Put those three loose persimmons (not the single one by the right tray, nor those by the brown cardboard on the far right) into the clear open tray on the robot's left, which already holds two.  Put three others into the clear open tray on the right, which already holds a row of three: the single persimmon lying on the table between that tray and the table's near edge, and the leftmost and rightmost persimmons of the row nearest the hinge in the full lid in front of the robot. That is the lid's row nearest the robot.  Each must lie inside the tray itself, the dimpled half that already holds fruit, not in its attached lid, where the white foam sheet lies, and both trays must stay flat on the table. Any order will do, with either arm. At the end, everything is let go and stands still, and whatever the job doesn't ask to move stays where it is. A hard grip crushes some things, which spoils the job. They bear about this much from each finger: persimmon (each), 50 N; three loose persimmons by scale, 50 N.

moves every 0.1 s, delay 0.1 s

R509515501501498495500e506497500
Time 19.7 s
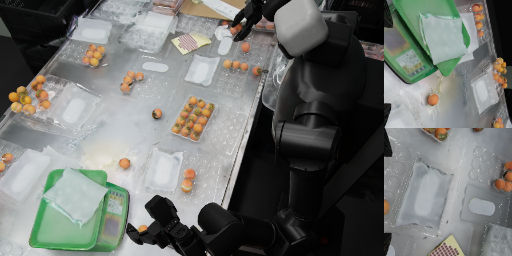C555 R544742548444583498500502600093e635717508 L458738344440557557570503571093e571731327

R533551502505492482500e521489501
R565588500508485467500e536479503
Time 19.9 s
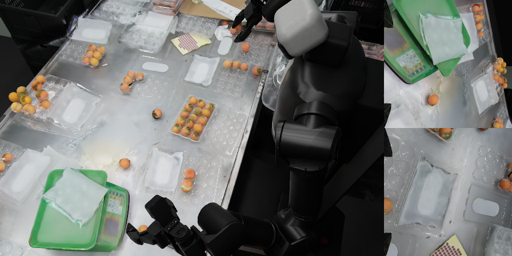C555 R548750550452588500495498600093e639715509 L458738344440557557570503571093e571731327

R591603494506480461500e541472504
R596591491503480464500e536471504
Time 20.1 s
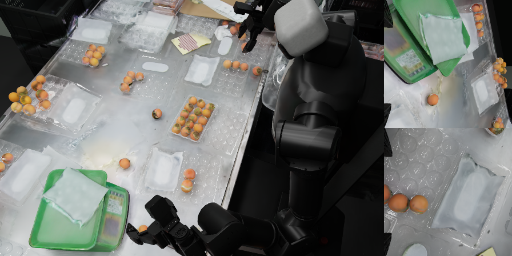C555 R565771549478598500479495598093e646710509 L458738344440557557570503571093e571731327

R573559491501486475500e523479503
R534524495500494489500e509490501
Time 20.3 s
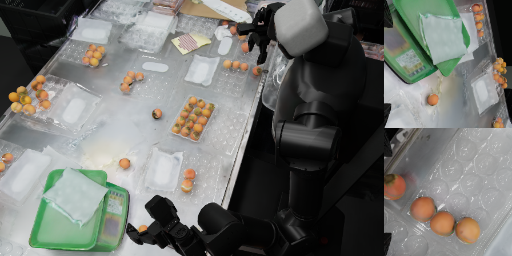C555 R578782547494600499470499595093e650706510 L458738344440557557570503571093e571731327

R508505500500499497500
R500499501
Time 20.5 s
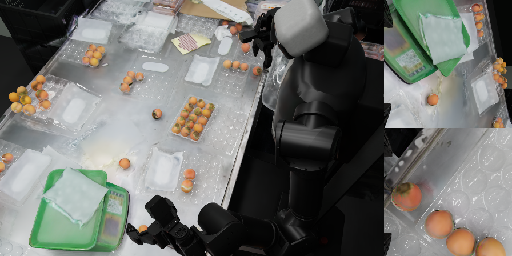C555 R584786547500600499467501594093e652705510 L458738344440557557570503571093e571731327

R500500500
hold
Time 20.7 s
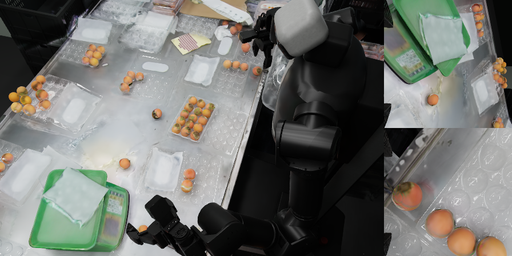C555 R584786547500600499467501595093e652705510 L458738344440557557570503571093e571731327

L499502503e499500501
L495506511501501499500e496502504
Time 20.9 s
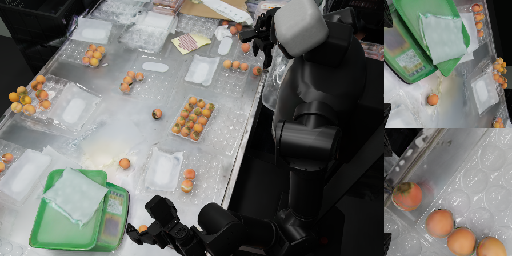C555 R584786547500600499467501595093e652705510 L458738344440557557570503571093e571731327

L491512523503503498500e491503508
L486518536505505497500e486505512
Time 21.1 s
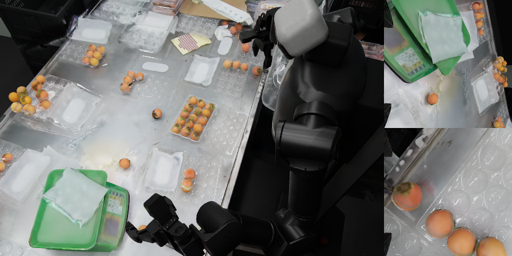C555 R584786546500600499467501595093e652705510 L457741348442556559571501570093e569731329

L484523550505506497500e483505516
L483526563505508496500e480506520
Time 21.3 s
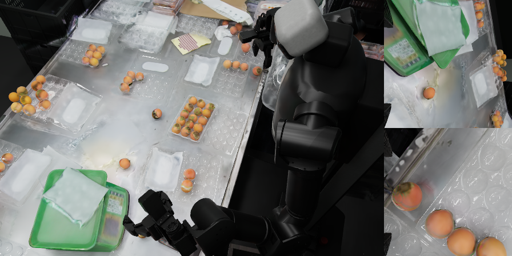C555 R584786546500600499467501595093e652705510 L453745357445555562574497568093e565732332

L484528575505510495500e476505523
L485528585504511496500e473504525
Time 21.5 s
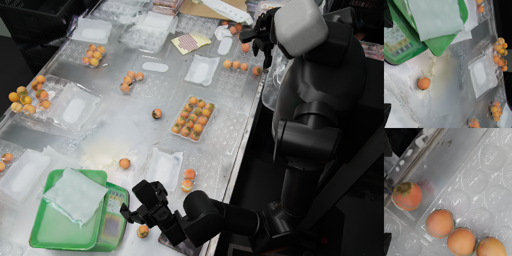C555 R584786547500600499467501595093e652705510 L450751371451555568578492563093e561733336

L490527595503513496500e472502528
L497526603501515496500e470500530
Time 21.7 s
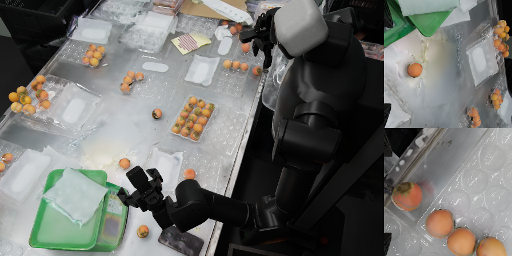C555 R584786547500600499467501595093e652705510 L448757390458555572582489556093e555734341

L503524606499517497500e469497531
L510523605496518499500e469495532
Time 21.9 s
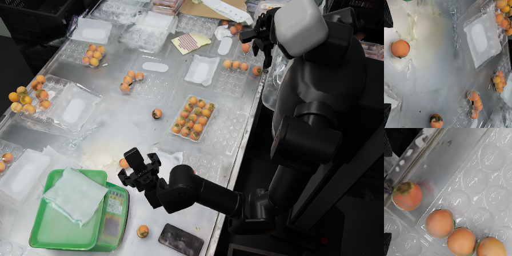C555 R584786547500600499467501595093e652705510 L447761405465556575586487549093e551733346

L515522601493517500500e470492532
L521521596492517502500e471490532
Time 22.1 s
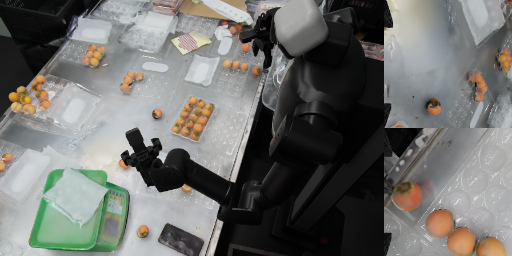C555 R584786547500600499467501594093e652705510 L450767431477560577593489536093e543732354

L524521586490518504500e473488530
L525523574488517506500e474486529
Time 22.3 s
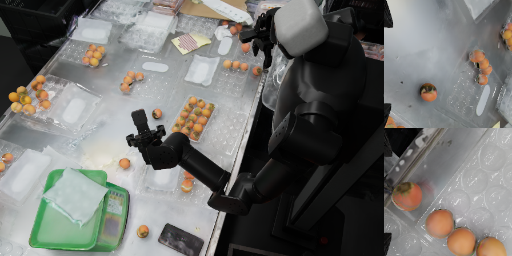C555 R584786547500600499467501594093e652705510 L455771448484565575597494525093e538729360

L522522562486516508500e476485527
L520522549486515509500e478484526
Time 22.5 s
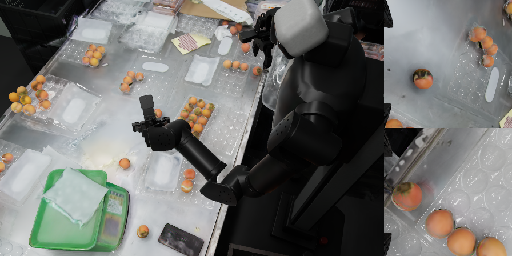C555 R584786547500600499467501594093e652705510 L459776461489571570599501515093e533727365

L514521538486513510500e481484523
L509520527487511511500e484485520
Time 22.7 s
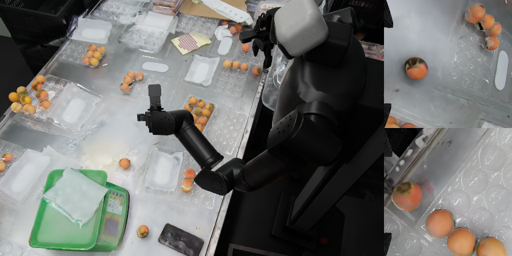C555 R584786547500600499467501594093e652705510 L462781469489577564599509505093e529724370

L504516519488510511500e486486517
L500515512489508510500e488487515
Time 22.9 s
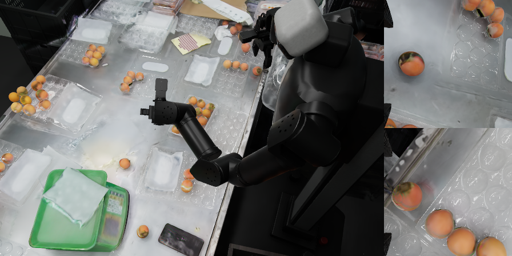C555 R584786547500600499467501594093e652705510 L463783472488580559599515499093e527721373

L497511508491506509500e491489512
L498507504493504506500e494492509
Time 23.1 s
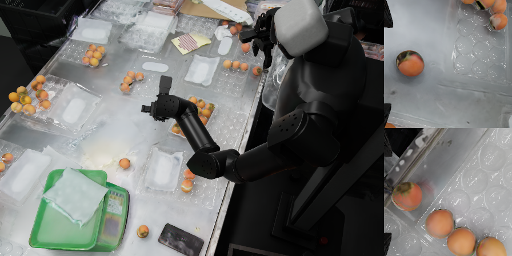C555 R584786547500600499467501594093e652705510 L463787474485583553597523492093e524719376

L498504502496503504500e496495505
L498501501e498498502
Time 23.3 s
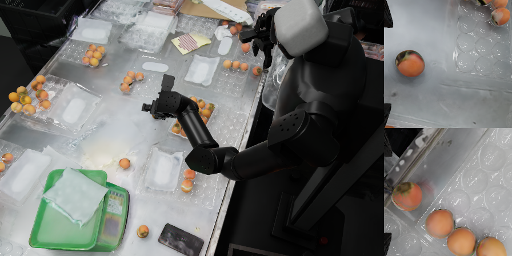C555 R584786547500600499467501594093e652705510 L463787475484584551596525490093e523718377

hold
hold
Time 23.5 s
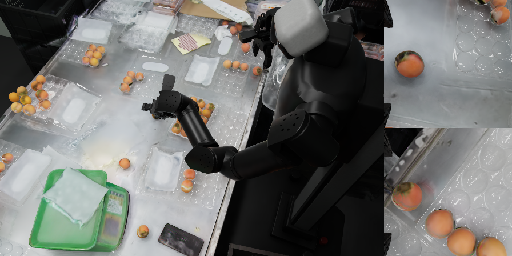C555 R584786547500600499467501594093e652705510 L462787475483585551596526489093e523717377

hold
hold
R500504501500499500474 L498504503500500500472
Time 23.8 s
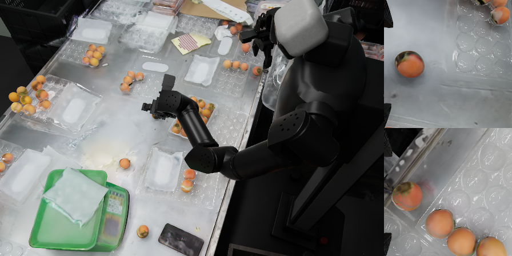C555 R584786547500600499467501594093e652705510 L462787475483585551596526489093e523717377

R499509501501499501474 L497508506500500500472
R500512500500500500478 L497509508500499499477
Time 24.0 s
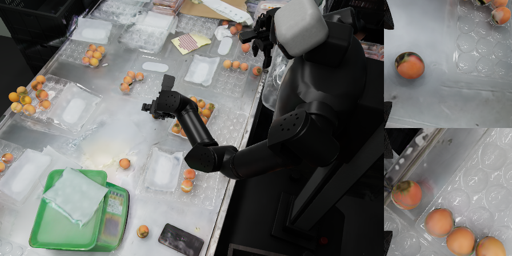C555 R583787547499600500466499594075e652705510 L462789476483585550596526488076e523717379

R500513499499500500491 L497509508500499499489
R499512500 L497509508e493490508
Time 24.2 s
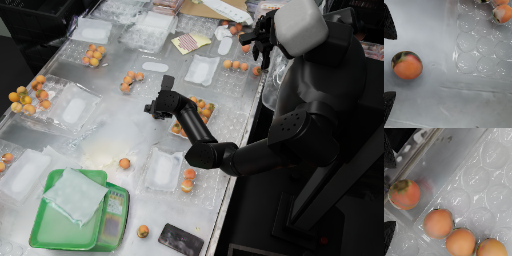C555 R583789547500600500466500594067e651706510 L461791477483585550596526489066e523716381

R501512498 L498509507e492489507
R501512498 L495509504
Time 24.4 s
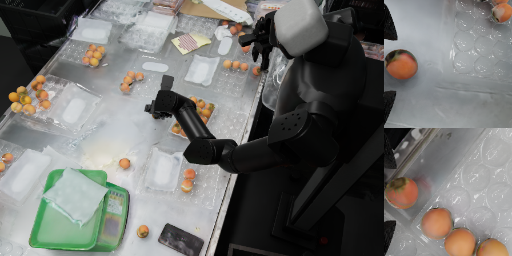C555 R583792548500600500466500594067e651707509 L461793479483585551596525490066e522714383

R500512498 L497511505
R500510498 L500509506
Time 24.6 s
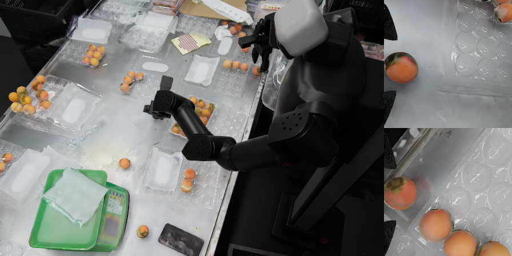C555 R583794548500600500466500594067e650708508 L460795480483585550596526489066e521712385

R500508498 L500507505
R500505499500501500460 L500503504500500500460
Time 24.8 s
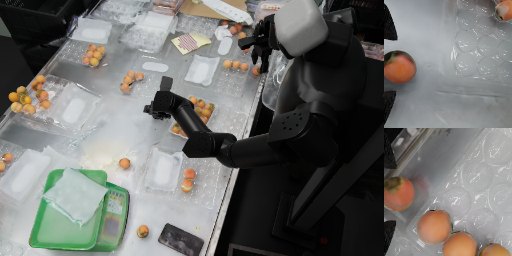C555 R583796547500600500466500594067e650709508 L460797481483585551596525490066e521711387

R500503499500501500460 L499501501500500501460
R500501499499500500460 L500500501500500500460
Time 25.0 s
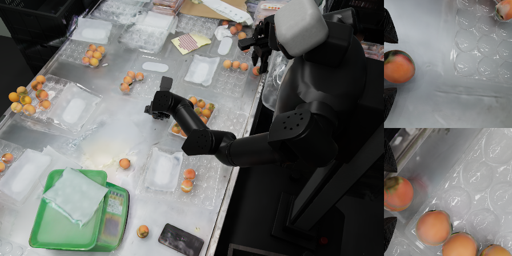C555 R583796547500600500466500594046e650709508 L459797481483585550596526490044e521710387

R501501499499500500460 L501500501500500500460e495496498
R500493499500500500460 L503492495500501500460e491500485
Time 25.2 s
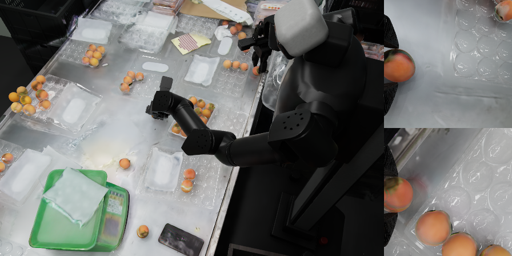C555 R583796547500600500466500594047e650709508 L460797481483585551596526490045e520710387

R500484499500500500460 L504484488499501501460
R493476497500497500490 L514476479499501499490
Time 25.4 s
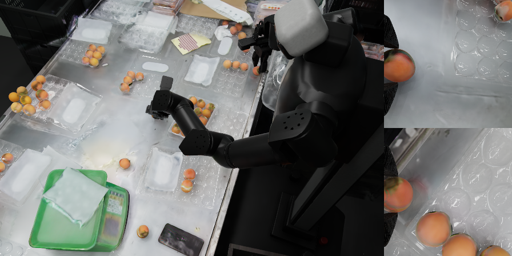C555 R583794547500600499466500594047e650708509 L459794478482585549596526489045e518711382

R487472494500495500490 L524473472499502497490
R481470490500493500490 L526471467498503498490
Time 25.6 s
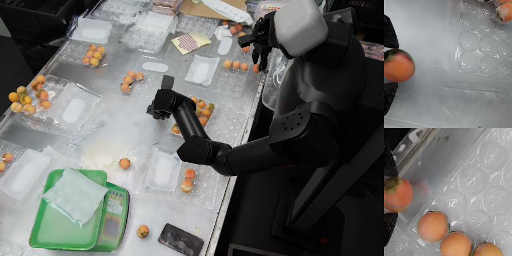C555 R581788545500600499463501593047e650705511 L463788472484586548596524488045e517713373

R478470487500492500490 L529471464498504498490
R476470487501491501490 L531471464498504497490
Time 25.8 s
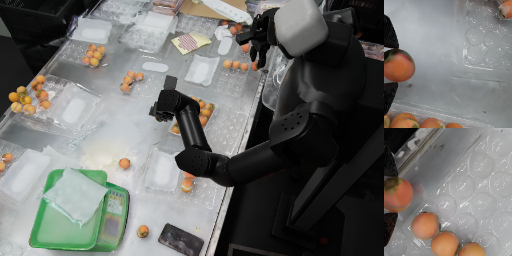C555 R578784544500600499459501591047e649704513 L467783467485587547596523487045e516713366

R476470487501491501490 L531473462497503497490e490491460
R476470487500491500490 L531472464497503497490
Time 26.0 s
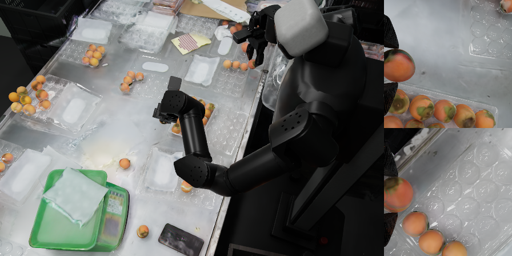C555 R572776540500600500453500588047e646700518 L474776457489588545597520484045e514712356

R475469487500491500490e481476525 L529470463497504498490
R476470488500492501490e481474524 L528472464497504497490
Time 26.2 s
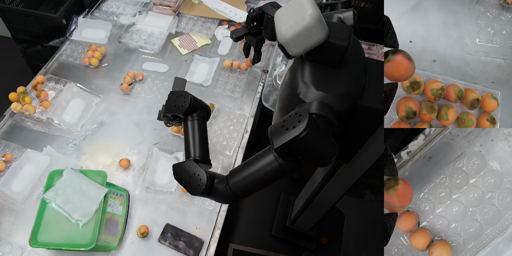C555 R568771538500600499449501586047e644698521 L478771451490589544597519483045e512710351

R478471489501492501490 L528474465497504497490
R483478491501493500490 L523479472498503498490
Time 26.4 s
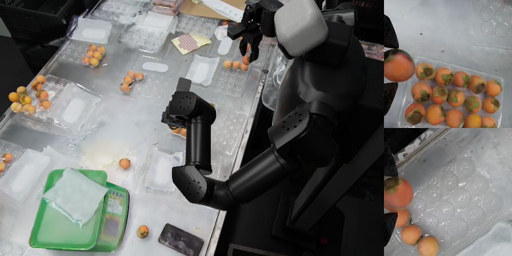C555 R564765536500600499444500583047e640693526 L483766443493590542597517480045e511707344

R486483492500494500490 L518483478
R492491496 L511492488
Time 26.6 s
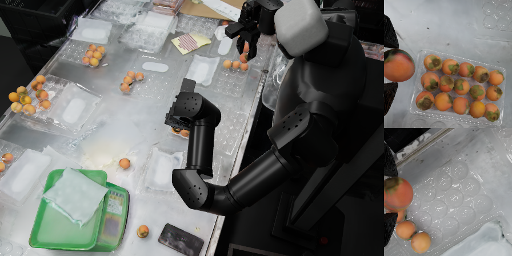C555 R560761533500600500439500579047e637690529 L487760437494591541596516478045e511705339

R497496499e497493504 L506499496
Re499494503 L506503499
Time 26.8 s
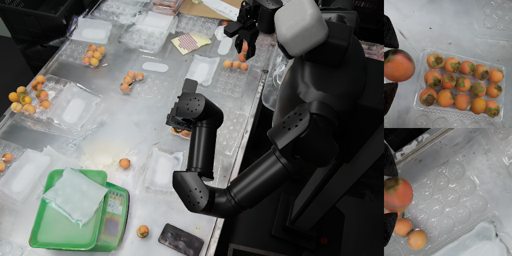C555 R559760533500600499439500579047e636689530 L487759436494591542596517478045e511704338

L506503499
L505503499
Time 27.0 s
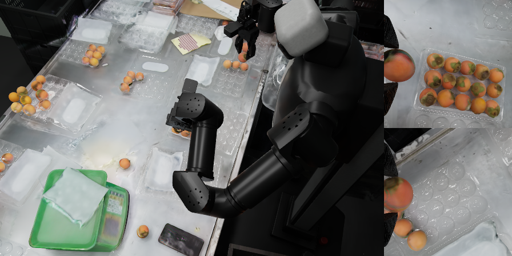C555 R559760533500600500439500579047e636688530 L488759436494591542596517478045e511704338

L505503499
L503502499
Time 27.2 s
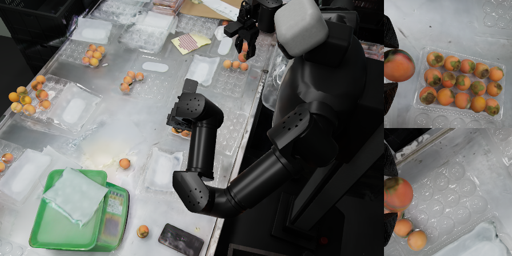C555 R559760533500600500439500579047e636688530 L488760436495591541596516478045e511704338

L502501499
hold
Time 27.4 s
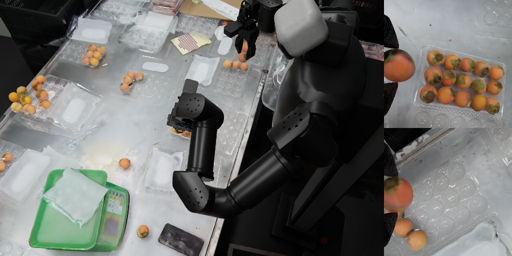C555 R559760533500600500439500579047e636688530 L489760436495591541596515478045e511704338

hold
hold
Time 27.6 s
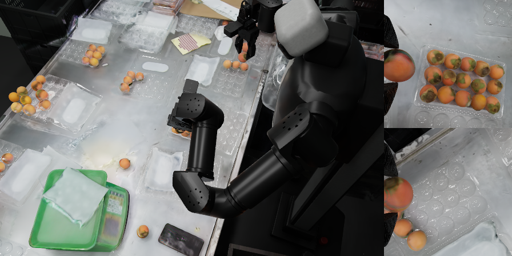C555 R559760533500600500439500579047e635688530 L489760436495591541596515478045e511704337

hold
R498504499500499500490 L503503496499501499490
R496508498500498500490 L506506492498501499490
R496510498500497500490 L507507491498501499490
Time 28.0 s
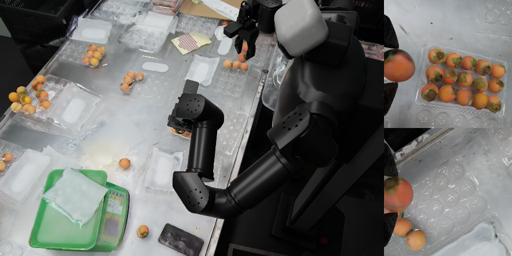C555 R559761533500600500437500578047e635689530 L490761434496592540596515477045e511704337

R496510498500497500490 L508508490498501498490
R496510497500497500490e496499502 L508509489498502498490
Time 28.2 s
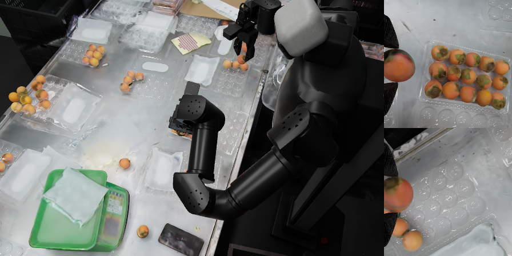C555 R558762533500600500436500577047e635689530 L491762433496592539596514476045e511704336

R496509497500497500490e496498502 L508508490
R496508499500497500490 L508508490499501498490
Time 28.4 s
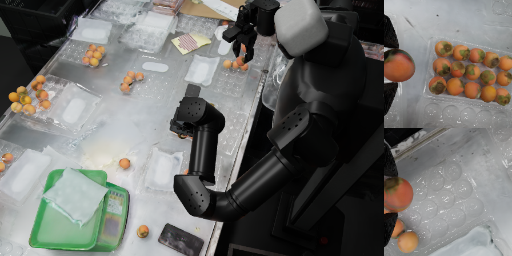C555 R557765532500600500434500575047e634689530 L492764430498593538596512475045e512704334

R496509499500497500490 L509508490498501498490
R496509497500497500490 L507507491
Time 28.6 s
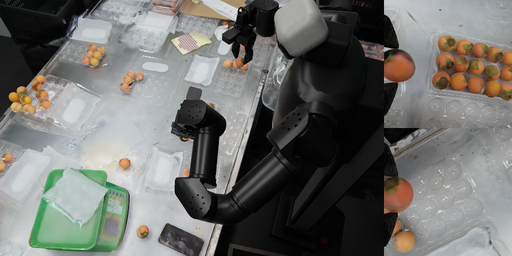C555 R556766532500600500433500574047e634689530 L493765429499593537596511474045e513704332

R496509497500497500490 L508508491499502499490
R495510497499497500490 L508509489498502498490
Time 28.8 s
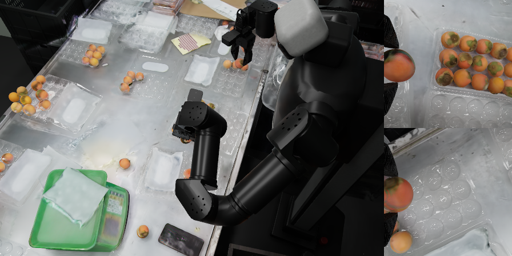C555 R556768531500600500431500572047e633691530 L495767427500593536596510473045e513704331

R495509498499497500490 L507508489
R495509498500497500490 L508508491
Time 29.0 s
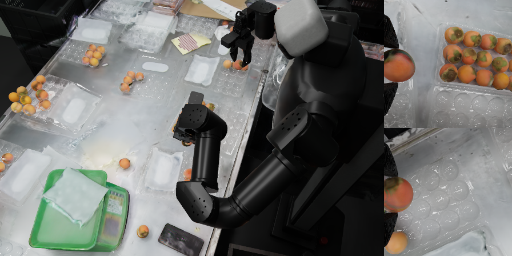C555 R555770531500600499429500571047e633691529 L496768425501594535596509472045e514704329

R495510498500497500490 L509508490499501499490
R496510497500497500490 L507507491498501498490
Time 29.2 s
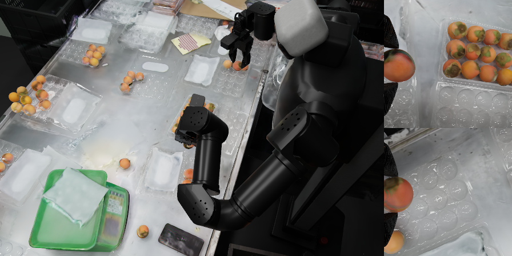C555 R554772530500600499427500569047e632693529 L498770422502594534596508472045e515704328

R496509498500497500490 L507507491
R496510497500497500490 L508508490498502498490
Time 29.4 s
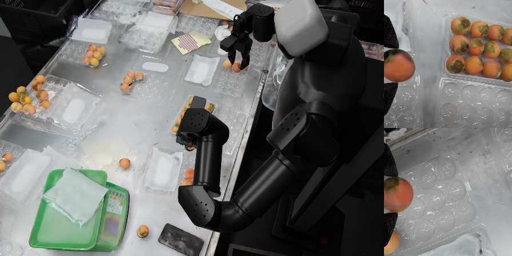C555 R553774530500600500426500567047e631694529 L499771421503594533595507471045e515704326

R496509498500498500490 L508508490
R495509497500497499490 L508508490498501499490
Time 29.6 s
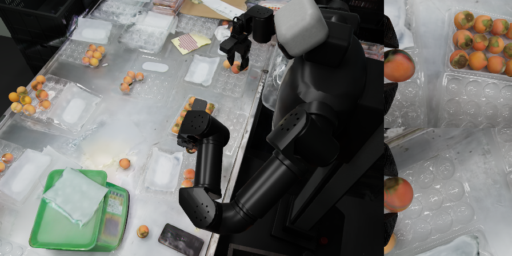C555 R552776529500600500425500566047e631695528 L500773419504595532595506470045e516703325

R494510498500497500490 L508508489498501499490
R495509497500497500490 L507507490499501499490
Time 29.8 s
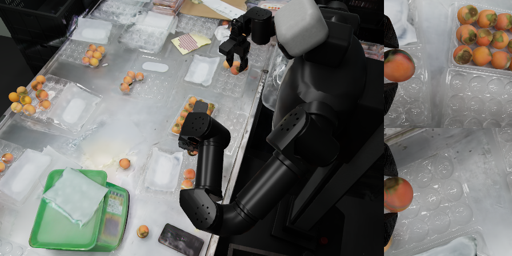C555 R551777529500600500423500564047e630696528 L502774417505595531595505469045e517703324

R496509497500497500490 L507508490499501499490
R496510496499497500490 L508508490499501498490
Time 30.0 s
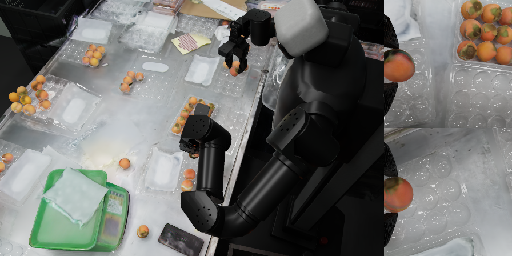C555 R550779529500600500422500562047e629697528 L503775415506595530595504468045e517703322

R496510497499497500490 L507507491498501498490
R496509498500497500490 L507507490498501499490
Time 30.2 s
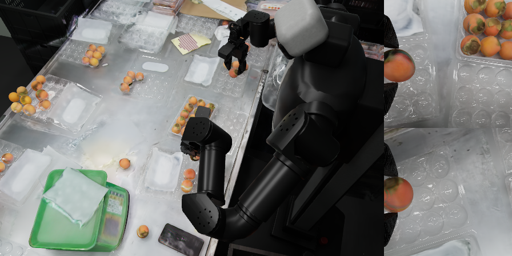C555 R550781528500600499421500561047e629698527 L505777413507595529595502468045e518703321

R495509498500497500490 L508508490498502499490
R495509497500497500490 L508508490
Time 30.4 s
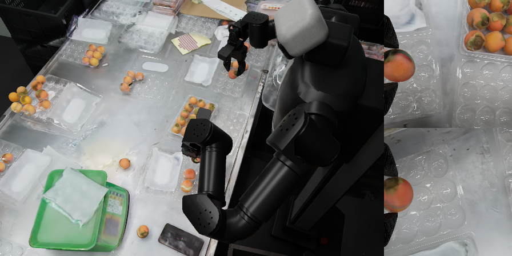C555 R549783528500600499419500559047e628699527 L506778411508596528594502467045e519702320

R495510497500497500490 L508510492499501498490
R495510497500497500490 L507511493
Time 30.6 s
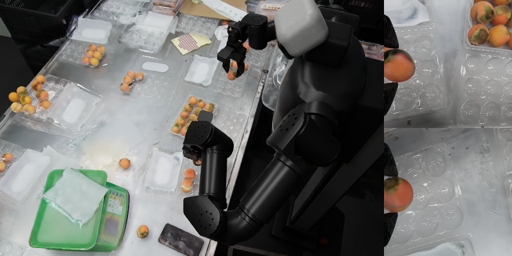C555 R548784527500600500418500558047e627700526 L507779410509596527594501466045e519702319

R496509498500497500490 L506511493499501499490
R496509498500497500490 L505513495
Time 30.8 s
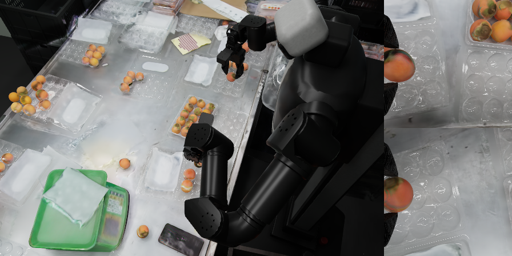C555 R547787527500600500417500555047e627701526 L509782408510596527594500465045e520702318

R496510498500497500490 L503515498
R496510497 L504515499499500499490
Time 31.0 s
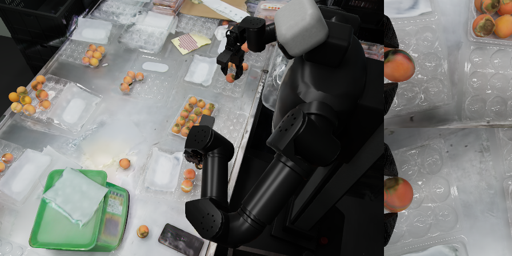C555 R546788526500600500416500554047e626702525 L509785408510596526594500465045e521703318

R497510498500498500490 L504514502
R497510498 L503514503
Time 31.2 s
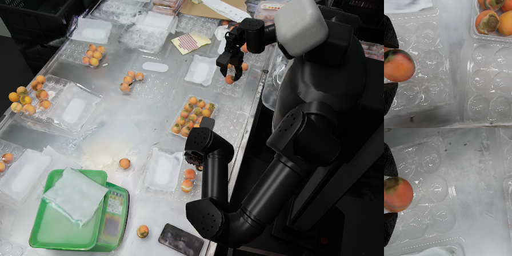C555 R546790526500600500415500552047e625703525 L509787408511596526594499465045e521704318

R497510498500498500490 L503514503
R498509498 L503513503
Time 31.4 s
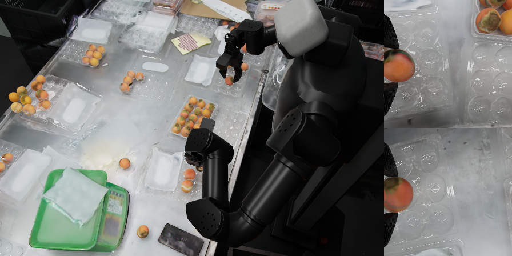C555 R546792526500600500414500552047e625703525 L510789408510596526594499465045e521705319

R499509499 L502513503
R499506500500500500514 L502509502500500500514
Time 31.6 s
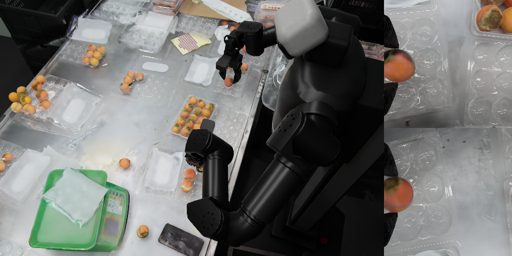C555 R545794526500600500414500551047e625704524 L510792409511596526594499465045e522706320

R500503499500500500514 L502505501499500500514
R499501500500500500512 L501501501500500500512
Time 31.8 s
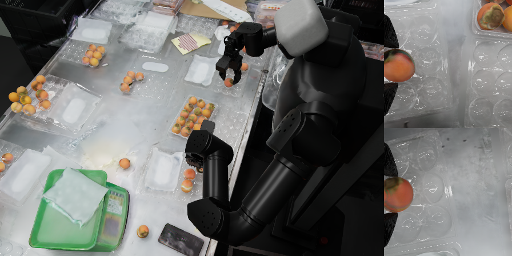C555 R545795526500600500414500551054e625704524 L510793409510596525594499465052e522707320

R499500499500500500505 L500500501500500499506
R499491498 L497490498
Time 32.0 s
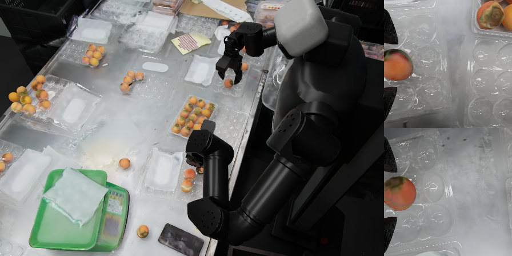C555 R545794526500600500414500551059e625704524 L510793409511596525594499465057e522707320

R498481496499499500500 L494481496
R489473484500492500500 L477472499500500503500
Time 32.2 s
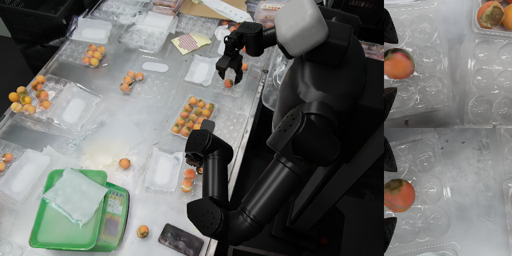C555 R545791525501600499414501551059e624703525 L510790408511596525594498465057e521705320

R482469472501487500500 L463469501500500505500
R477469461500484501494 L451468503500499506508
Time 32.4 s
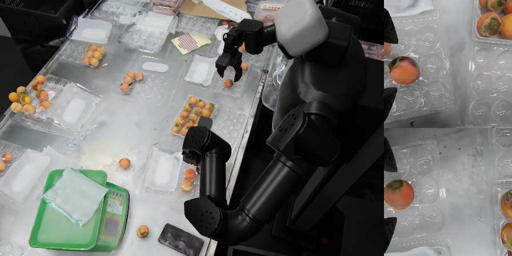C555 R542785520501600500410501543059e622703525 L503784408509596525593501465057e518702320

R475469458499482501494 L448468504499499506508
R476470458499482501495 L448469504499499506506
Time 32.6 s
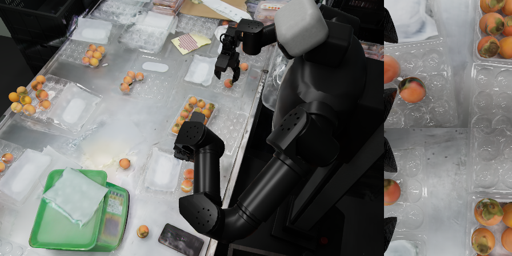C555 R539780513501600500406501534057e619703526 L496779409506597524594503465061e516699321

R476471460500484501500 L453471505500499505500
R480477468500487501500e472496503 L463477503500499504500
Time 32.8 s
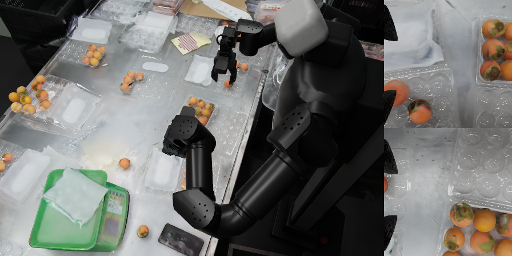C555 R534773503501600500402501520053e613704525 L484772410502597524594507466064e512695322

R484482474500489501500e475491505 L470482503500500503500
R492490489501494500500 L485491502
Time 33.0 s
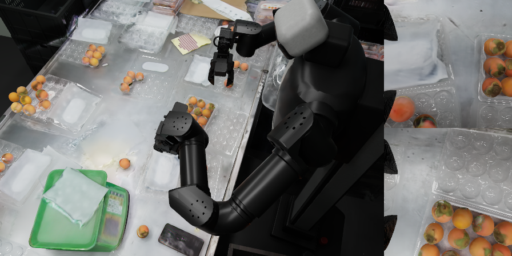C555 R531770499501600499401501514053e609703526 L479768410500597524594509466064e511694323

R496497496 L495497500
hold
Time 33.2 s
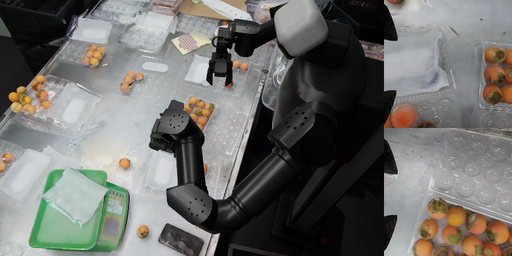C555 R529768497500600500401501511053e607702526 L476767410499597524594510466064e510693324

hold
hold
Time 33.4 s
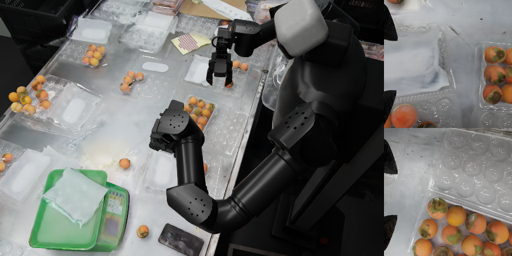C555 R529768497501600500401501511053e607702526 L476767410499597524594510466064e510693324

L498501501e499501503
L489504504500499501500e498502506
L477507506500499503500e497504510
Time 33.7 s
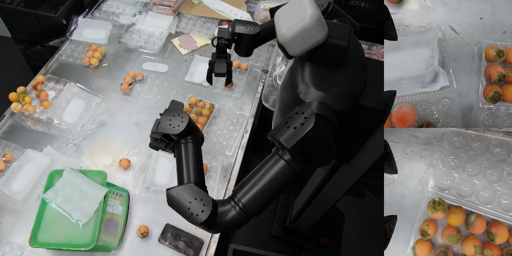C555 R529768497501600500401501510053e606702526 L474768411498597524594510466064e509693325

L468510508501499504500e496505513
L461514508501498504500e495506516
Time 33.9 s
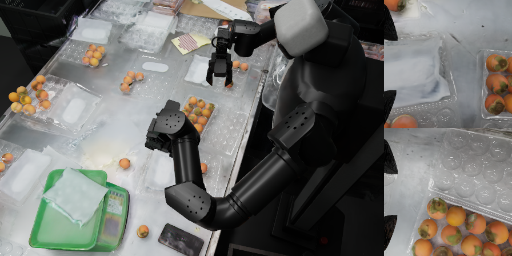C555 R529768497501600500401501510053e606702526 L470769412496597524593512466064e509694326

L455516506500498504500e495507519
L453518505500498504500e495507521
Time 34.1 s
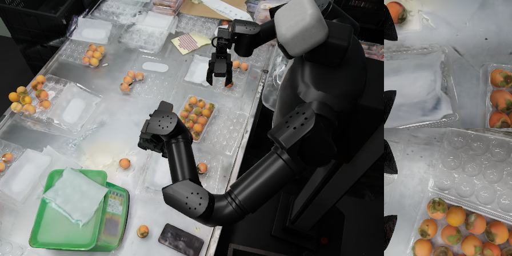C555 R529768497501600500401501510053e606702526 L459773414492597525593516467064e508695331

L454519503500498504500e495506522
L456519500499499505500e496506522
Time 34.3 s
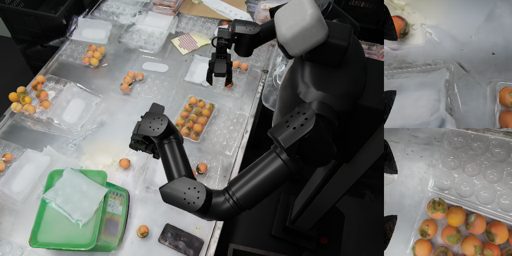C555 R529768497501600500401501510053e606702526 L450777415489596525593518468064e507697335

L460519498499499504500e496506522
L467519497499499503500e497505521
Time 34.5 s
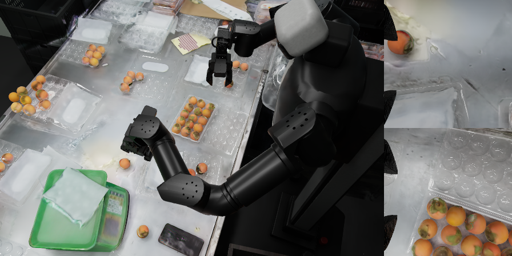C555 R529768497501600500401501510053e606702526 L444780415487596524592521467064e506698338

L471516495499499503500e498504519
L478514496499499502500e498503517
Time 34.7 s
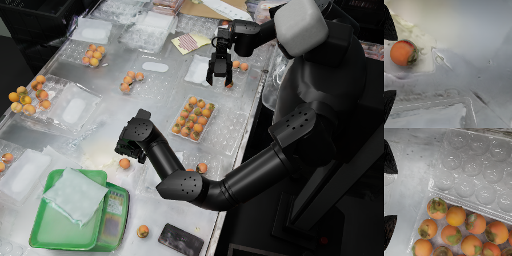C555 R529768497501600500401501510053e606702526 L436785414484596523592523467064e506699343

L484511496e498502513
L490506498499500501500e499501509
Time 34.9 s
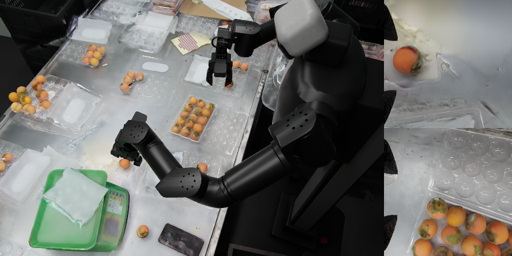C555 R529768497501600500401501510053e606702526 L433787413484596523592523468064e506699345

L496502499e500501504
hold
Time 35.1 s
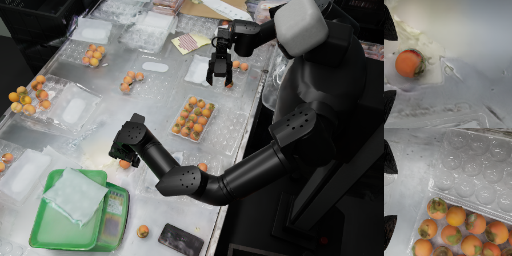C555 R529768497501600500401501510053e606702526 L432788413483596522592524468064e505699346

hold
hold
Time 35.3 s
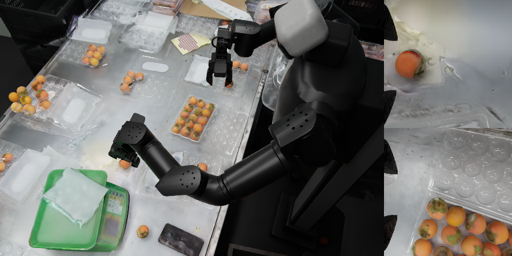C555 R529768497501600500401501510053e606703526 L432787413483596522592524467064e505699346

hold
R496503494499499500500e496503498
R485513477498494500500e482509491
R472523453496488500500e464516482
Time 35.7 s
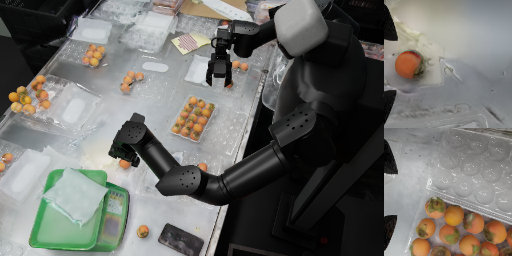C555 R526771493501600498400501507053e603704524 L432787413483596522592524467064e505699346

R463528433496482499500e449518472
R459527423498478499500e439513465
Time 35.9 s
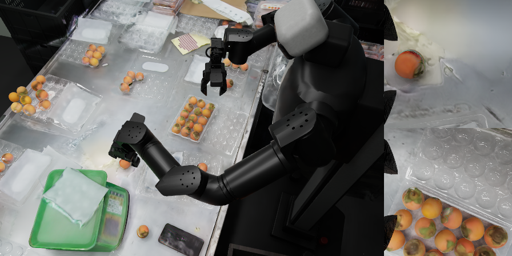C555 R519777480502600495400501494053e593708519 L432787413483596522592524467064e505699346

R460522423500476501500e438505462
R466516432503477502500e444498463
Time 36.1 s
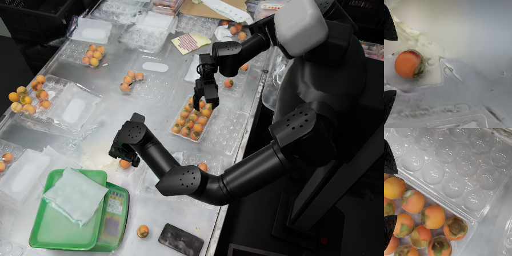C555 R510781463502600495403501477053e581709511 L432787413483596522592524467064e505700346

R475511448505481502500e455494468
R485506469504488501500e472494479
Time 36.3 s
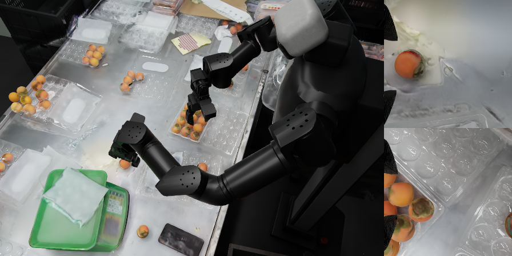C555 R505784451501600498407500463053e572709505 L432787413483596522592524467064e505700346

R494502490502496500500e489497492
R498501500
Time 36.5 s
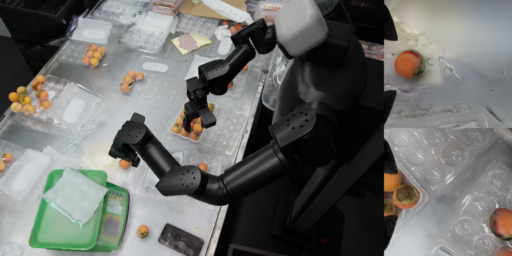C555 R503784448501600500409501459053e568708503 L432787413483596522592524467064e505700346

hold
hold
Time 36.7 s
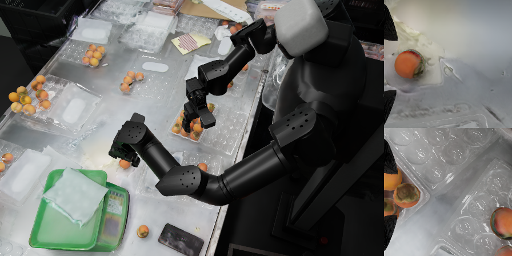C555 R503784449501600500409501459053e568708502 L432787413483596522592524467064e505700346

hold
R500506500 L498505502
R500511500499499500500 L497511504
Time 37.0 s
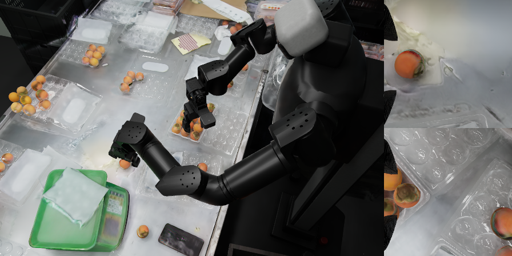C555 R503785449500600500409501459053e568708502 L432788413483596522592524467064e505700347

R501514499 L496514503
R502515500 L496515502
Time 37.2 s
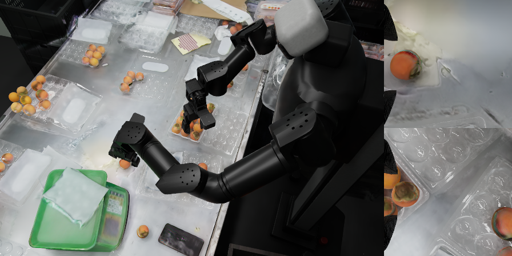C555 R503787449500600500409500458053e568708502 L431790415483596522592524467064e506700349

R502515499 L497515501
R502515499 L497515502
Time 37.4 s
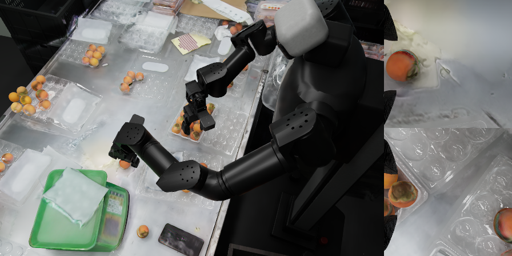C555 R503791449500600499409500458053e568709501 L430793415483596522592524467064e506701352

R501512499e498499499 L497513501
R501509500e498498500 L498510500
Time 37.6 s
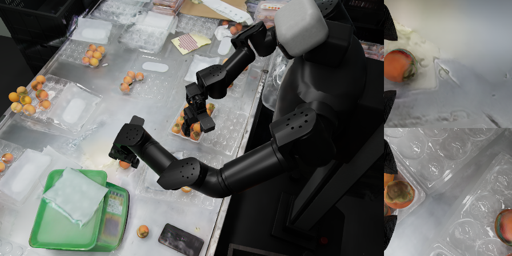C555 R503794448501600499409500458053e568710501 L430796416483596522592524467064e506702354

R500504501500500500460 L498505499500499500460
R500502500500501500460 L499503499500499500460
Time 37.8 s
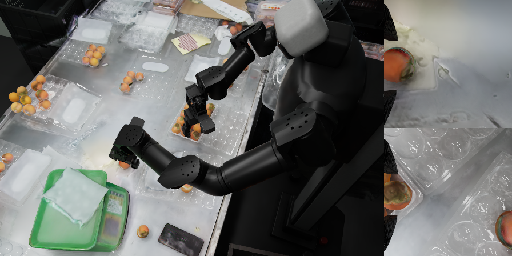C555 R503794448501600499409500458044e568709501 L430797416483596522592523468057e506702356

R500501500500500500460 L499501500500500500460
R501500499500500500462 L499500499500500500460
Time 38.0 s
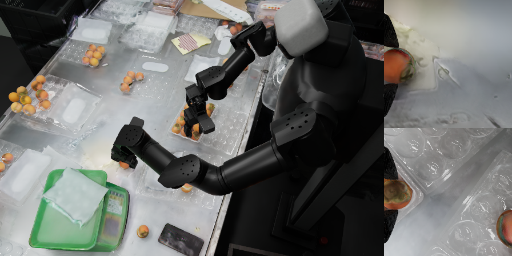C555 R503794449501600499409500459039e568709501 L430797416483596522592523468047e506702356

R502491499500500500462 L501491497500500500460
R502482498500500500462 L503482495500500500460
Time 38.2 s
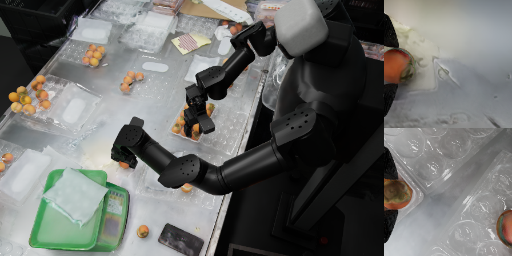C555 R503794448501600499409501459039e568709501 L430797416483596522592523468047e506702355

R504472507 L512472490
R506466516 L520466486499501500490
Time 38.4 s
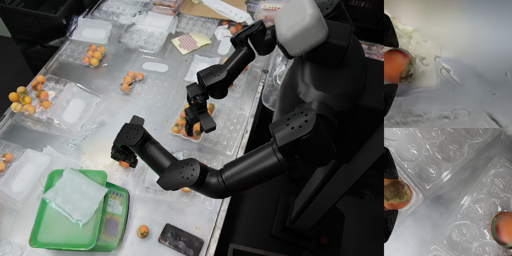C555 R505788449501600499409501458039e569708504 L432791414483596522592523468047e506701349

R509467530 L530467483498502499490
R511469538500501501490e516476537 L536469482498502499490
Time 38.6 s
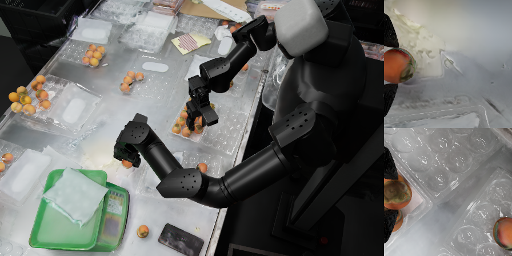C555 R507782454501600499409501458039e571705509 L438784410484597520592522467047e507699340

R513471543e519472538 L539471480498503499490
R512470543501501501490 L538471479498503499490
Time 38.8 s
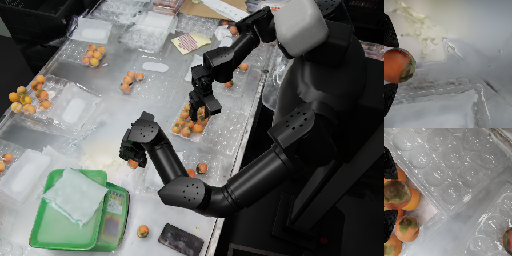C555 R510776463501600499409501459039e575700516 L446779406486597519592520465047e508697332

R513471543 L537471479498502499490
R513470543500502501490 L538471480498502499490
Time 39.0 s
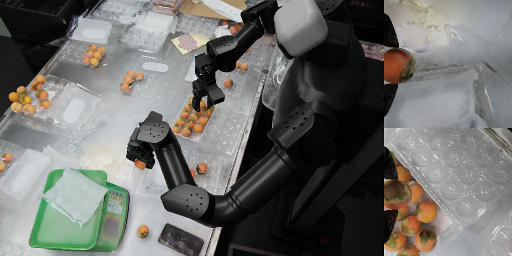C555 R514770471501600500409501460039e580695523 L454773402487598517592518464047e510694325

R513470543 L538471480498503499490
R513470542e529470525 L538471480498503499490
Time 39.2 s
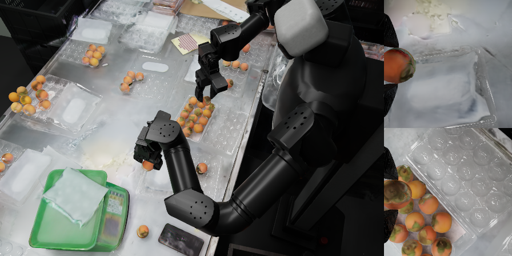C555 R517765480501600499408501461039e586690528 L462767398489598516591516462047e512691319

R512471541e528469521 L536472480498502499490
R511472541501501501490 L534473481498502499490
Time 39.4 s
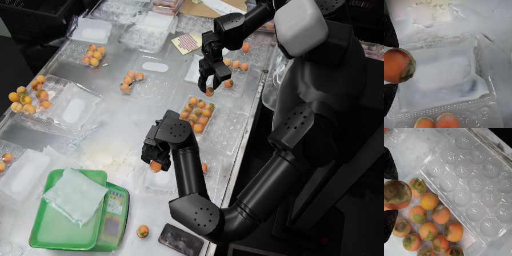C555 R520759488501600499408501461039e592685532 L470761393490599514591515461047e514687314

R509478532 L527478485
R507482525 L520482489499501500490
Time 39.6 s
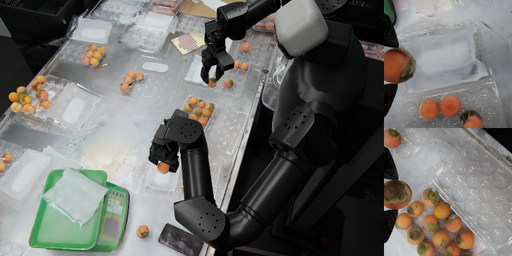C555 R522755495501600500408501461039e597681535 L476757390491599513591514460047e516685310

R504490512 L510490494
R500496505 L501496498
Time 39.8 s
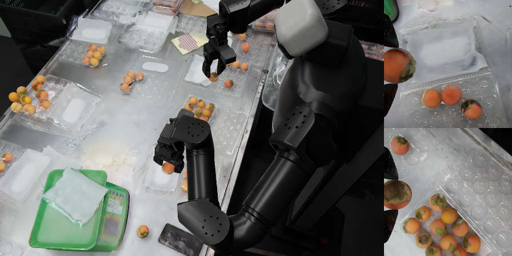C555 R523752498501600500408501462039e599679536 L479755389492599513590513459047e516683309

L498499499
L499499499
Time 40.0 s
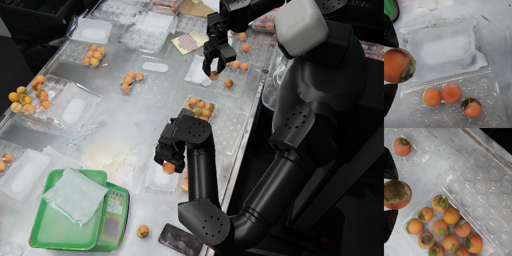C555 R523752498501600500408500462039e600679536 L479755388492599513590513459047e517683308

L499499499
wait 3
R501504503500501500490 L502504499
R502509505 L506508497499501500490
R504513507 L510512495498501498490
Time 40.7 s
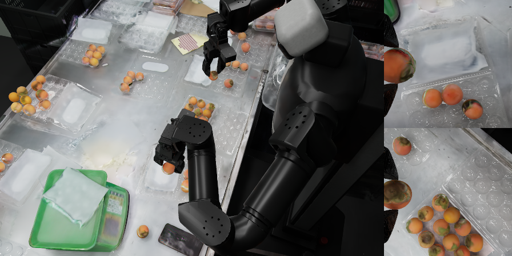C555 R523753499500600500407500462039e600679536 L480756388491599513590514459047e517683308

R505514508 L511513494498501498490
R504514508 L510513494
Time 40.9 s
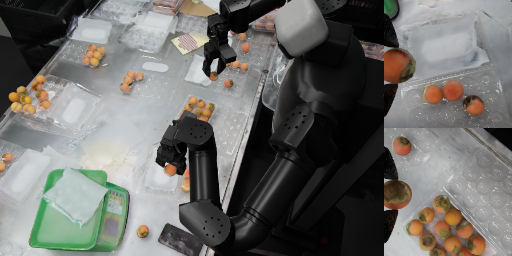C555 R523755500500600500408500462039e601679536 L481757387492599512590512458047e517683308

R504514508500502500490 L511513495498502499490
R505514507 L512514495498502498490
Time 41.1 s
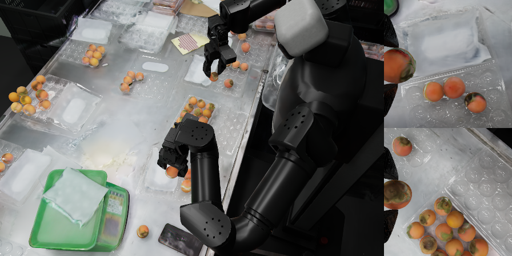C555 R524758502500600499407499463039e602679536 L483760386492599511590512457047e518684307

R505514507 L512514495498501498490
R504514507 L511513494498501498490
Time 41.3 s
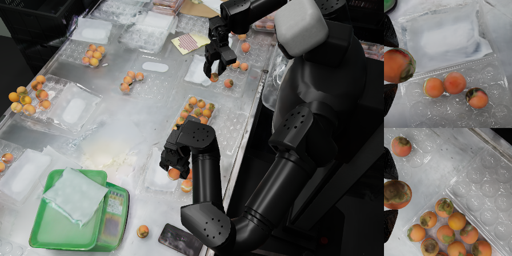C555 R524760503500600499407499463039e603680536 L484762386493599510589511456047e518684307

R505514508 L511513495
R505514508 L511513495499501498490
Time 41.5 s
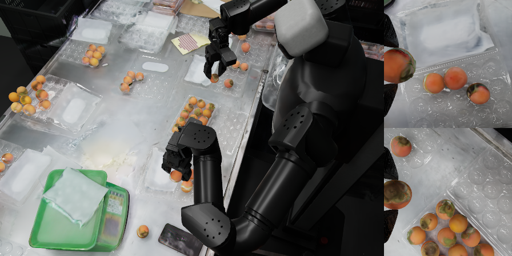C555 R525763504499600499407499463039e604680536 L486764384493599509589510456047e519685307

R505514508 L512514494498501498490
R505513507500501499490 L511513494
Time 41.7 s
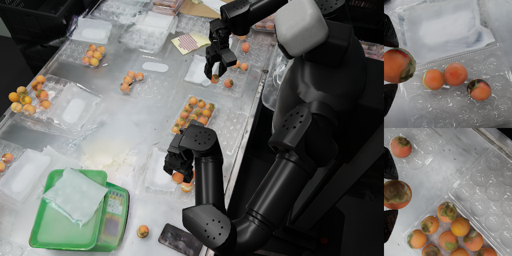C555 R525766505499600499407499463039e604680536 L488767383494600508589509455047e519685306

R505513507 L512513495498501498490
R504514507 L511513495498502498490
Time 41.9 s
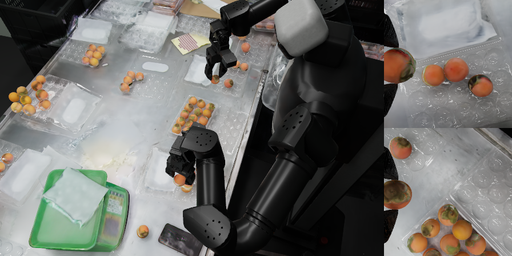C555 R526768507500600499407500464039e605681536 L489769383495600507589508455047e520686306

R505514508500501499490 L511514495
R505514508 L511514494498501498490
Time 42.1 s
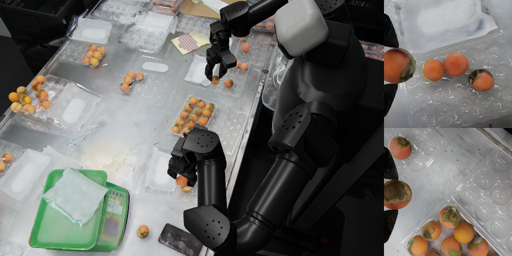C555 R527770508500600499407500464039e605681536 L491771382495600507588507453047e520686306

R504514508501501500490 L511513493
R505514508 L511513494
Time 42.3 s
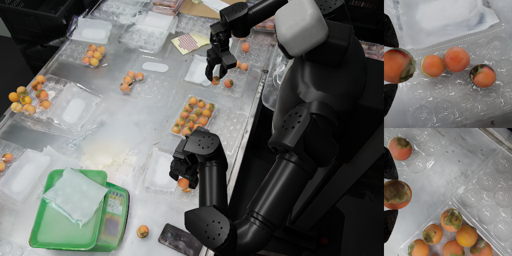C555 R527773509500600500407500464039e605681536 L493773381496600505588506453047e521687306

R506514507 L511514495498501499490
R505514508500502499490 L512513494498502498490
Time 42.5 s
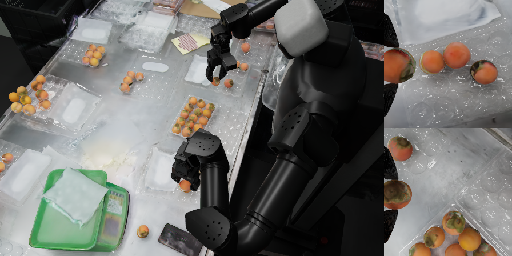C555 R528775511500600500406500465039e606682536 L494776380496600504588506452047e521687305

R505514507 L513513495498501497490
R505513507 L511513494
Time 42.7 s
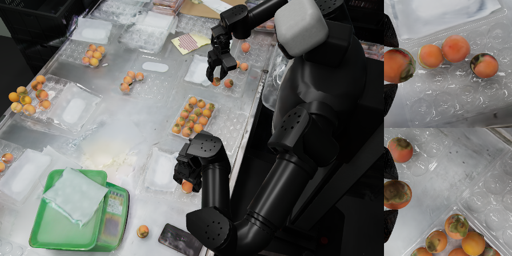C555 R528777512500600500406500466039e606682536 L496777379497600504587504451047e522688305

R505514506 L511514495498501499490
R504514507 L511514495
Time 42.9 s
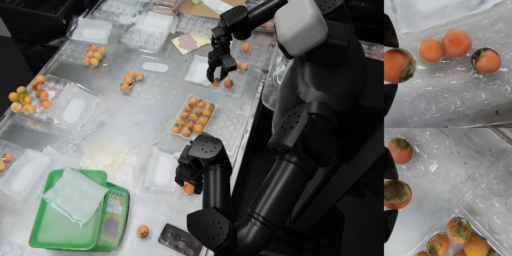C555 R529780514500600500406500466039e606683536 L498780378498600502587503451047e522689305

R504514506 L511514495499501498490
R504514506 L510514494498501498490
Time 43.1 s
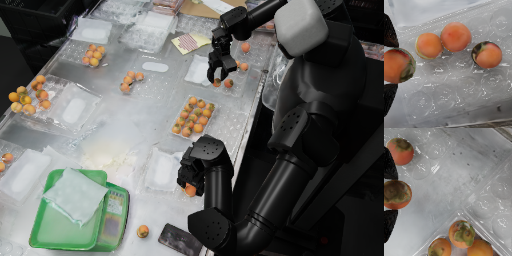C555 R529782515500600500406500466039e606683535 L499782378498600502587503450047e522689305

R505514506 L510515494
R505514506500501500490 L509516496
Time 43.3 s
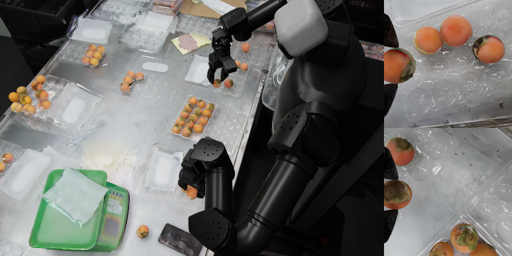C555 R530785516500600500406500466039e606684535 L501785377499600501586502450047e523690305

R504514505 L507516497499501498490
R504515504 L505516498
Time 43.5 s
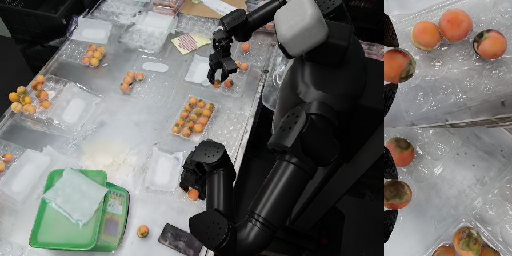C555 R530787517500600500406499467039e606684535 L501787376499600501586501450047e523691306

R503515503 L504516499
R503513501 L504514498
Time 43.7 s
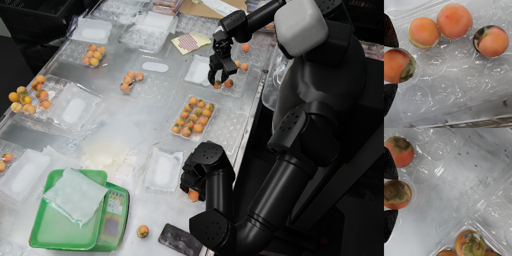C555 R531790518499600500406499467039e606685535 L501790376499600501586501449047e523692306

R502510500 L504512499
R502507499500500499516 L504508499499500499514
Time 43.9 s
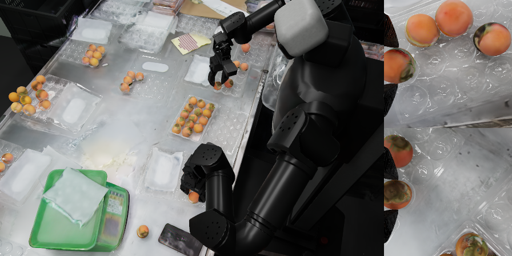C555 R531792518500600500406500467039e606686534 L501792376499600500586501449047e523693307

R502504499500500499516 L504505499500500499512
R501502499500500500514 L503502499500500499510
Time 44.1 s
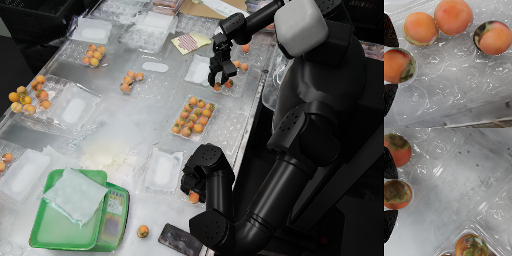C555 R531792518500600500406500467048e605686534 L502793376500600501586501449054e523693307

R502502500500500500506 L502501498
R502493499 L501493498
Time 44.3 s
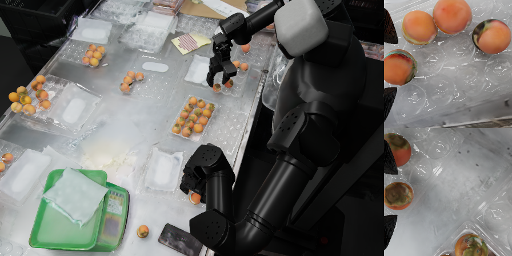C555 R531793518500600499406500467054e606686534 L502793376500600501586500449057e523693307

R501484499 L500484498
R494476487 L487476493
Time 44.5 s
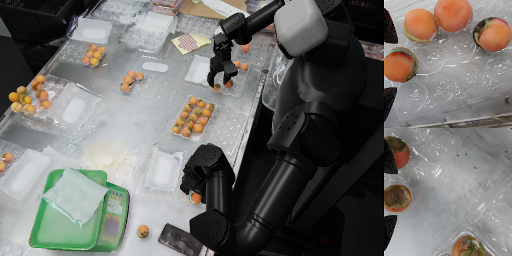C555 R532790518501600499406501467054e606685535 L503790375501600500586499449057e523691306

R489472476 L476473486
R486473466 L468473481500499501508
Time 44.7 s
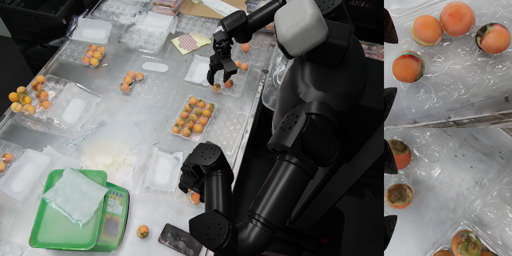C555 R531786515501600500405501468054e606685535 L500786374501600500586499449057e524689304

R485475465 L467475480500499501508
R488480469 L472480482499499501506
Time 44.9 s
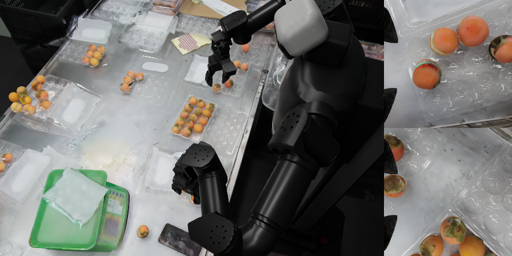C555 R528781509501600500405501468054e604685535 L494781370501600501586499449061e524684302

R490483475 L476483485
R494491487 L488491493
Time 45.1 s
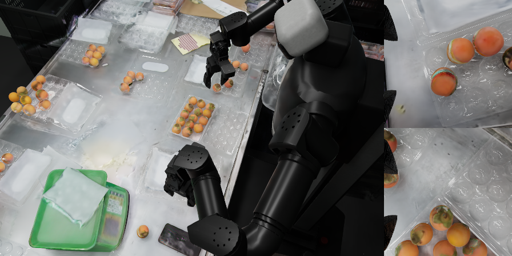C555 R526777502501600500405501468054e602685534 L488777366501600500586499449064e525680300

R496496495 L495497497
hold
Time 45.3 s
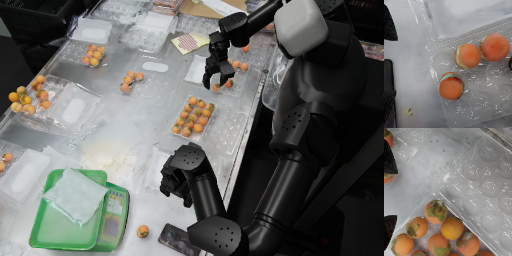C555 R525776500500600500406500467054e601686534 L486776366500600500586500449064e525679299

hold
L498502498e500499499
L490505495e499500501
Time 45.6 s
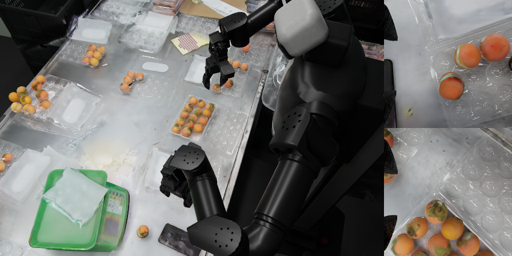C555 R525776501500600500406500467054e601686534 L486776366500600500586500449064e525679299

L478510490e498502502
L468513486e497504504
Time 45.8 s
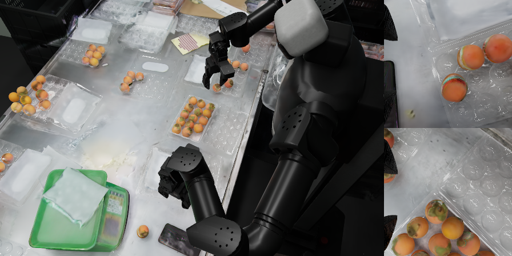C555 R525776501500600500406500467054e601686534 L482778364501600500586499449064e524680300

L461514481e495504505
L460515477e495504506
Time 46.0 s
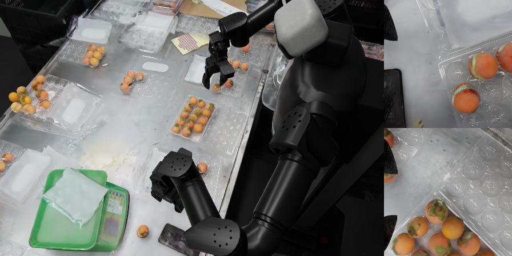C555 R525776501500600500406500467054e601686534 L477780361501600500586499449064e524680300

L459513474e494505506
L463512473e494505507
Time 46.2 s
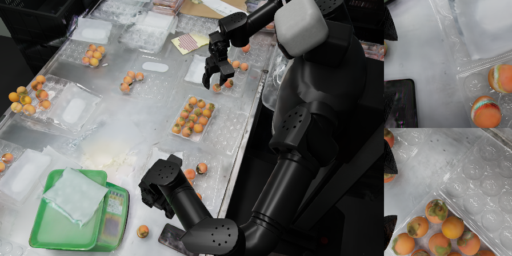C555 R525776501500600500406500467054e601686534 L467784355501600500586499448064e522681302

L466509474e495504506
L473507477e495503506
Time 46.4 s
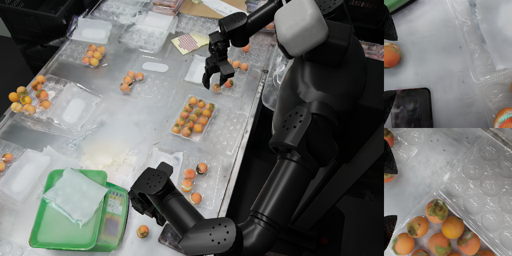C555 R525776501500600500406500467054e601686534 L462785351501600500586499449064e522682303

L480504483e496503504
L488503489e498502503
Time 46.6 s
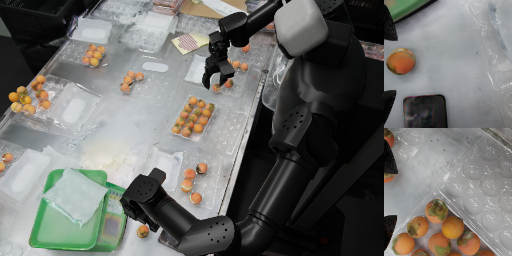C555 R525776501500600500406500467054e601686534 L457786347500600500586499449064e521682304

L495502496e499501501
hold
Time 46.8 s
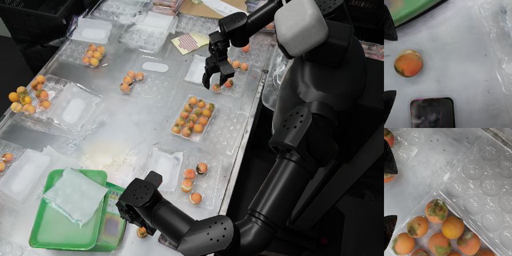C555 R525776501500600500406500467054e601686534 L455787345500600499586499450064e520683304

hold
hold
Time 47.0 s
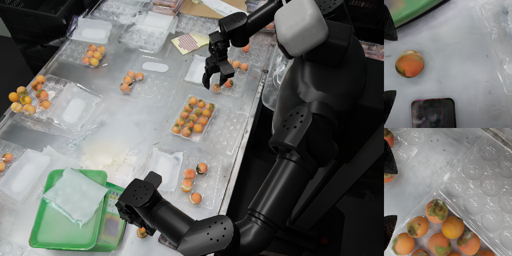C555 R525776501500600500406500467054e601686534 L455787345500600500586500450064e520683304

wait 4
R499503495 L500502501
R498507491 L500504502501500500500
R498509488500499499500 L500506502
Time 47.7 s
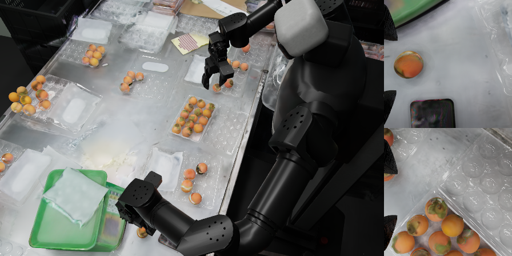C555 R524776499500600500405500467054e600686534 L454787345500600500586500449064e520683305

R499510488 L501507500
R498510489 L501508500
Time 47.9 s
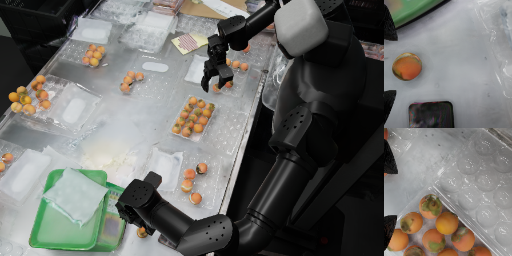C555 R523778496500600500406500467054e598688532 L454788346500600501586500449064e520684305

R499510489 L501507500
R499510489500499499500 L501507500
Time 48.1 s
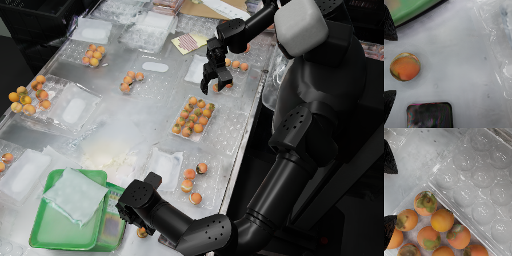C555 R523779495500600500406500467054e597689532 L454789346500600501586500449064e520684305

R498511489 L501507500
R499512491 L502507499
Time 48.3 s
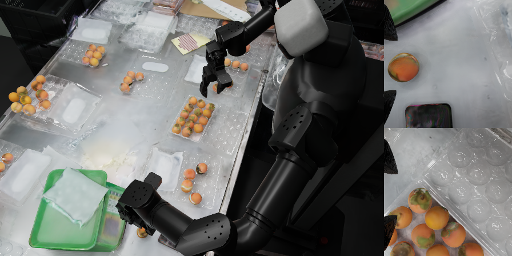C555 R522781492501600500406500466054e595691530 L454791346500600501586500450064e519685306

R499512492 L502507499
R500513493 L501508499
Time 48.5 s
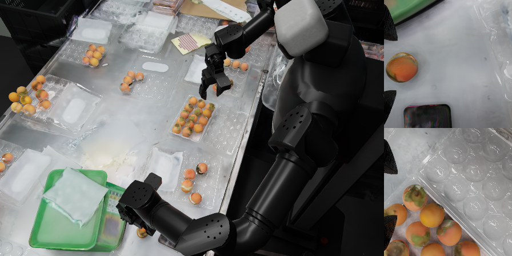C555 R522783490501600500406500466054e594692530 L454792346500600501586500450064e519685306

R500514494 L501508499
R501516496 L502507499
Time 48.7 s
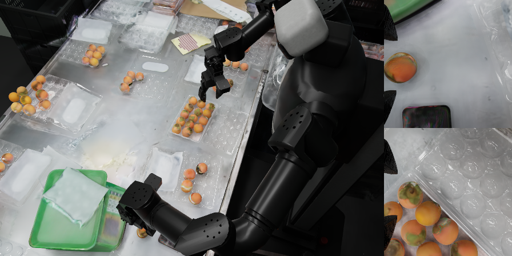C555 R521785489501600500406500466054e592693529 L454793346500600501586500449064e519686307

R501516498 L502507499
R502517500 L501508499
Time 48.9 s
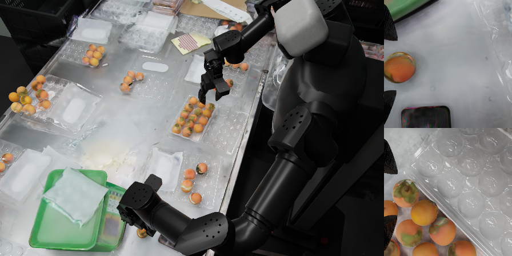C555 R521788488501600500406500466054e592695528 L454794346500600501586500450064e519687307

R502517500 L501508499
R503514501 L502506499
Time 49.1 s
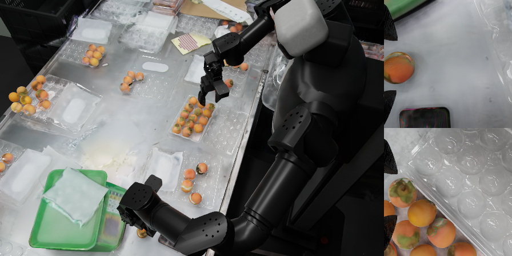C555 R521792488501600500406500466054e591696527 L454796346500600501586500450064e519687308

R503511500 L502504499
R502507501500499500460 L501503499500500499460
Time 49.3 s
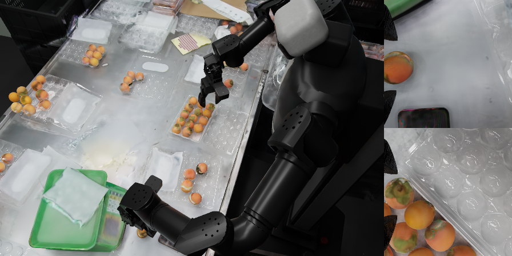C555 R521793488501600500406500466054e591696527 L454796346500600501586500450064e519688308

R502504500500499500460 L501503499500500499460
R502502501500500500460 L501502499500500500460
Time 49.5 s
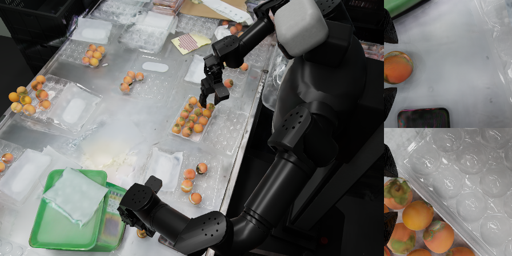C555 R521794488500600499406500465041e591697526 L454797346501600501586500449044e519688308

R502502501500500500460 L501500499500500500460
R502491501501500500460 L502490499500500500460
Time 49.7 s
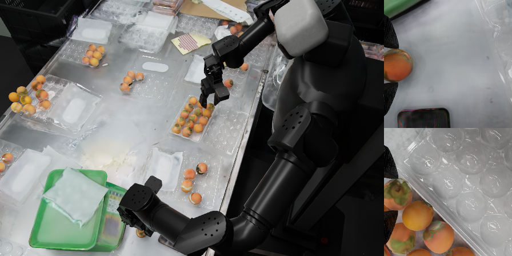C555 R521794488500600499406500465041e591696527 L454797346500600501586500449044e519688308

R502480501501500499460 L502479499500500500460
R509467508 L503465502
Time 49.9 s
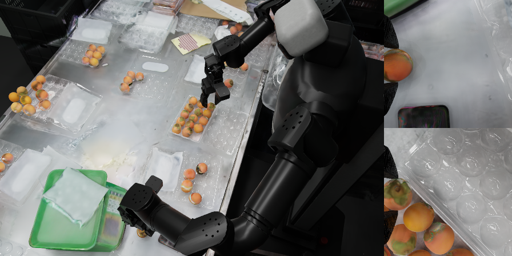C555 R522792488501600500406501465041e592696527 L455795346501600501586499449044e519687307

R516458516 L506456506
R523460522 L521458516502500500490
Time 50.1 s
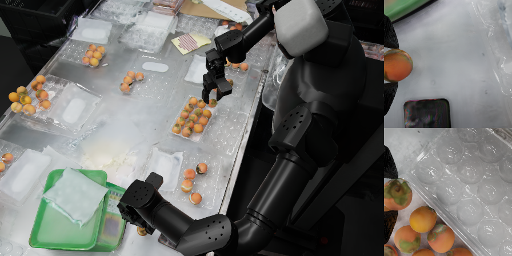C555 R525785490502600500406502465041e595692530 L456788346501600501586499450044e521683304

R525464522 L534462524503501499490
R527467522 L542465527502502499490
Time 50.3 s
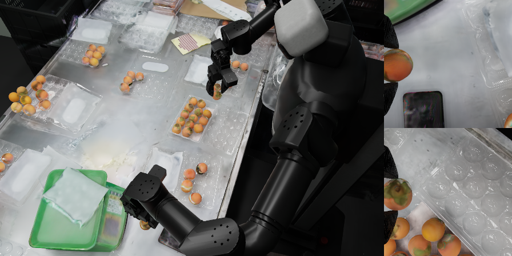C555 R531775495502600500406502465041e603686534 L463778352502600503587500450044e523678300

R527467522 L543466526502501499490
R525468521 L542468526
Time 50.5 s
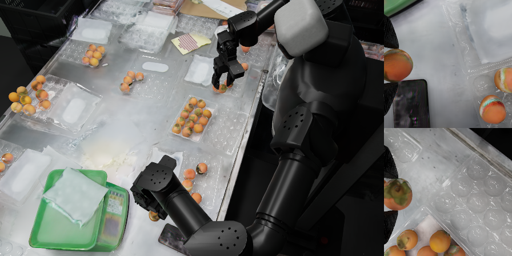C555 R537769499502600500406501465041e610680536 L472771357503600504587499450044e526675297

R524469521 L539469525502501499490
R519475517 L532474521
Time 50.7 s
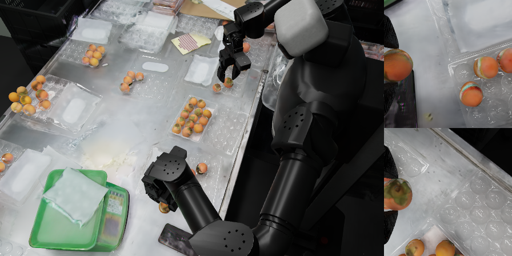C555 R542762503502600500406501465041e617675538 L481765362504600505586499450044e527672296

R515481514 L523479515
R507490507 L512488508
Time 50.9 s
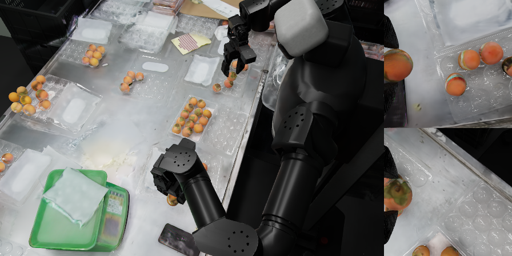C555 R546759506502600500406502465041e621671538 L486761365504600505586499450044e528671295

R501496503 L503495504
L500498500
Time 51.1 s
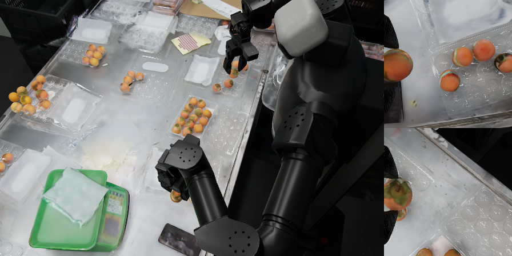C555 R546758507501600500406501465041e622670538 L487761366504600506586499449044e528671295

L500498500
L499498500
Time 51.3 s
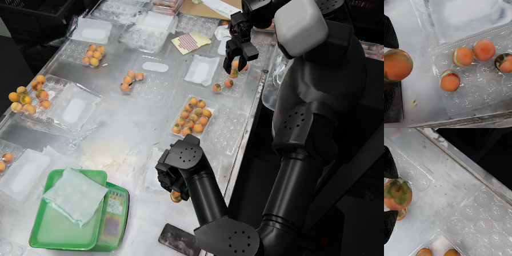C555 R546758507501600500406501465041e622670538 L487760366504600506586499449044e528671295

L499498499
hold
hold
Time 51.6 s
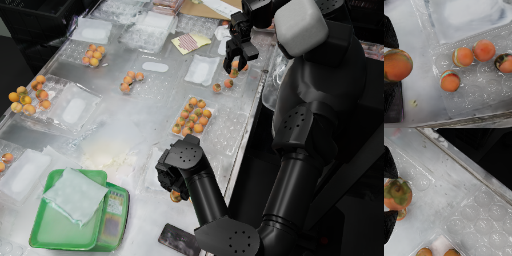C555 R546758507501600500406501465041e623670538 L487760365504600506586500449044e528671295

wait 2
R501504501 L504503503501500500490
R502508501 L509506506
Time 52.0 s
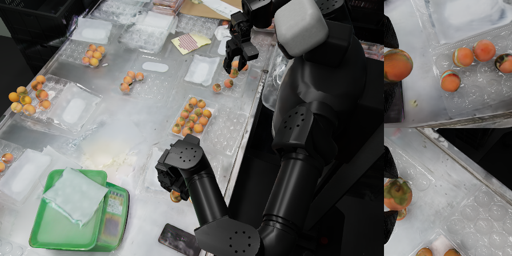C555 R546758507501600500406501465041e623670538 L487760366503600506586500449044e528671295

R504511502500501500490 L512509506501500499490
R504512502 L513510507
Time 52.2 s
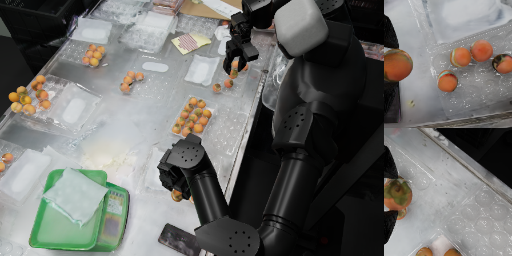C555 R546760507500600500406500465041e623670538 L489761367504600507586501449044e528671295

R504512503 L512510506
R504511502 L512510507501500499490
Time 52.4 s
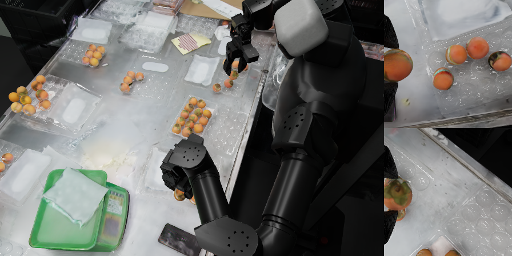C555 R546761507500600500406500466041e623670538 L490763368504600507586500450044e528672295

R504511501 L512510507
R503512501 L513510506
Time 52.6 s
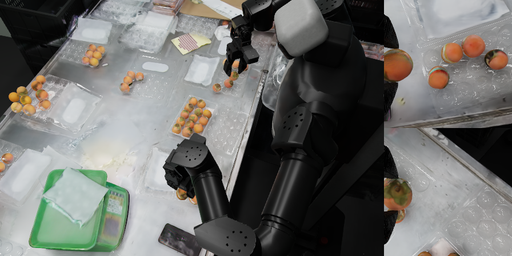C555 R547763508500600500406500466041e623671538 L492764369504600508586500450044e528672296

R503512501 L513510507
R504512501 L513510507501501499490
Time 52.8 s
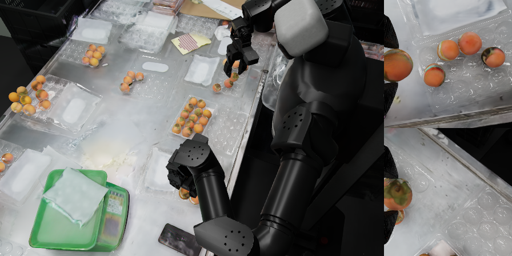C555 R547765508500600500406500466041e623671538 L495766371504600508587500450044e527674296

R504512501 L513509507
R504512501 L513509506
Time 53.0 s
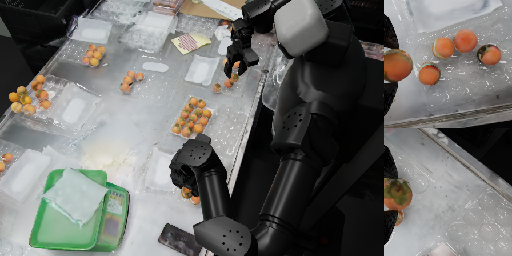C555 R548768509500600500406500466041e623672537 L497768372505599509586500449044e527675297

R503512501 L512510507501500499490
R503512501 L513510507
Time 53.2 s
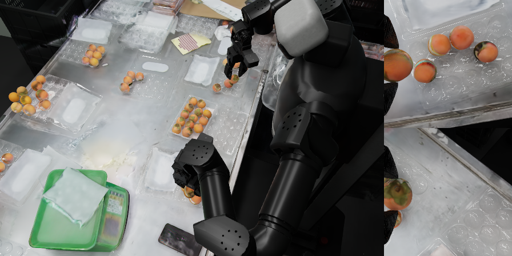C555 R548770509500600500406500466041e623672537 L499769374505599510586501449044e527676297

R504511500 L513510506
R504511500499501500490 L513509508501501499490
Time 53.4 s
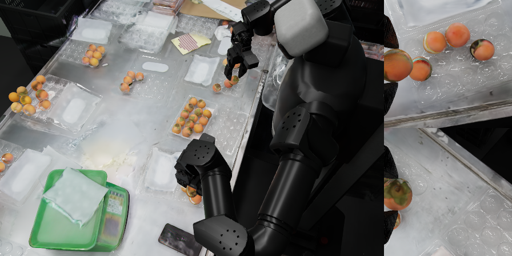C555 R548771509500600500406500466041e623673537 L501771375505599510586501450044e526677298

R504512501 L513509507
R505512502 L513509506501500499490
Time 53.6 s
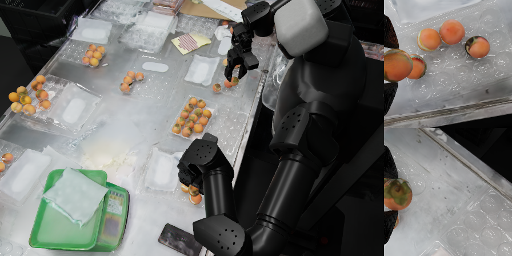C555 R549773509499600499406499467041e623673537 L503772376505599511586501449044e526678298

R504512502 L513510507
R504512501 L513510507
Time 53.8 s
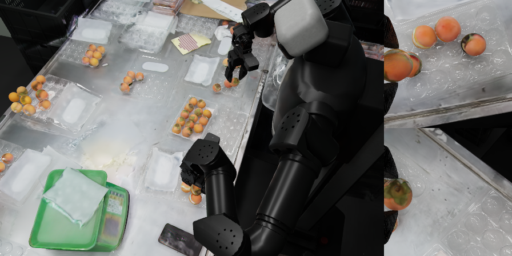C555 R549775510499600499406499467041e623673537 L505773377506599511586501449044e526679299

R504512501 L513510507501500498490
R504512500 L513509507
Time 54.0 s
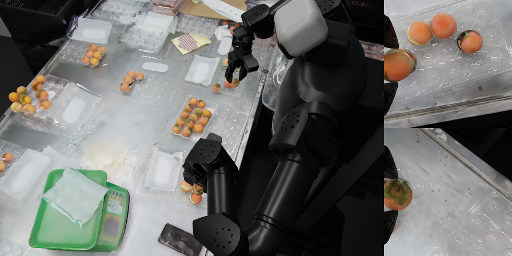C555 R550778510499600499406499467041e623674537 L508775379507599512586500449044e525681300

R504511500 L512509506
R504511501 L513509507
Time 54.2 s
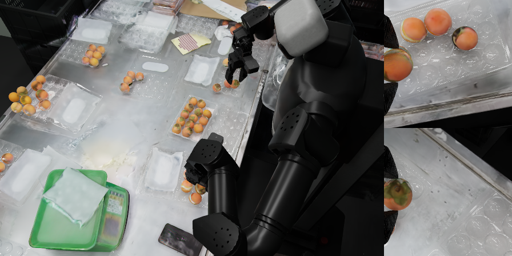C555 R550779510499600499406499467041e623674537 L509777380507599512587500450044e525683300

R504512501 L513510507
R504512501 L512511506
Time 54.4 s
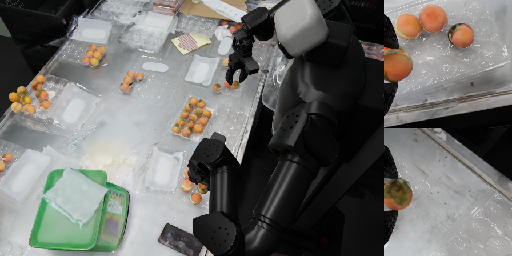C555 R551781511499600499406499467041e623675537 L511778381507599512586500450044e525685301

R504512500 L511512505501500499490
R503512501 L510513505
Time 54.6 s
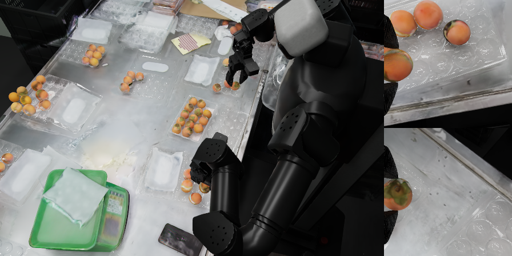C555 R551783511499600499406499467041e622676537 L513780382507599512586500450044e525686302

R504512500 L507514503
R504512501 L506515503
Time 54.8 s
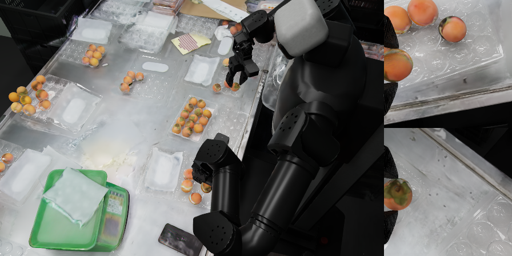C555 R551786511499600499406499467041e622676537 L515783384508599513586500450044e525688303

R504512500 L505516502
R503512500 L504517501
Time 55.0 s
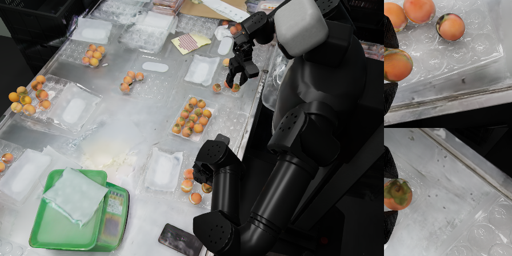C555 R552788511499600499406499467041e622677537 L515786384508599513586500450044e525690304

R503512500 L503517501
R503512500 L503516501
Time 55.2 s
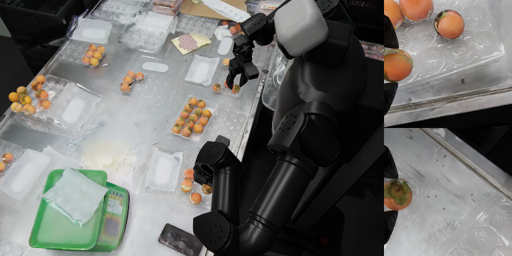C555 R552790512499600499406499467041e621678536 L515789385508599513587500450044e525691305

R502510499 L503513501
R502508499 L502511500
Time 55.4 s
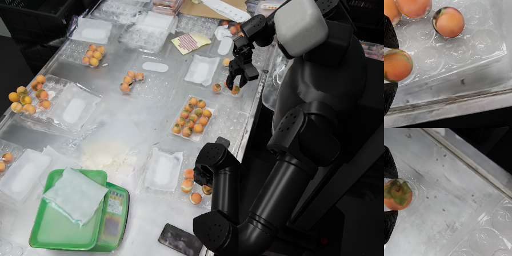C555 R552791511500600499406499467041e621679536 L516791385508599513586500450044e525693305

R501505500500501500514 L502508500500500500515
R502504500500501499514 L502505500500500500515
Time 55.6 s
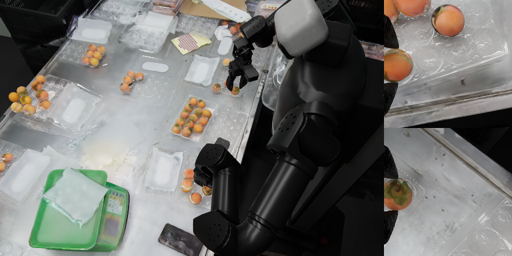C555 R552792512499600499405499467042e621679536 L516792385508599513587500450045e525693306

R502502499500500499512 L502503500500501500513
R502502499500500500505 L501502499500501500506
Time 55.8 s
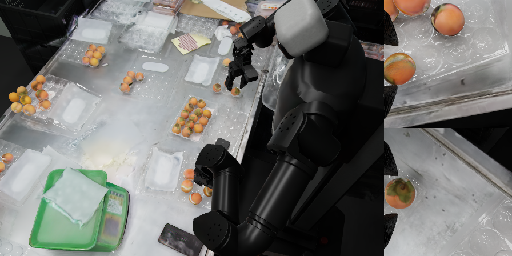C555 R552792512500600499405500468053e620679536 L516792385508599513586500449056e525693306

R502493499 L500494497
R502485500 L499485496
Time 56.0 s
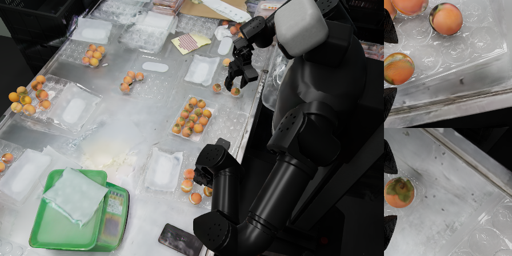C555 R552792511500600499405499467054e621679536 L516792385508599513586500449057e525693305

R499471501 L498471498
R498462501 L498462498
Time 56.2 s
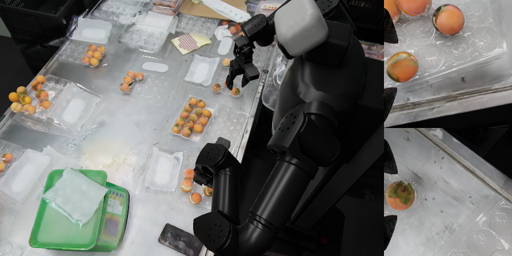C555 R553787511501600499405500468054e623676537 L516787384509599513586499449057e525690304

R497463501500499501526 L497463500500500500523
R498468500500499500526 L497468500500500501523
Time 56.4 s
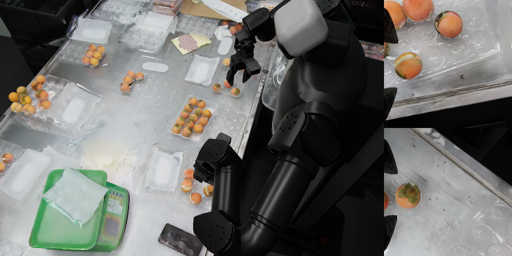C555 R553779511500600499406500467060e625673537 L516779384509599512586499449062e524687303

R498482501500500500520 L498483501501500501517
R497494501500500501507 L499495501501500500507
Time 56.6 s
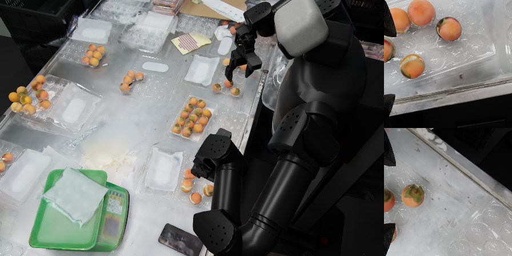C555 R553775511501600499406500467076e626671537 L516775384508599513586499449076e524686302

hold
hold
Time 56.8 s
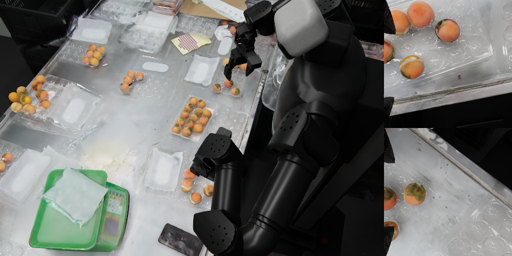C555 R552774511500600499406500467080e626671537 L516774384508599514586500449080e524685302

hold
hold
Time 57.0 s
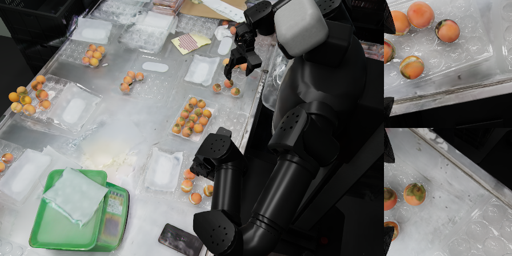C555 R552774511500600499406500467080e626671537 L516774384508599514586500449080e524685302

hold
hold
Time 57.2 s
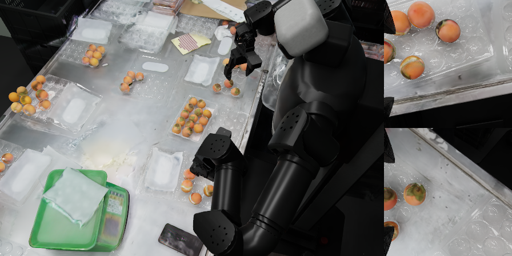C555 R552774511500600499406500467080e626671537 L516774384508599513586500449080e524685302

hold
hold
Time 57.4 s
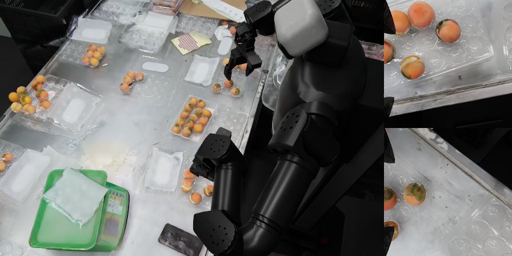C555 R552774511500600499406500467080e626671537 L515774384508599513586500449080e524685302

hold
hold
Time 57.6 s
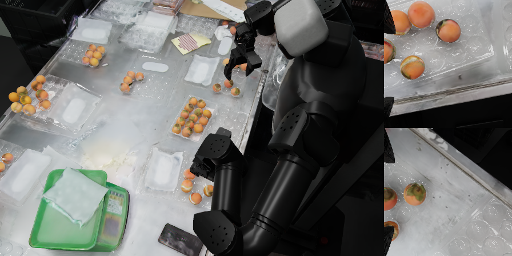C555 R552774511500600499406500467080e626671537 L515774384508599513586500449080e524685302

hold
hold
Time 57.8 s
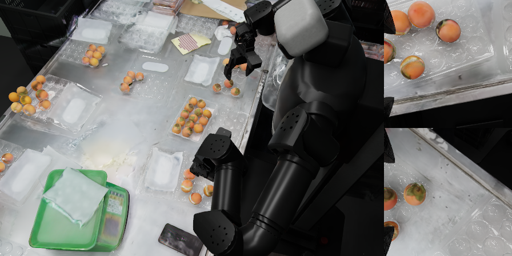C555 R552774511500600499406500467080e626671537 L515774384508599513586500449080e524685302

hold
hold
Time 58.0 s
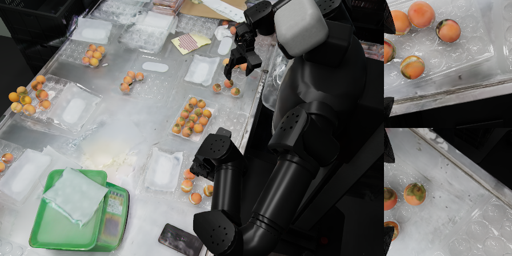C555 R552774511500600499406500467080e626671537 L515774384508599513586500449080e524685302

done
